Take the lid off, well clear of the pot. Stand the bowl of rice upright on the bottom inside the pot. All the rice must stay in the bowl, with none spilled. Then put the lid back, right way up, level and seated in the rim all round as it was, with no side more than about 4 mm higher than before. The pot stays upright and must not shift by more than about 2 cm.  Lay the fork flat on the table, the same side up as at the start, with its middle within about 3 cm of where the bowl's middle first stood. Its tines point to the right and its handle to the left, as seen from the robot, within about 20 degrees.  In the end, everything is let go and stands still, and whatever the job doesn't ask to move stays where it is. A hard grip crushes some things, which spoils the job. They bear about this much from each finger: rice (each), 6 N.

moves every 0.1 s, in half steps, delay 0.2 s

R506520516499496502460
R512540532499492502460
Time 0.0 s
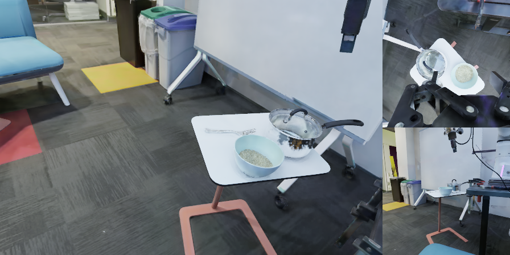C536 R582533374528595510450523417086e637423286

R517562550498482506462
R524576563497474510471
R525578565497470510481
R527578566495468509490
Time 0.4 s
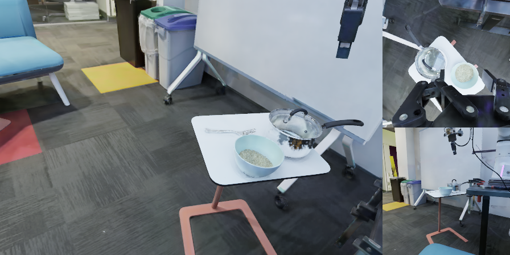C536 R583539379525596510454521414056e635423289

R525576565495466509500
R522570562497466510500
R520572564495466511500
R520574564495464511500
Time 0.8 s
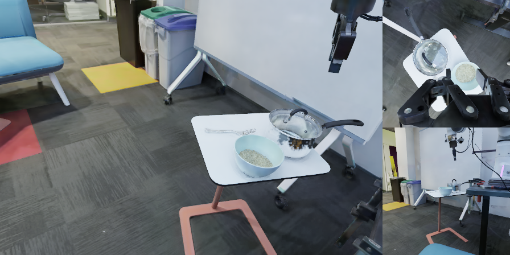C536 R587551389519598511469516406045e631424298

R516572561495466511500
R518574563493468510500
R517576567493466510500
R514570570493468510500
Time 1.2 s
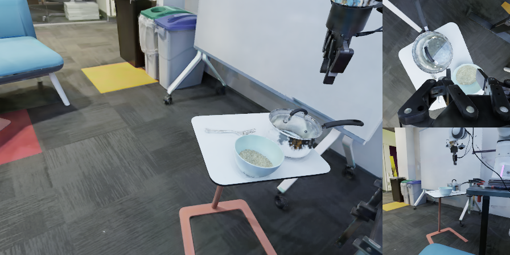C536 R590561395513599510483512402045e627426305

R514572577493468510500
R514574578493466509500
R512572576493468509500
R510574575493468509500
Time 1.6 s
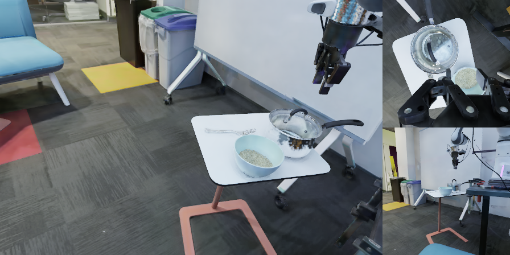C536 R594572403506600506500506400045e622431317

R507570571493470509500
R507564566494472507500
R504554559494476507500
R499536548498484506500
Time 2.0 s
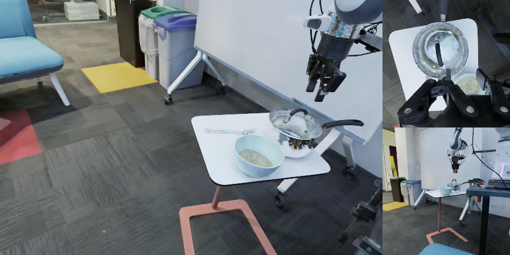C536 R597582411503600502514501401045e619437327

R497528541498488506500
R495522534499492504500
R495520532499492504500
R496518528499494504500
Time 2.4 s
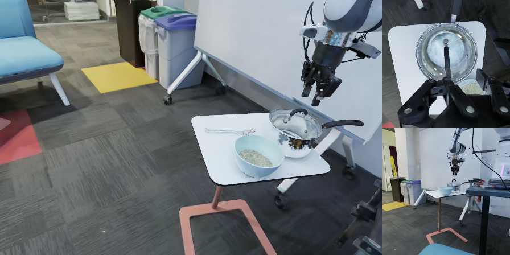C536 R598587415502600501520500402045e618441333

R497518526499496504500
R499516525499496504500
R499516525499496504500
R498514522499496504500
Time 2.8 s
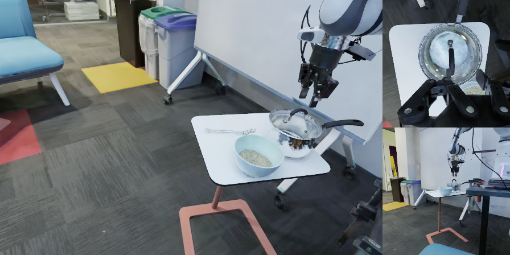C536 R598589417502600500522500402045e618443336

R497510518
R496506515
R494502513
R495500511
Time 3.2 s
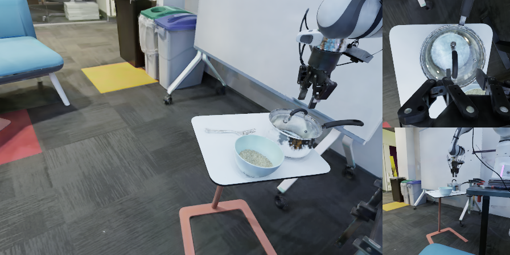C536 R599591419502600500523499403045e618444338

R495498509
R495498509
R496500507
R498500506
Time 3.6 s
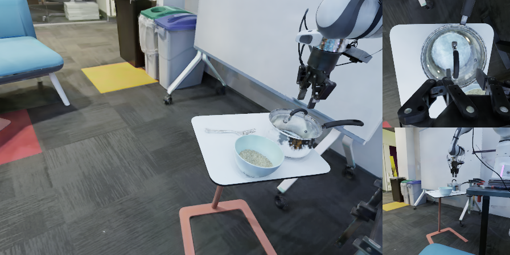C536 R598591419501600500524500403045e618445338

hold
hold
hold
hold
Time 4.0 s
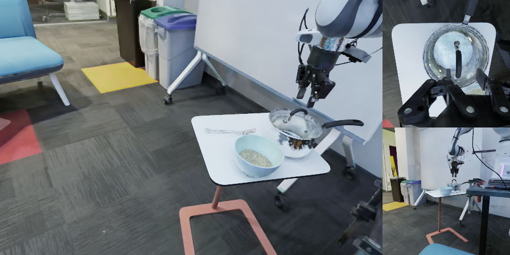C536 R598591420500600500524500403045e618446339

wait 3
R502528501
R503558503
R503556503
R502558509
R501550513
R498536514506498502500
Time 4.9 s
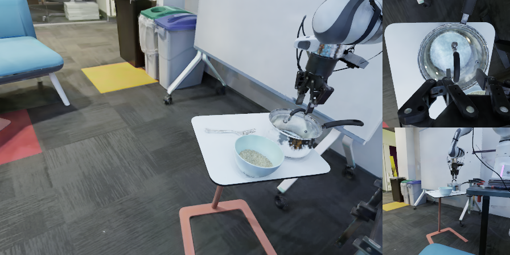C536 R599598419501600497524497403045e617448342

R498526514508498502500
R498516514508500502500
R496508513508500502500
R497504512506500502500
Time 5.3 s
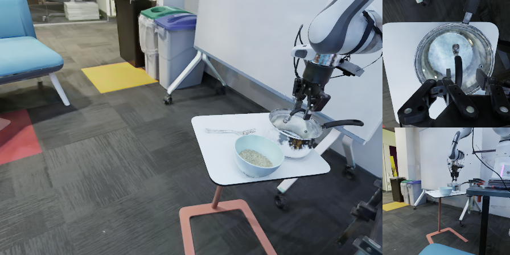C536 R599602419501600497524497403045e617451344

R497502512506500502500
R497502510506500502460
R500504508506500502460
R500504506506500502460
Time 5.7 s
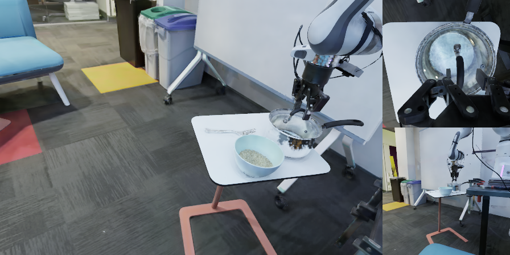C536 R598602420500600498524498403038e617452345

R501504502504500501467
R501502498502500501476
R501500496500500500485
R501500496500500500488
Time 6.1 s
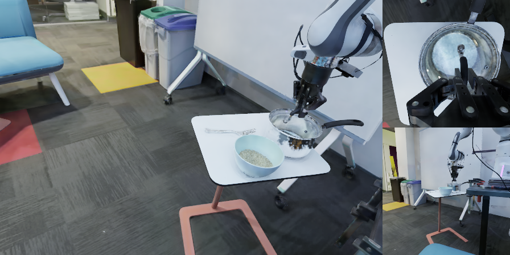C536 R598603421500600500524500403013e617452345

R501500496500500500488
R501500496500500500488
R501500496
R501500496
R501500496
R501500496
R502472492
R503442490
R486414515
R468388541
R452400561
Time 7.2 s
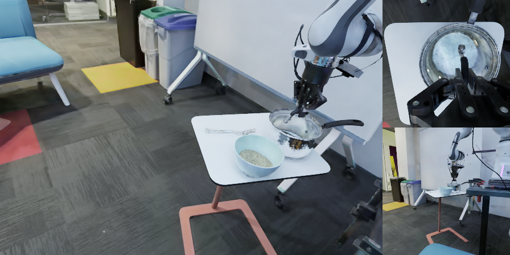C536 R598599422499600501524501403013e617450344

R443424578
R439454585
R454476570495502495490
R454496576495502495490
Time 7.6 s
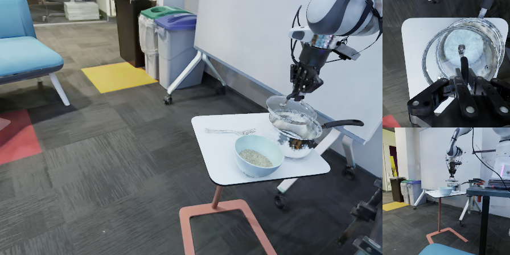C536 R590589430497600502525503403013e617450343

R452504582496502493490
R447506593496502493490
R455502581496502493490
R453500587498504493490
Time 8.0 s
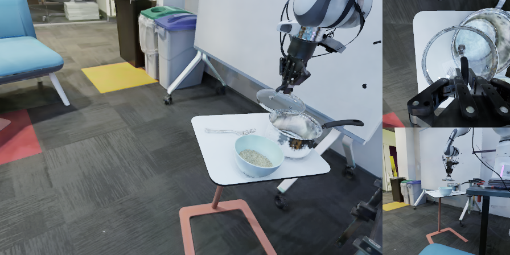C536 R585590438497600501525502403013e615455346

R453498589498504491490
R448498598498504491490
R456496583498502491490
R454500585498502491490
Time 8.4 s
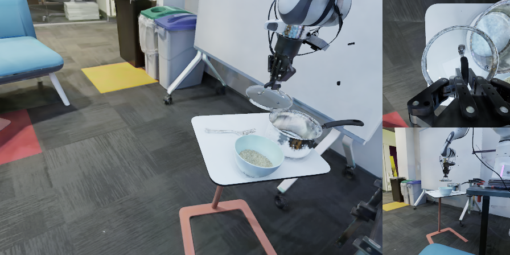C536 R578592448496600501525502403013e612463352

R453502589498502491490
R449502596498502491490
R458500584499502489490
R462522577499502489490
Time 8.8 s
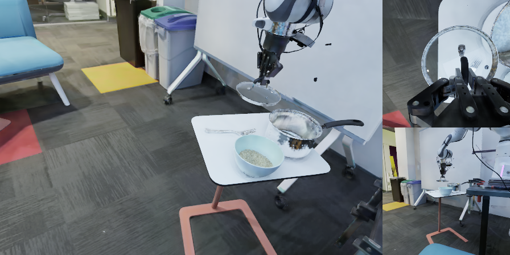C536 R571593457496600500525501403013e609475356

R466542569501504490490
R467558568501504490490
R484570543501504490490
R501578519503502490490
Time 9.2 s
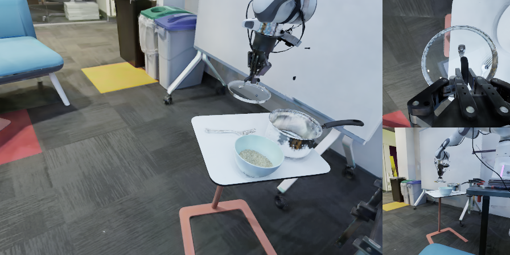C536 R565599465496600499525500403013e607490360

R513578497503502490490
R516550496503502490490
R518534495504502493490
R521524491504502493490
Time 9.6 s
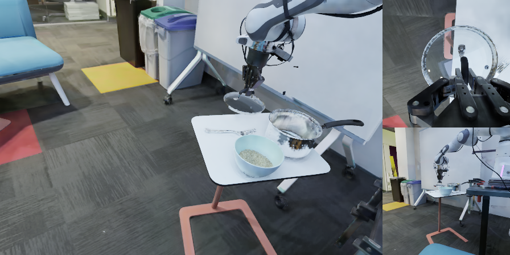C536 R566615465497600498525499403013e607503362

R522520487502502492490
R521516483502502492490
R519510484502500492490
R514500487502500492490
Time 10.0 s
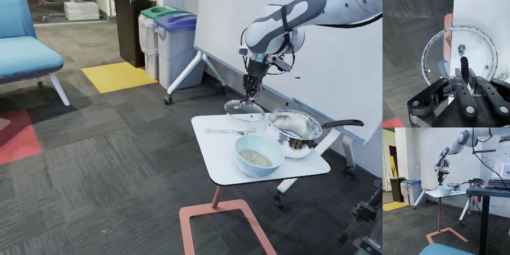C536 R568621463497600499524500403013e607504362

R513494489500500492490
R513488489500500492490
R514492487500500494490
R514496485500500494490
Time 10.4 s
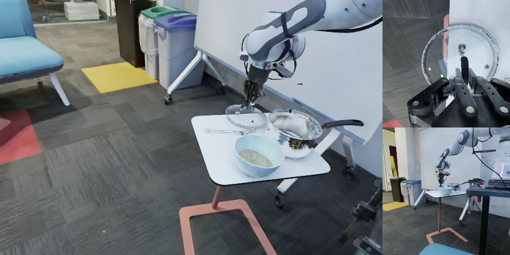C536 R569624462497600500524501403013e607504362

R517502482500500494490
R517502482498500491490
R516502481498500491490
R515502483498500491490
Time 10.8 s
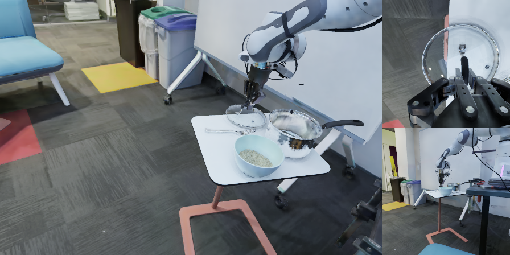C536 R569624462496600501524502403013e607503362

R515502483498500491490
R515502483498500491490
R514502485496500491490
R513502485498500493490
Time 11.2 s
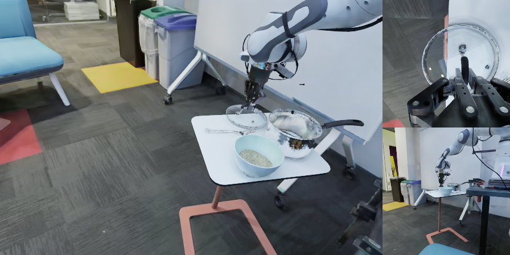C536 R569624462497600501524502403013e607502362

R510502488498500493490
R507502490
R504502493
R501502496
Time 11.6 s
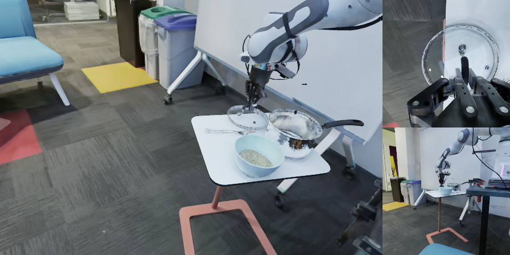C536 R571624460500600501525501403013e607501362

hold
hold
hold
R501502498498500499540
R501502498498500499540
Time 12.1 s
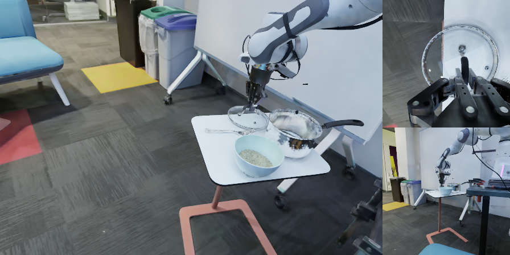C536 R571624460500600501524501403013e607500362

R500500500498500499538
R495494509502500501529
R494488515504500501521
R493488517503500503512
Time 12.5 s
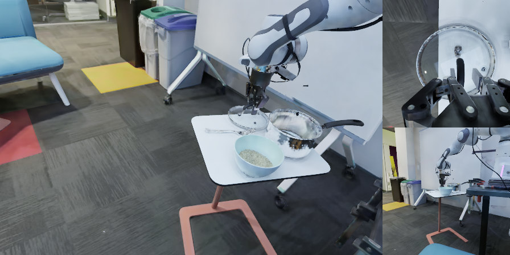C536 R572625458501600499525498403044e607501362

R494488515
R494490513
R496494507
R499498504
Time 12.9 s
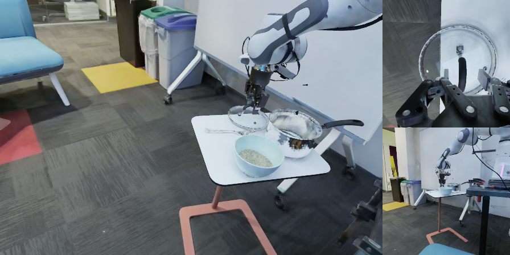C536 R571624459501600500525500403052e607501362

hold
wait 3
R500474492
R502448484
R507404469
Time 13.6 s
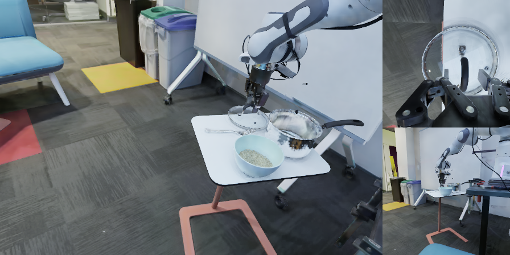C536 R571623460500600500524500403052e607498362

R513366452502500501500
R514352419506500502484
R516350390508500502484
R515396394504498501488
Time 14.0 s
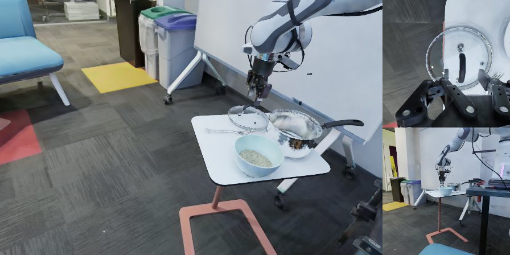C536 R571610460500600502524502403049e608488360

R513438373502500501500
R509470370504500499500
R506484367506500500500
R503486391506500500500
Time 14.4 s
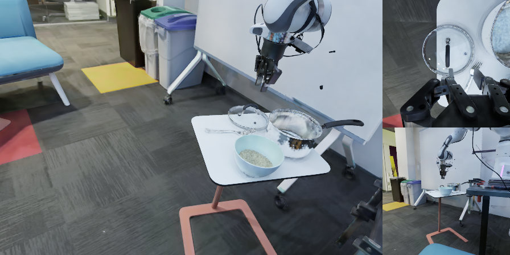C536 R572597449498600505524505403037e609468353

R503490393506500500500
R502494395508500500500
R500500388510500501500
R501500405508498500500
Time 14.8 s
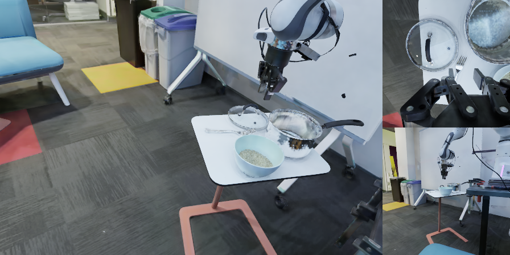C536 R571597435498600506524506403037e608459348

R500500402509498498500
R498498402511498499500
R498500396513498499500
R499498413511498499500
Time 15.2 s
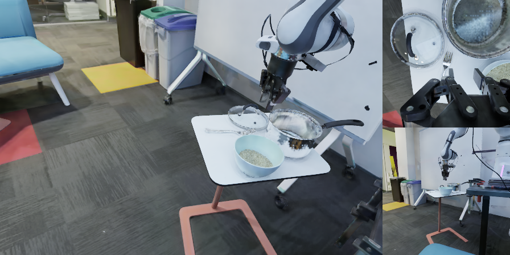C536 R570600423497600509523509403037e607455343

R500498409510498501500
R500498409510498501500
R501500401510498501500
R501496415508498500500
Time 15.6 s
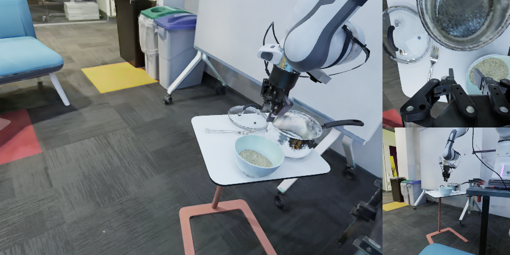C536 R569603411496599512523512403037e605452339

R498496410510498501500
R498496410510498501500
R497500399510498501500
R496498416508498500500
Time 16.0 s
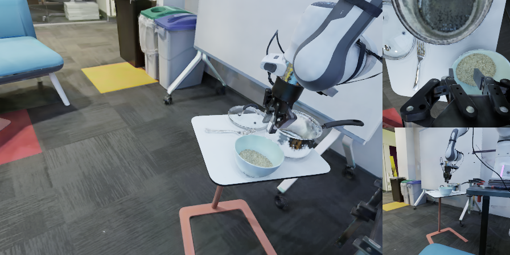C536 R568605400496599515523515404037e602450335

R495498413510496503500
R494496415510496503500
R496496416510498503500
R495496420508498502500
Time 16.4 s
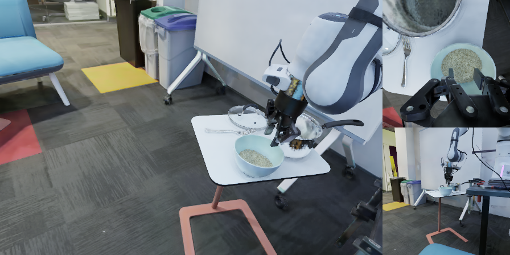C536 R567608386496598518523519405037e596449330

R496494439505498504500
R497492451505500504500
R501492461
R501492465
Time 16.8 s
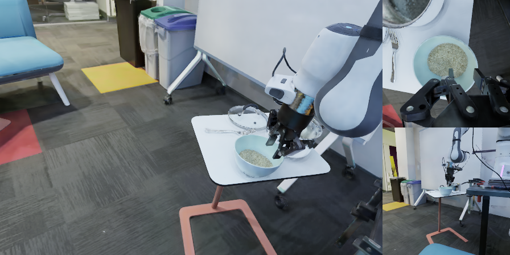C536 R566609378496598520524520405037e592449326

R499492466
R496492468
R496492470
R497494472
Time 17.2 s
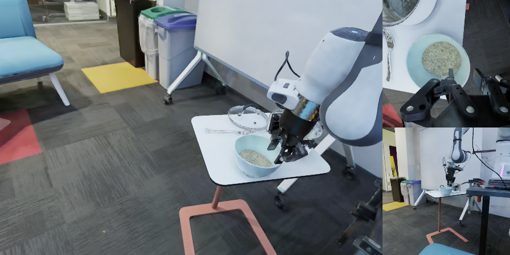C536 R566610374496598520524520405037e591449325

R497494472
R498494477
R498492483
R499492487
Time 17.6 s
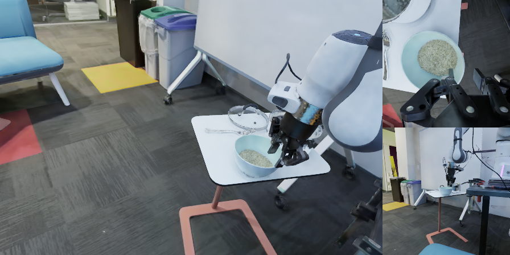C536 R566610371496598520524520405037e590449324

R500492492
R500492492
R500492492
R500492492
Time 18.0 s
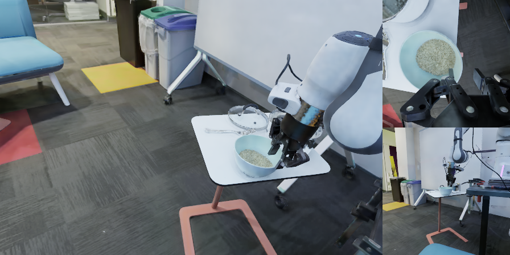C536 R566610371496598520523521405037e589449323

R500494492
R499494496
R498494499
R499494502
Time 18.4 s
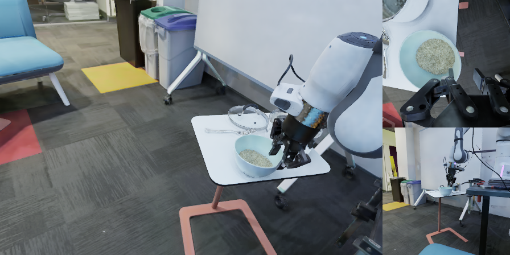C536 R566610370495598522523522405037e589449322

R499496502
hold
hold
hold
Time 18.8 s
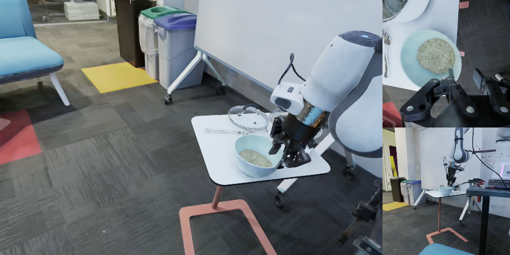C536 R566609370495597522523523405037e589449323

hold
R501530504
R504558509
R503570511
R498576516
R489566518
R485556517
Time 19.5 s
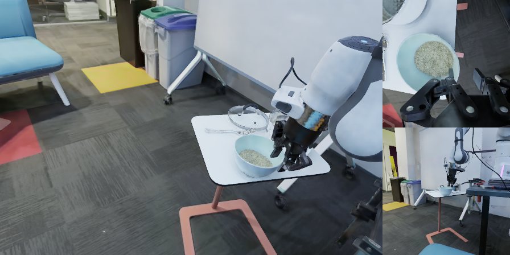C536 R568614370496598521523522405037e587452325

R482540514
R482530512
R485524510
R485522508
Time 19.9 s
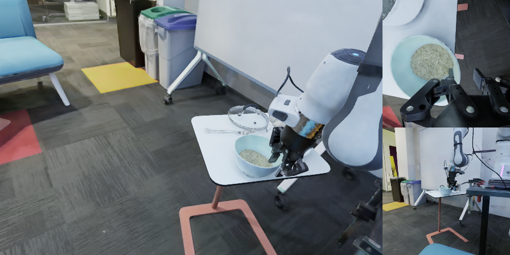C536 R568617371496598521523522405037e585456327

R488522507501498504464
R490520507501498502464
R495516505501500502467
R497510503500500500476
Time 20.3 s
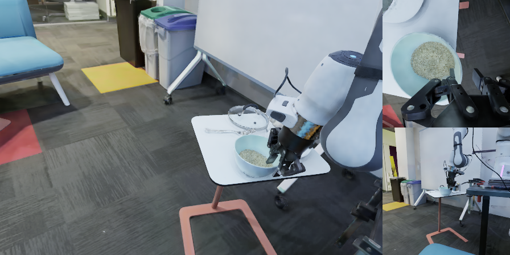C536 R566619372495597522524522405025e585457328

R498504501500500500485
R498498499500500500494
R501496498
R501496498
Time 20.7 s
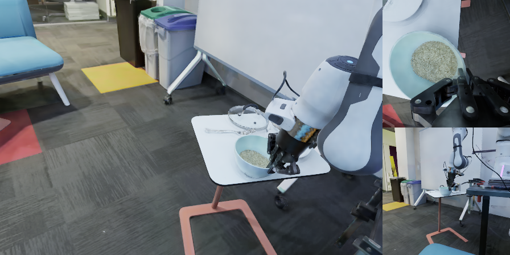C536 R566621372494597522523523406004e584459329

R501496498
R501496498
R501496498
R501496498
R501496498
R501474498
R498452499
R498410499
R503370497
R512338495497500497497
R519318491493498496497
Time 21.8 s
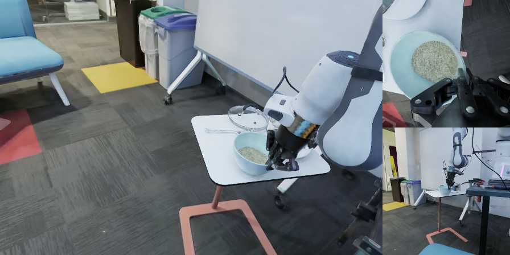C536 R564615374494597523523524406004e588453326

R521356485492498498497
R542368497490498497497
R565380514488496497497
R582410533489496495497
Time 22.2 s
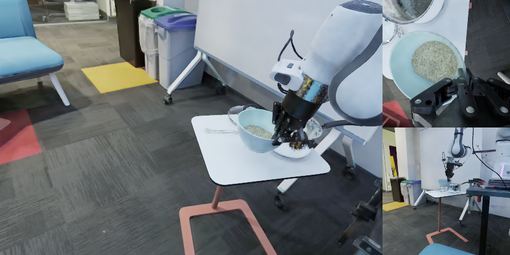C536 R564594376495598521522522405004e599439317

R587432547490496497497
R587454551492496500497
R563474534492496500497
R555486534492498500497
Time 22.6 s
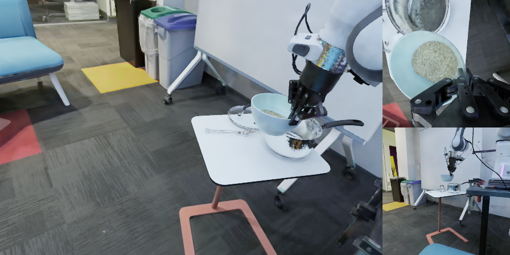C536 R578584385497598517523518404004e612432314

R549494539492496500497
R554496550492496500497
R543496545492498500497
R544502550492498500497
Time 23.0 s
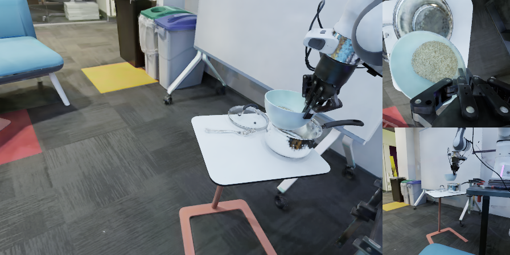C536 R586583389497599515523515404004e616431316

R540506549492498500497
R539508548492498500497
R535508545494498500497
R525508536494498500497
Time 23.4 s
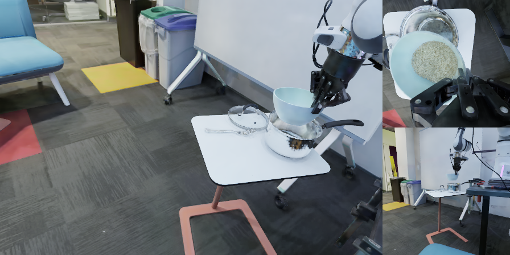C536 R594583396498599513523513404003e618432319

R517506530493496502497
R512506524493496502497
R509504521495498503497
R507502521
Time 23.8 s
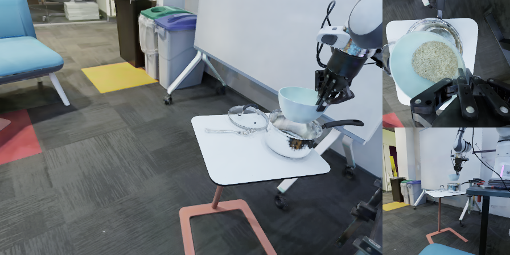C536 R599584401499599511523511403003e619433322

R505502518
R506502516
R506502516
R503502513
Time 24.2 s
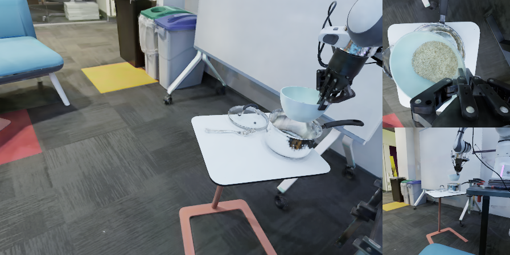C536 R601585403499599511523511403003e620434323

R499502510
R496500507495496503497
R493500504495496503497
R493500504
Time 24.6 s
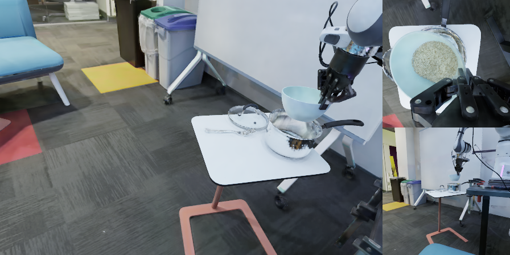C536 R603585404499599511523511403003e620435324

R493500504
R495500505
R497500503
hold
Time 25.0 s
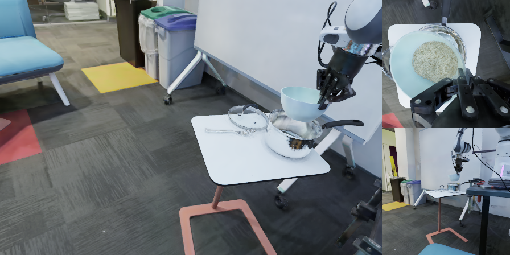C536 R602585405498599510524510403003e620435324

hold
hold
hold
hold
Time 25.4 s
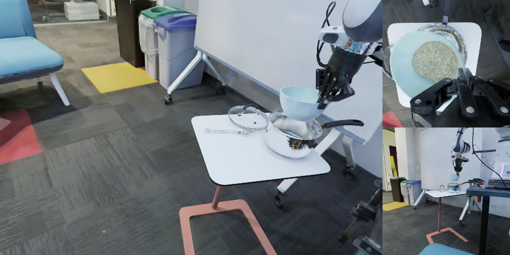C536 R602585405498600509525509404003e619435326

hold
R502520499
R506540500
R506568502
R508590508
R505578512
R504578514
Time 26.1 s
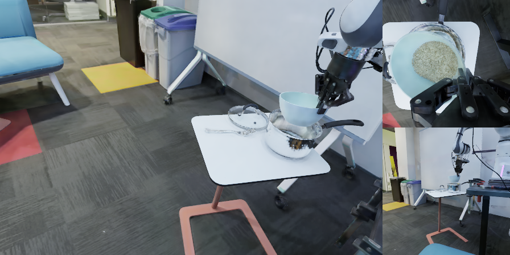C536 R602591403497600507524507403003e619438329

R500568515506500500497
R498560516506500500497
R498542514506500500497
R500536515506500500497
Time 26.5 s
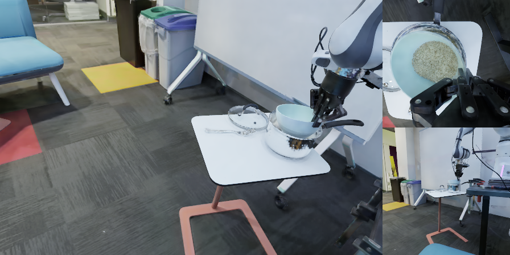C536 R603602403497600506524507403003e617444337

R500532515506500500497
R501530513506500500497
R501524511506500500497
R501522511506500500497
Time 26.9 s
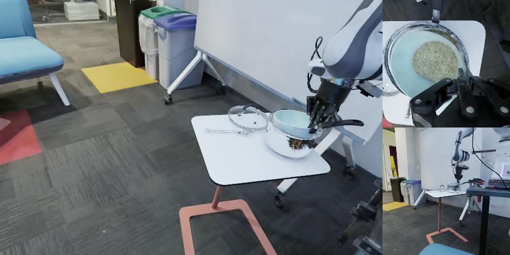C536 R603607404498600506524507403003e616448341

R499520510508500500497
R499520510508500500497
R500520508506500500497
R502520509506500500497
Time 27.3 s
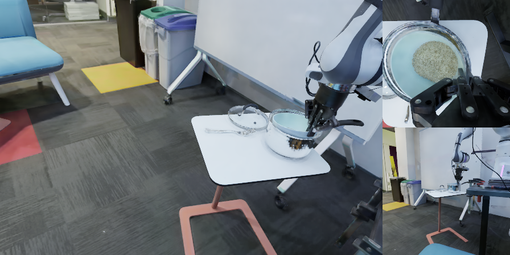C536 R602610404498600507524507403003e616450343

R502514509506500500497
R501508511506500500497
R502504507506500500497
R500502506506500500497
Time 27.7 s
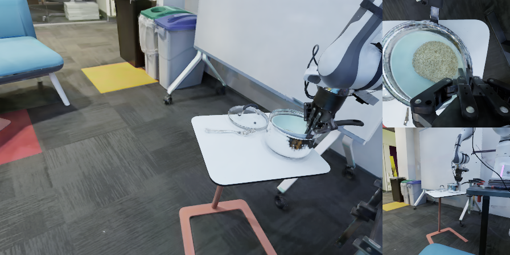C536 R602612404498600507524507403003e616452344

R500500506506500500497
R500500506506500500497
hold
hold
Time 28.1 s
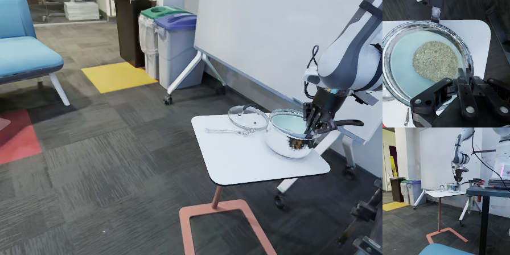C536 R602612405498600508524509403003e615452345

hold
R501500496
R502498494
R502498494
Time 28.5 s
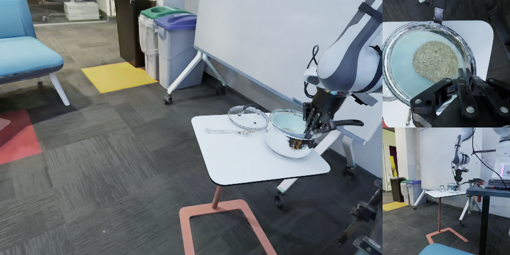C536 R602613405498600509524510403003e615453345

R501498496
R501498496
R501496498
R501496498
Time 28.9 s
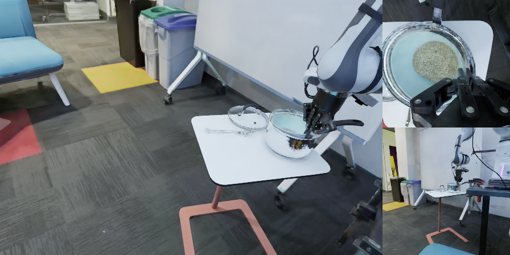C536 R603613405498600509524510403003e615453345

R500496500
R500496500500500500514
R500496500500500500507
R500496500500500500505
R500500494
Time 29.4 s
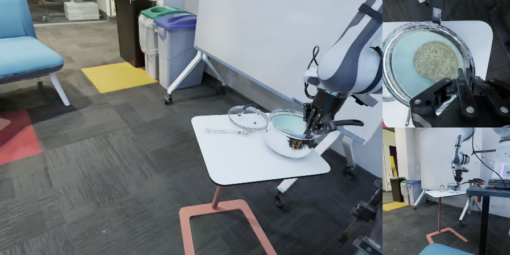C536 R603612406498599510524510403014e615453345

R500500494
R500500494
R499500496
hold
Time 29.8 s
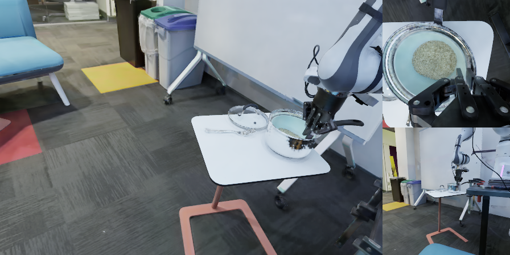C536 R603612405498599510524510403010e615452345

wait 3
R501494496
R502488494
R502478492
R503470488
R504460487498500499511
R507450483498500499511
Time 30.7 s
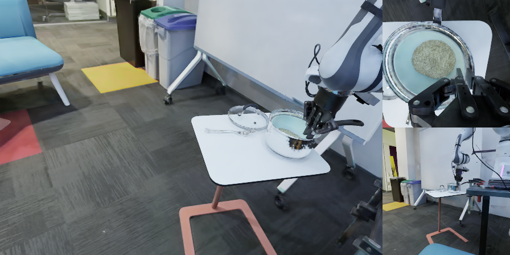C536 R602610404497599510524510403011e616450343

R509438484498500499522
R511430482499500498514
R501430504499500498524
R489436524499500498515
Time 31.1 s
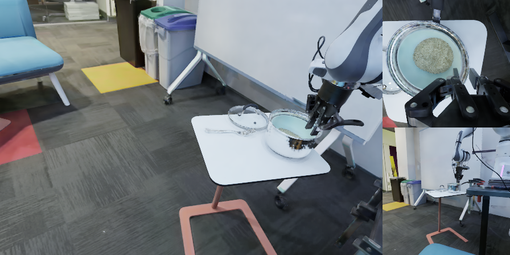C536 R603603403497599510524510403030e617445338

R473460551499500498507
R466486571
R460508591497502497500
R471520581
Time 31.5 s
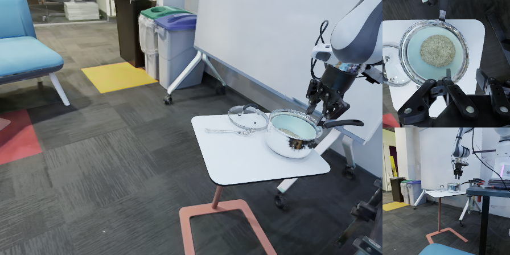C536 R599595406496600509525510404045e617441333

R472532588495500495500
R470542593495500495500
R465544604496500493500
R471542590496500493500
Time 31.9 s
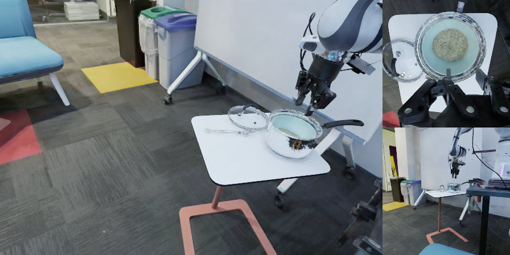C536 R593594415496600507524508403045e615444336

R470544593496500493500
R467544597496502493500
R464544606496502493500
R472542592498500493500
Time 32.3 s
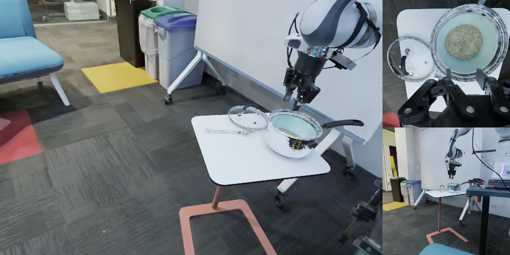C536 R587597426496600505524505403045e612452342

R472544594498500493500
R469546595498500493500
R463548604498500493500
R471544590498502493500
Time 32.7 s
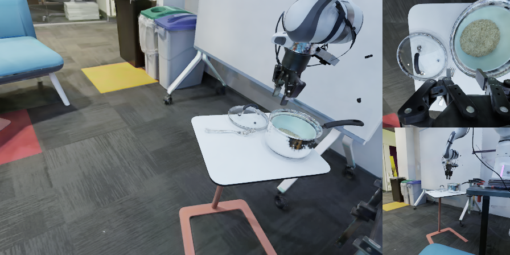C536 R582598435497600503525504403045e609458347

R470548591498502493500
R471552590498500493500
R471550590498500493500
R475550584498500493500
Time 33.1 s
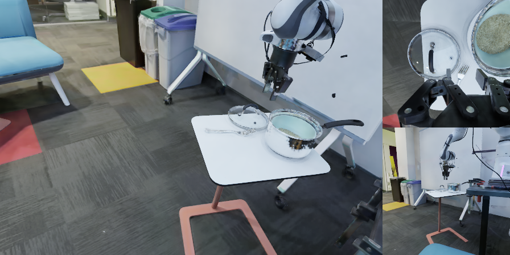C536 R576600445497600502525502403045e607467352

R485546570500502494500
R492550560500502494500
R499552549
R503552542
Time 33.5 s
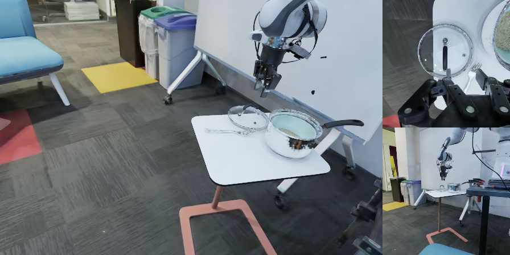C536 R572603453498600500525501403045e605476356

R504550538
R505548535
R505546533
R506544531
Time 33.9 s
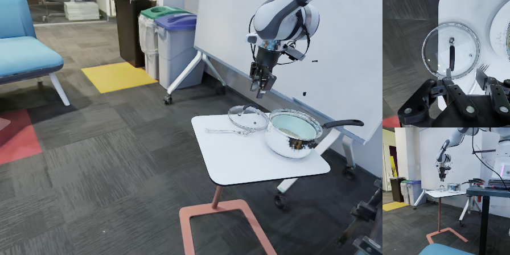C536 R570606456498600500525501403045e605482358

R508542529
R510538524
R511534520
R512530518
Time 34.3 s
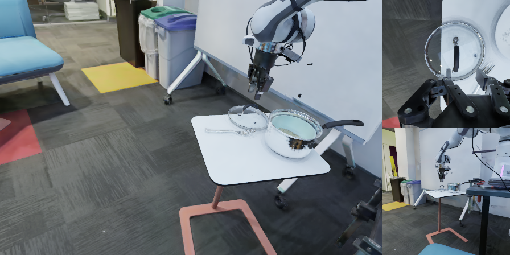C536 R569608458498600500525501403045e604486359

R512528516
R515526514
R511524513
R505516512
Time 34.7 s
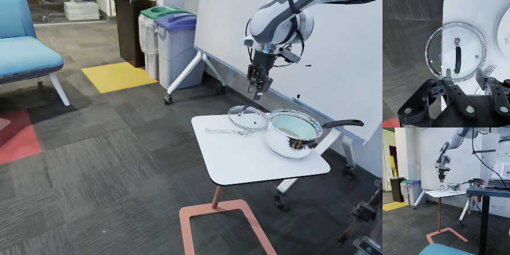C536 R571611459500600500524500403045e605489359

R499506510
R495498505
R494492500
R496492499
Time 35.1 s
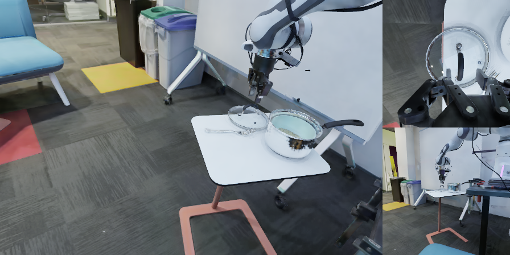C536 R571613461501600501524500403045e605492360

R499496496
R504498495
R504498495
R504498495
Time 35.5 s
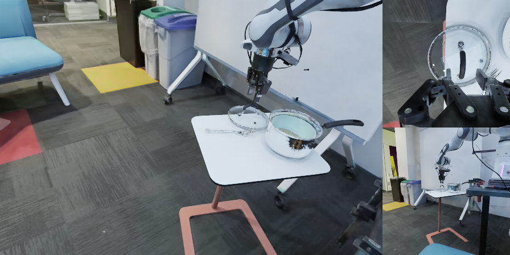C536 R571612461500600501524500403045e605492360

R502498494
R502498494
R502498494
R502498494
R502498494
R502498494
R501496496
R501496498
R500496500
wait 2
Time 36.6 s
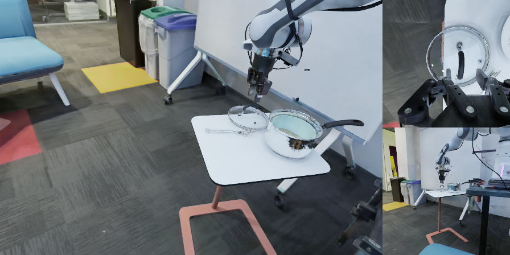C536 R571612460500600500524500403045e605492360

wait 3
R501530498
R501560496500502500500
R501562498
R500566506
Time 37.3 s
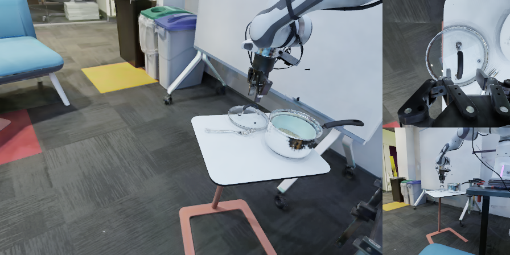C536 R571613459501600499524499403045e605492360

R498560514
R494548521506502502500
R493538525505502504500
R490526528505502504500
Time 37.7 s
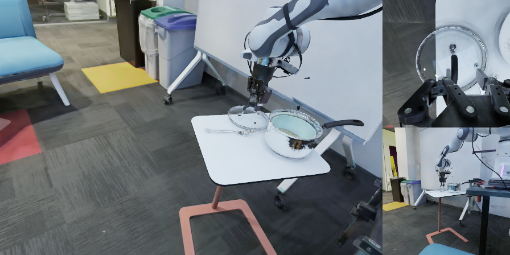C536 R572621456501600497524497403045e605495360

R492520529506502502500
R492516529506502502500
R493516525506502502500
R494516523506502502460
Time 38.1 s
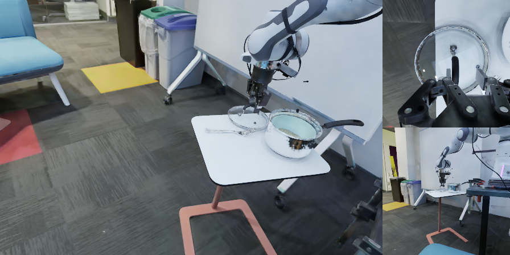C536 R572622457501600498524497403045e605497361

R494516523506502502460
R494514523506502502460
R492508523506502502468
R493500519506500502477
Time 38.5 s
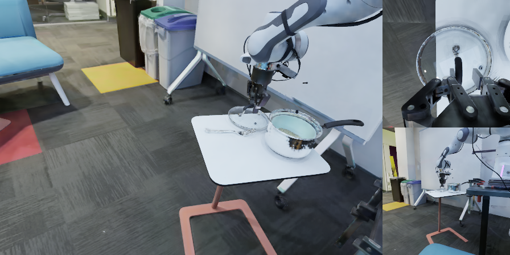C536 R572624457501600498523498403024e605498361

R494494515504500501486
R495492509502500501488
R496492505502500501488
R499492502500500500488
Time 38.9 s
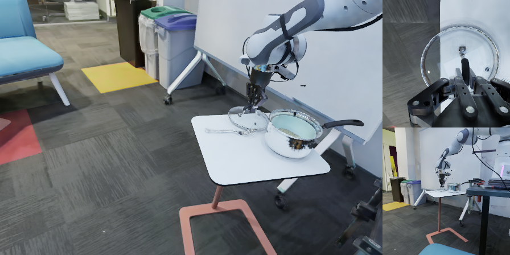C536 R571625459500600500523500403012e605501361

R500492500
R500494500
R501494498
R501494498
R501470498
R500444500
R501400498
R502364492
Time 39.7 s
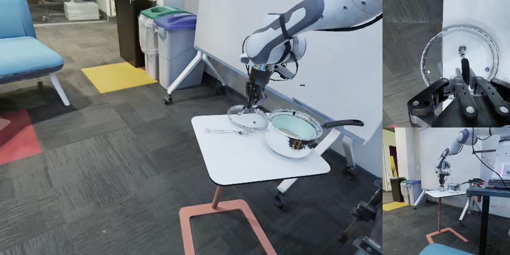C536 R571623461500600501523501403012e605500361

R505340481492500498490
R511330468488500497490
R517332455487500496490
R522338444485500496490
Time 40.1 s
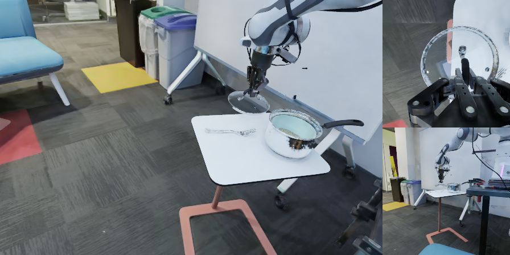C536 R569604465500600503523503403012e606490360

R538374421484500498490
R550406404486498498490
R559436394488498499490
R564470381488498499490
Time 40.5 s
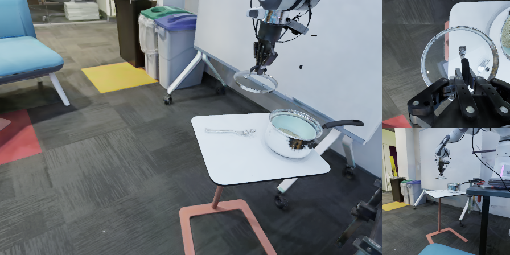C536 R573583461501600500522499403012e608474355

R565490377490496499490
R565506377492494500490
R548504401496494501490
R547506405496494501490
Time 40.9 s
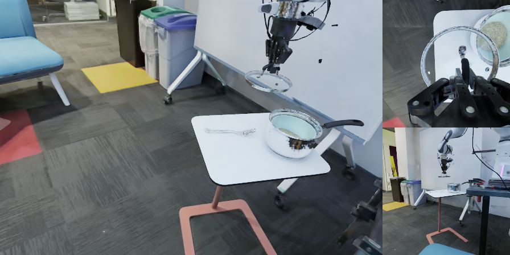C536 R580582451502600495522495403012e610464351

R550508404
R557512400
R546504415
R549506414498496501490
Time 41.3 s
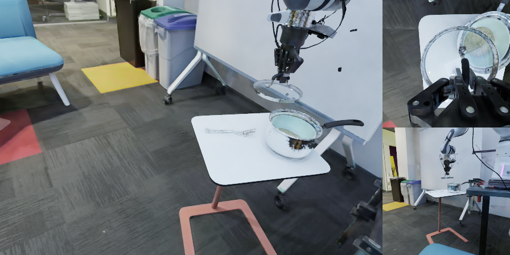C536 R587586440503600494522493403012e613457347

R546506417
R543508419
R542506424498496501490
R534500437
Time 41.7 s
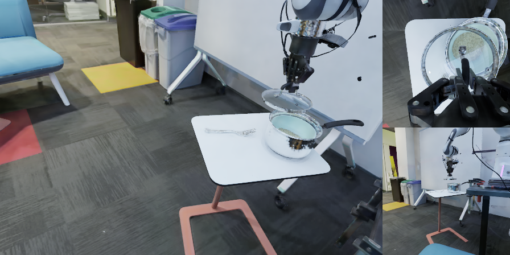C536 R592589432503600493522492403012e615453345

R527500447
R522502458
R519504462
R518504466
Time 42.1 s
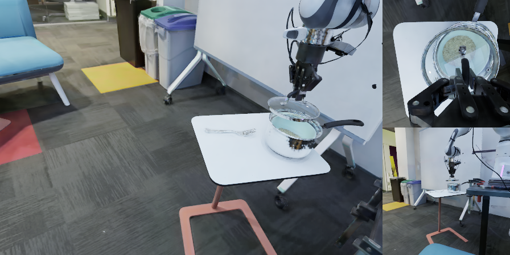C536 R595592427504600492522491403012e616451344

R517502467
R517502469
R514502471
R514500473
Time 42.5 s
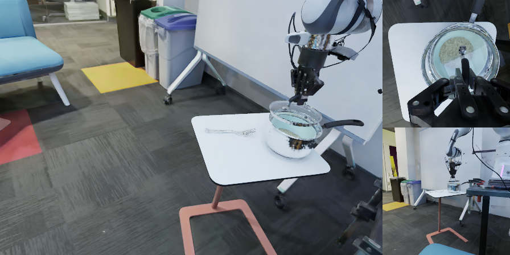C536 R597595424504600492523491403012e616451344

R511496476
R510494480
R509492482
R509490482
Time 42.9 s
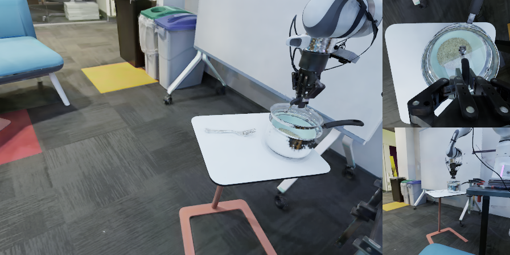C536 R597596423504600492523491403012e616451344

R509490484
R506490485
R501490490
R497494495
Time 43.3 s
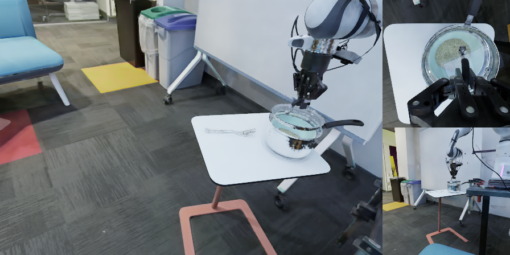C536 R598595422503600492524491403012e617450343

R496498499
R498502501
R499504504
R499504504
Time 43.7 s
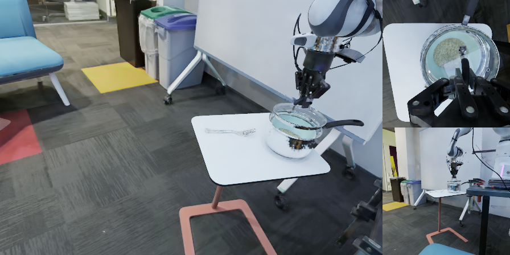C536 R598594421503600492524491403012e617449342

R499504504
R499504504
R499504504
R499504504
R499504504
R501516504
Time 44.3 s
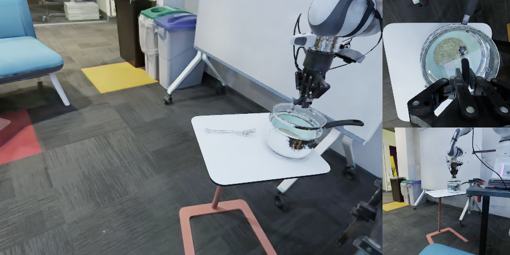C536 R598594421502600492524492403012e617449342

R503524505
R505530505
R505532505
R502528507
R500524508
R497522510
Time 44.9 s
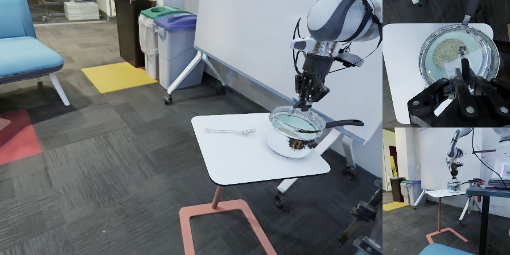C536 R599598420503600492524491403012e617451344

R497522510
R495520511
R495514511
R495510511
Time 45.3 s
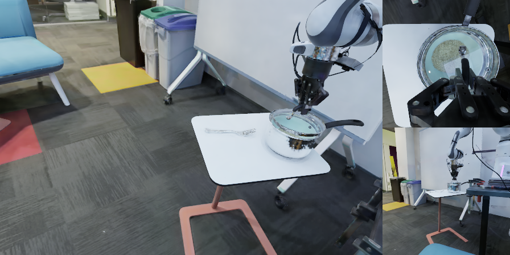C536 R599600420503600492524491403012e617452345

R495506511
R495506511
R495506509
R496506507
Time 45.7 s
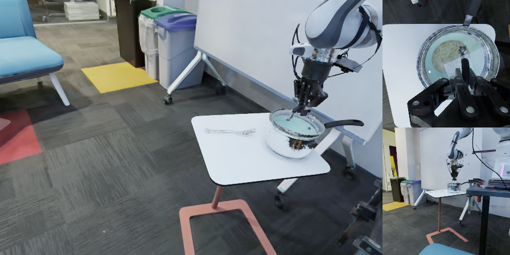C536 R599601420503600492524492403012e616452345

R496504505
hold
hold
hold
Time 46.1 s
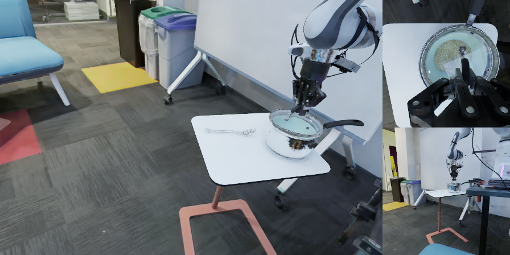C536 R599602422503600492524492403012e616453346

hold
R501498496
R501498496
R501498496
R501498496
R501498496
R501498496
R500498500
R499498504
R498500508
R497504510
R497508510
R497512510
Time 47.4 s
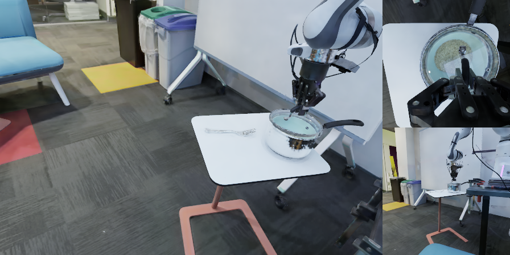C536 R599601422503600492524492403012e616454346

R498514508
R498516508
R501518502
R502520499
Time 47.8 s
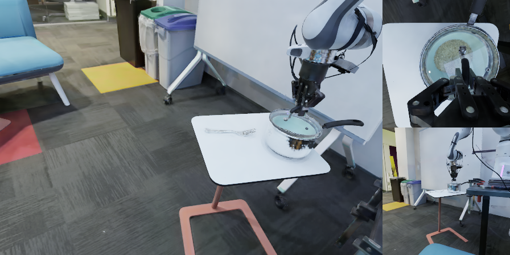C536 R599602422503600491524491403012e616454347

R503520497
R503520497
R503520497
R503520497
R502518499
R502518499
R502514501
R499510502
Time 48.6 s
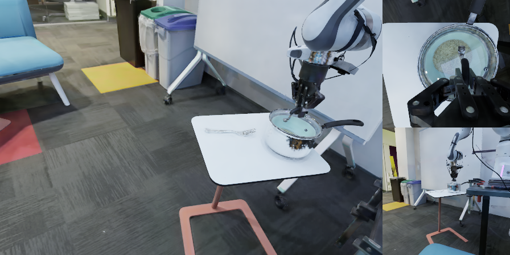C536 R599604421503600491524490403013e616455347

R499506502
R499506502
R499506502
R499506502
R499506502
R499506502
R499506502
R499506502
R499506502
R499506502
R499506502502500501540
R499506502502500501540
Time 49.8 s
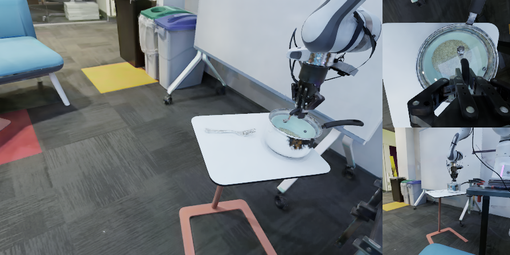C536 R599604421503600491524491403013e616455348

R499506502502500501538
R500500500500500500530
R498492499500500500521
R498488501500500500513
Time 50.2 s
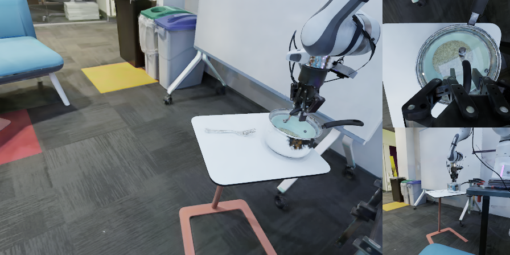C536 R599606421503600492524491403040e616456348

R498488501
R498488501
R500488500
R501490498
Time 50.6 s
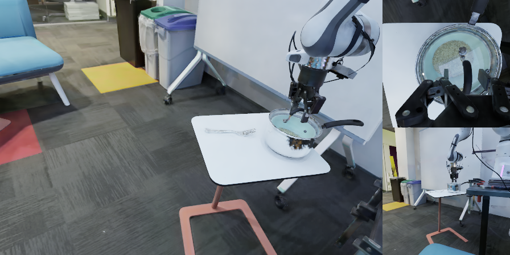C536 R599606422503600492524492403053e616456348

R501494496
R502496494
R502500492
R502500492
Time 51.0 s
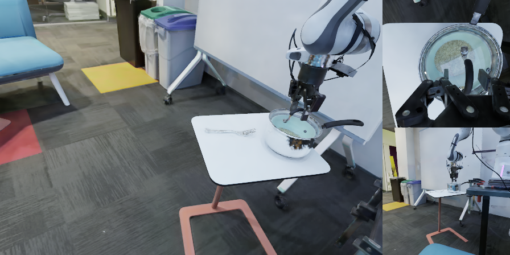C536 R599605423502600493524493403053e616456348

R503476488
R503450488
R477424492500502500500
R452408495502506501500
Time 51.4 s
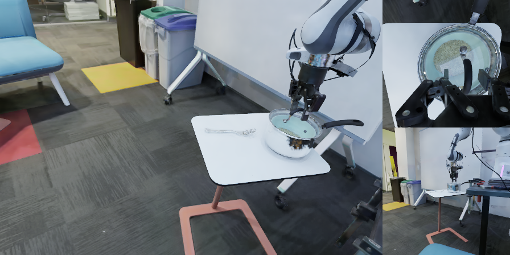C536 R599604422502600492524492403053e616454347

R427434501502508501480
R412470505502512499480
R408506510502512499483
R409532520502514499492
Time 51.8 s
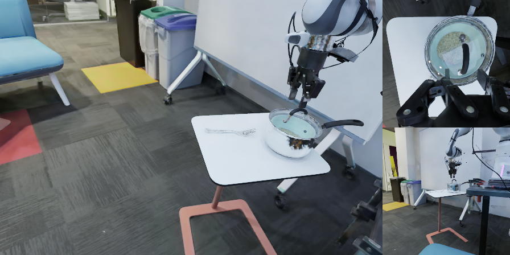C536 R588592422501600493522493403036e615450343

R410546531502514499500
R412556540504516499500
R411560544504516499500
R409562545504516499500
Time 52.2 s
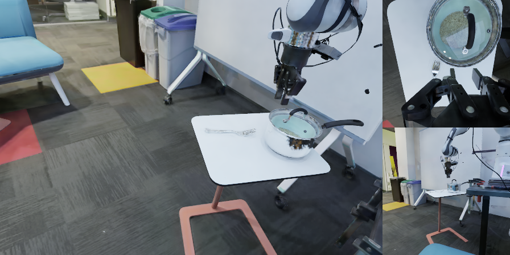C536 R577594423500600494518494402032e610453343

R406560547504516499500
R406564547504516499500
R407570545504516499500
R411572544505514497500
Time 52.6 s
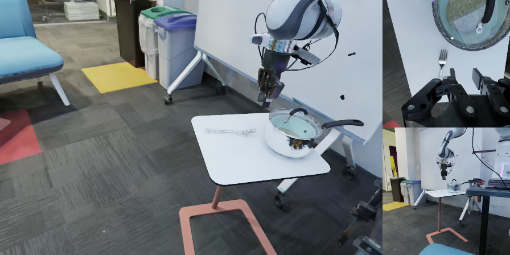C536 R565600427500600496512496401032e604460346

R420582540505514497500
R434586536505514497500
R449586534505514497500
R460578531505512497500
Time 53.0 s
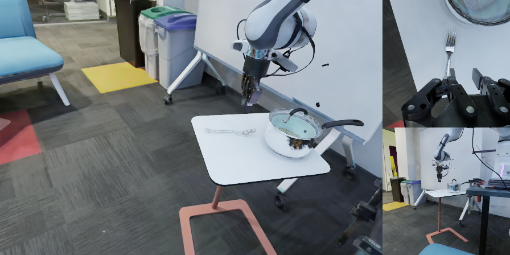C536 R552609430499600498505498400032e598471349

R471562529505510497500
R480554528504508499500
R487548525504506499500
R492546521504506499500
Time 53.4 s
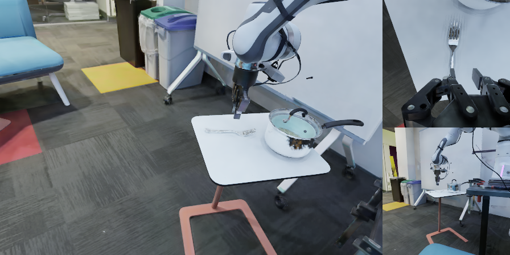C536 R548615431500600498502498400032e595477351

R493544519505504497500
R493544517505504497500
R493542519504504499500
R493542517504506499500
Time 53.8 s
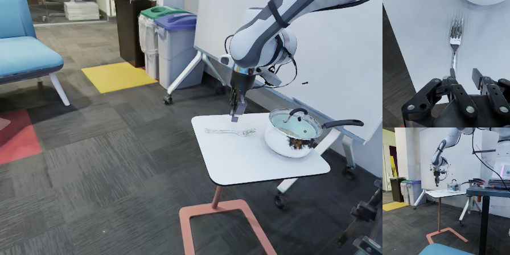C536 R548619431500600498502498400032e594481352

R493540517506506500500
R493534517506504500500
R493528517506504500500
R493524519506504500500
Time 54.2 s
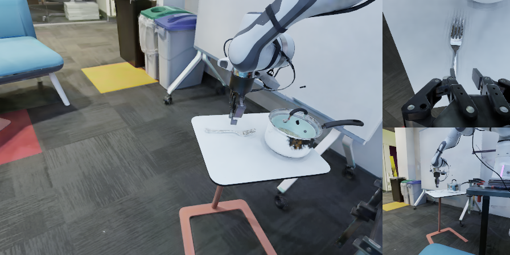C536 R548621431500600497501497400032e594483352

R493522517506504500500
R493522517506504500500
R496522515506504500500
R496522513506502500500
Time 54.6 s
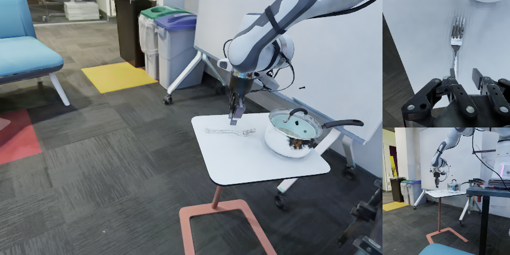C536 R548622432500600497501497400032e594484352

R497516510
R498508508
R497500503
R499496502
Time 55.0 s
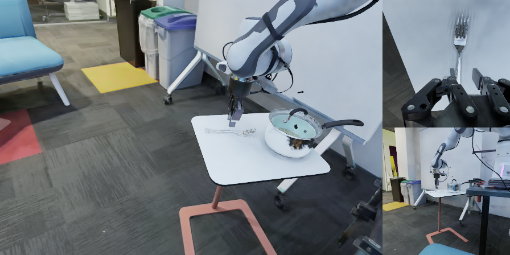C536 R547625433500600500500500400032e593486353

R502494501
R502496499
R503498497
R503498497
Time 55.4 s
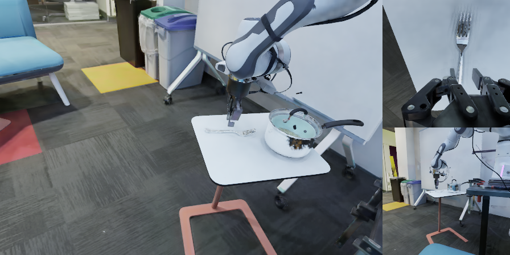C536 R547625434500600501500501400032e593487353

R501498496
R501498496
R501498496
R501498496
R504524495498504499500
R506550493498506499500
R506560493498506499500
R502564499
R498550508
R494536513
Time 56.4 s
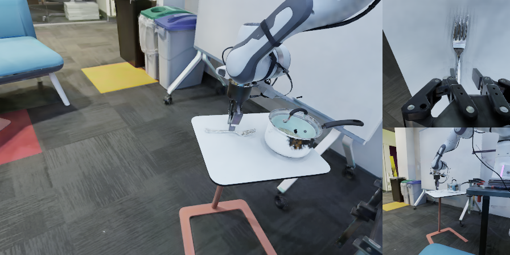C536 R548630432501600499498499400032e593490353

R492522514
R492512514
R492508512
R495508511
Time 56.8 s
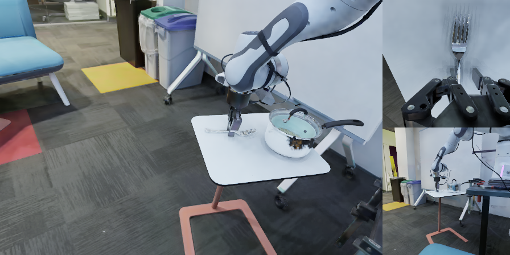C536 R548634432501600499498499400032e592493354

R495508509501502502468
R495510509501502502468
R495508509501502502471
R496508507501500502480
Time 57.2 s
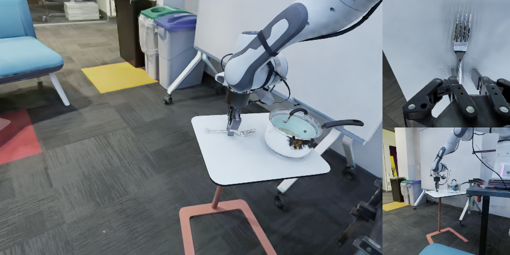C536 R548634433501600500497500400016e592494354

R497504503499500502489
R498504499500500500494
R499504498500500500494
R499504496500500500494
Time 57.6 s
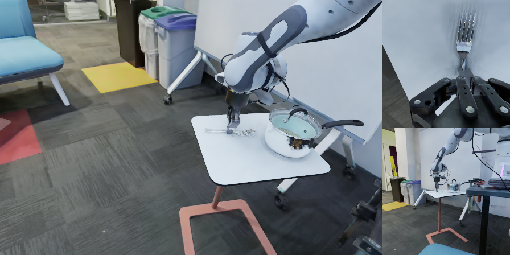C536 R548634434500600500497500400006e592495354

R499502496
R499502496
R499502496
R499502496
R488480499
R477460502
R476440473500494500494
R482420445501488498494
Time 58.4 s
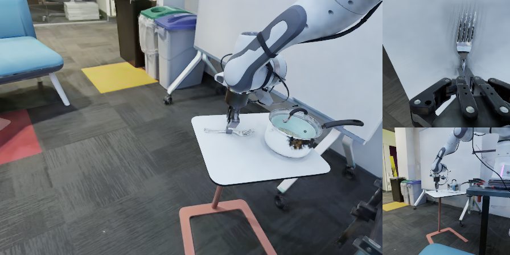C536 R546634433500600500497500400006e592494353

R498424416499474498494
R518430397499460496494
R537444388500450494494
R551452385500446494494
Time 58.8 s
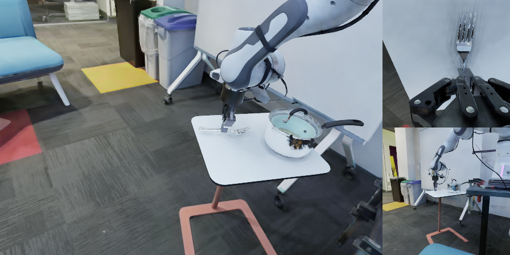C536 R541629425498600500507500400006e591487351

R555458384500444494494
R555458384499442496494
R554458386501442496494
R554458388501442498494
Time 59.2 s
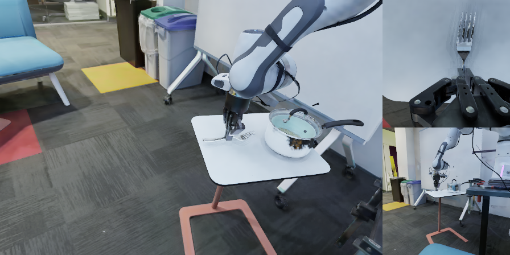C536 R544629412499600500529500404006e592479349

R557464391501446498494
R557468398501450498494
R552470419501460498494
R550480441501472498494
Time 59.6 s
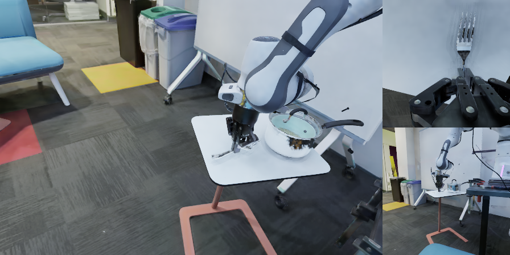C536 R549629396499600500554500416006e593472347

R546486461501482498494
R543492472501488498494
R541494480501490498494
R537494485501492498494
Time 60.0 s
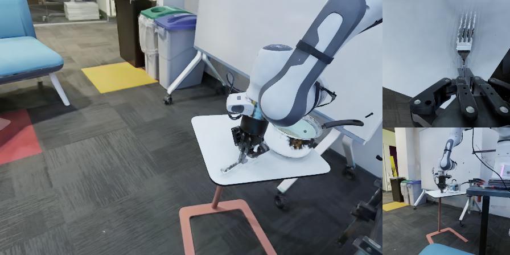C536 R553631390499600499559500419006e594470346

R531496494502492499494
R527498501502492499494
R526500505502492499494
R527502507502492499494
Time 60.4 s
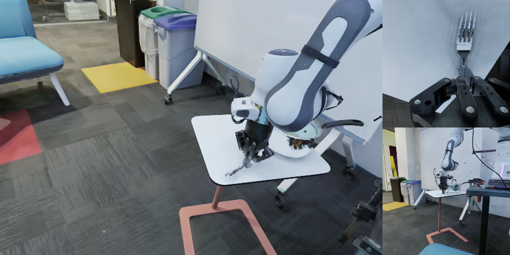C536 R556633388499600499559500419006e595471347

R526502509502492499494
R522498510502492499494
R518494509503492497494
R514490510503492497494
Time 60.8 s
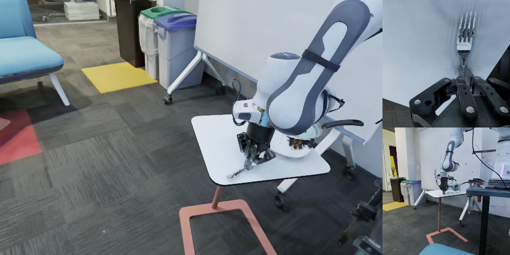C536 R557634388499600499559500420006e595472348

R514488508503492497494
R514488508503492497494
R514488508503492497494
R512488508501494498494
R507488504
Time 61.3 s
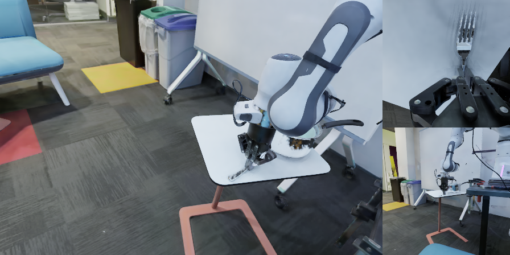C536 R558634389499600500561500421006e595472348

R504488501
R502488501
R502492499
R505494495
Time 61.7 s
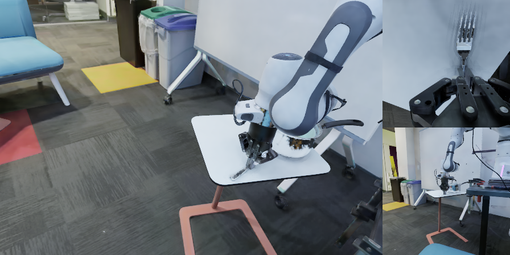C536 R558634390500600500562501422006e595472348

R506496493
R507498491
R504498493
R500500494
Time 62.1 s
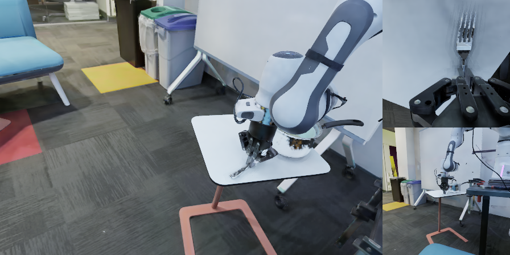C536 R559633390500600500562501422006e596471348

R497500495
R497500497
hold
hold
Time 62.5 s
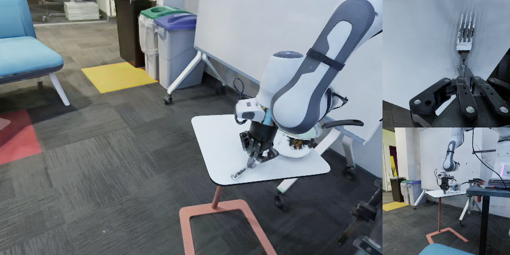C536 R559633389500600500562500422006e596471348

hold
hold
R500500500502500501530
R500500500502500501530
R498500499502500501528
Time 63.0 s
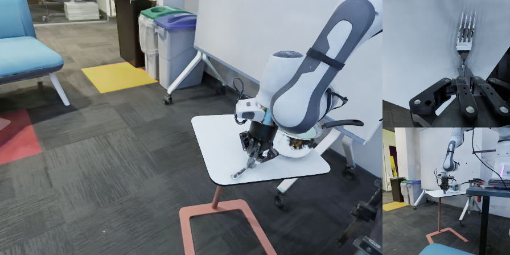C536 R559633389500600500562500422008e596471348

R498500499502500501519
R500500500500500500511
hold
hold
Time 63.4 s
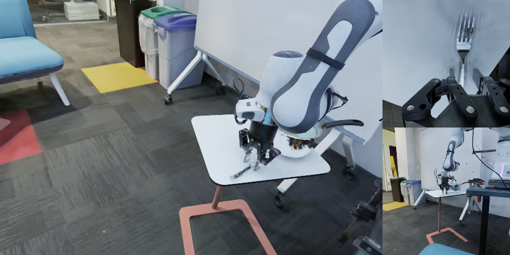C536 R559633389500600500562500422036e596471348

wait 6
R500474500
R500448500
R500404500
R501370496
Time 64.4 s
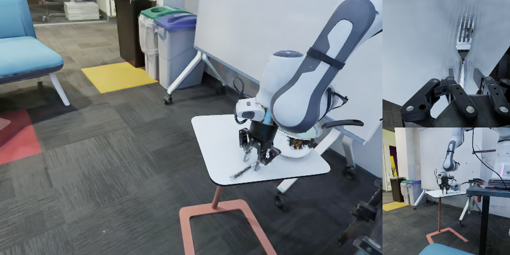C536 R558630390499600500562501422037e598466346

R505364495
R510370493
R513412491
R513452489
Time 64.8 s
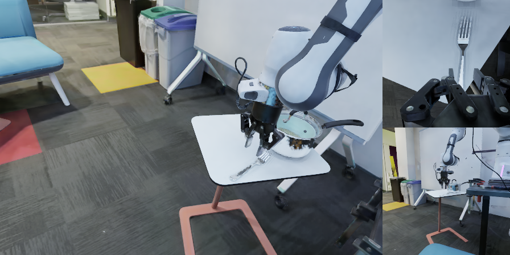C536 R557614391499600501562501422037e601458342

R511484489
R507502491
R504506495
R500504500
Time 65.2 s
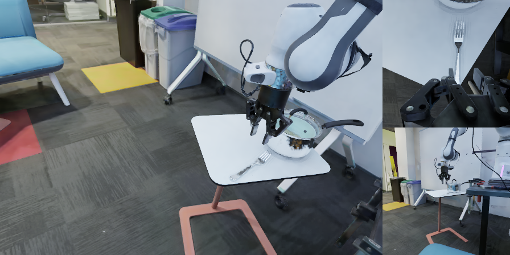C536 R559607390500600501562501422037e604451338

R499504502
R499504504
R497504503
R497502503
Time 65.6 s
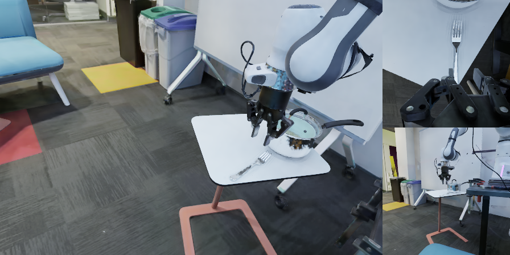C536 R559608389500600500562500422037e605451338

R495502503
R495502505
R496502505
R496502505
R497504503
R498504501
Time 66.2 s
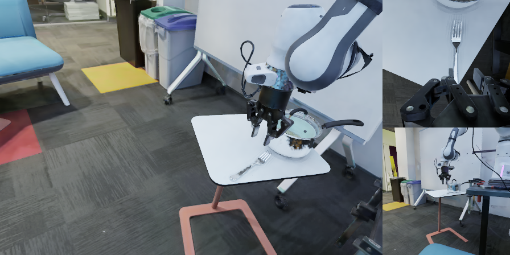C536 R559607389500600500562500422037e605451339

R500504500
R500504500
hold
hold
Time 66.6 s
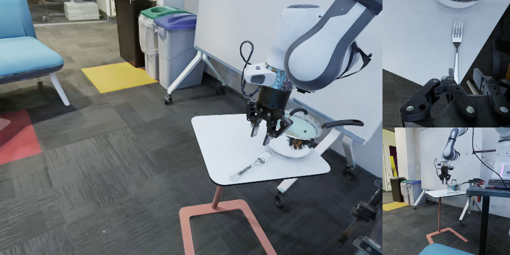C536 R559608389500600499562500422037e605451339

hold
hold
hold
hold
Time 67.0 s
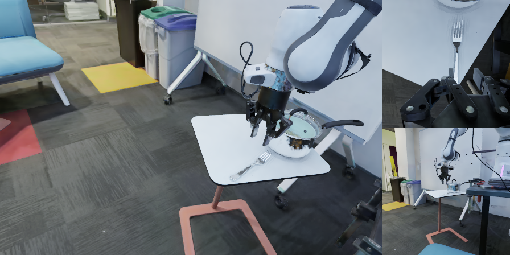C536 R559608389500600499562500422037e605451339

hold
hold
hold
hold
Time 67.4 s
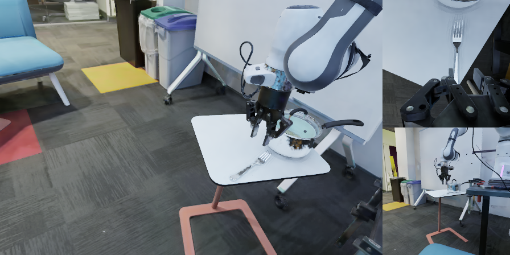C536 R559608390500600499562500422037e605451339

hold
hold
hold
hold
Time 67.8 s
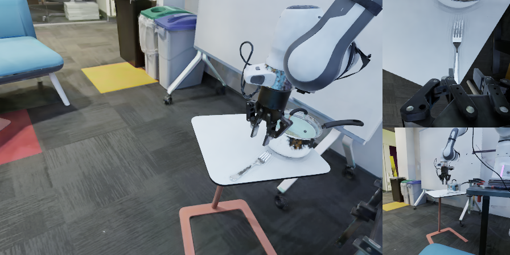C536 R559608390500600499562500422037e605451339

done
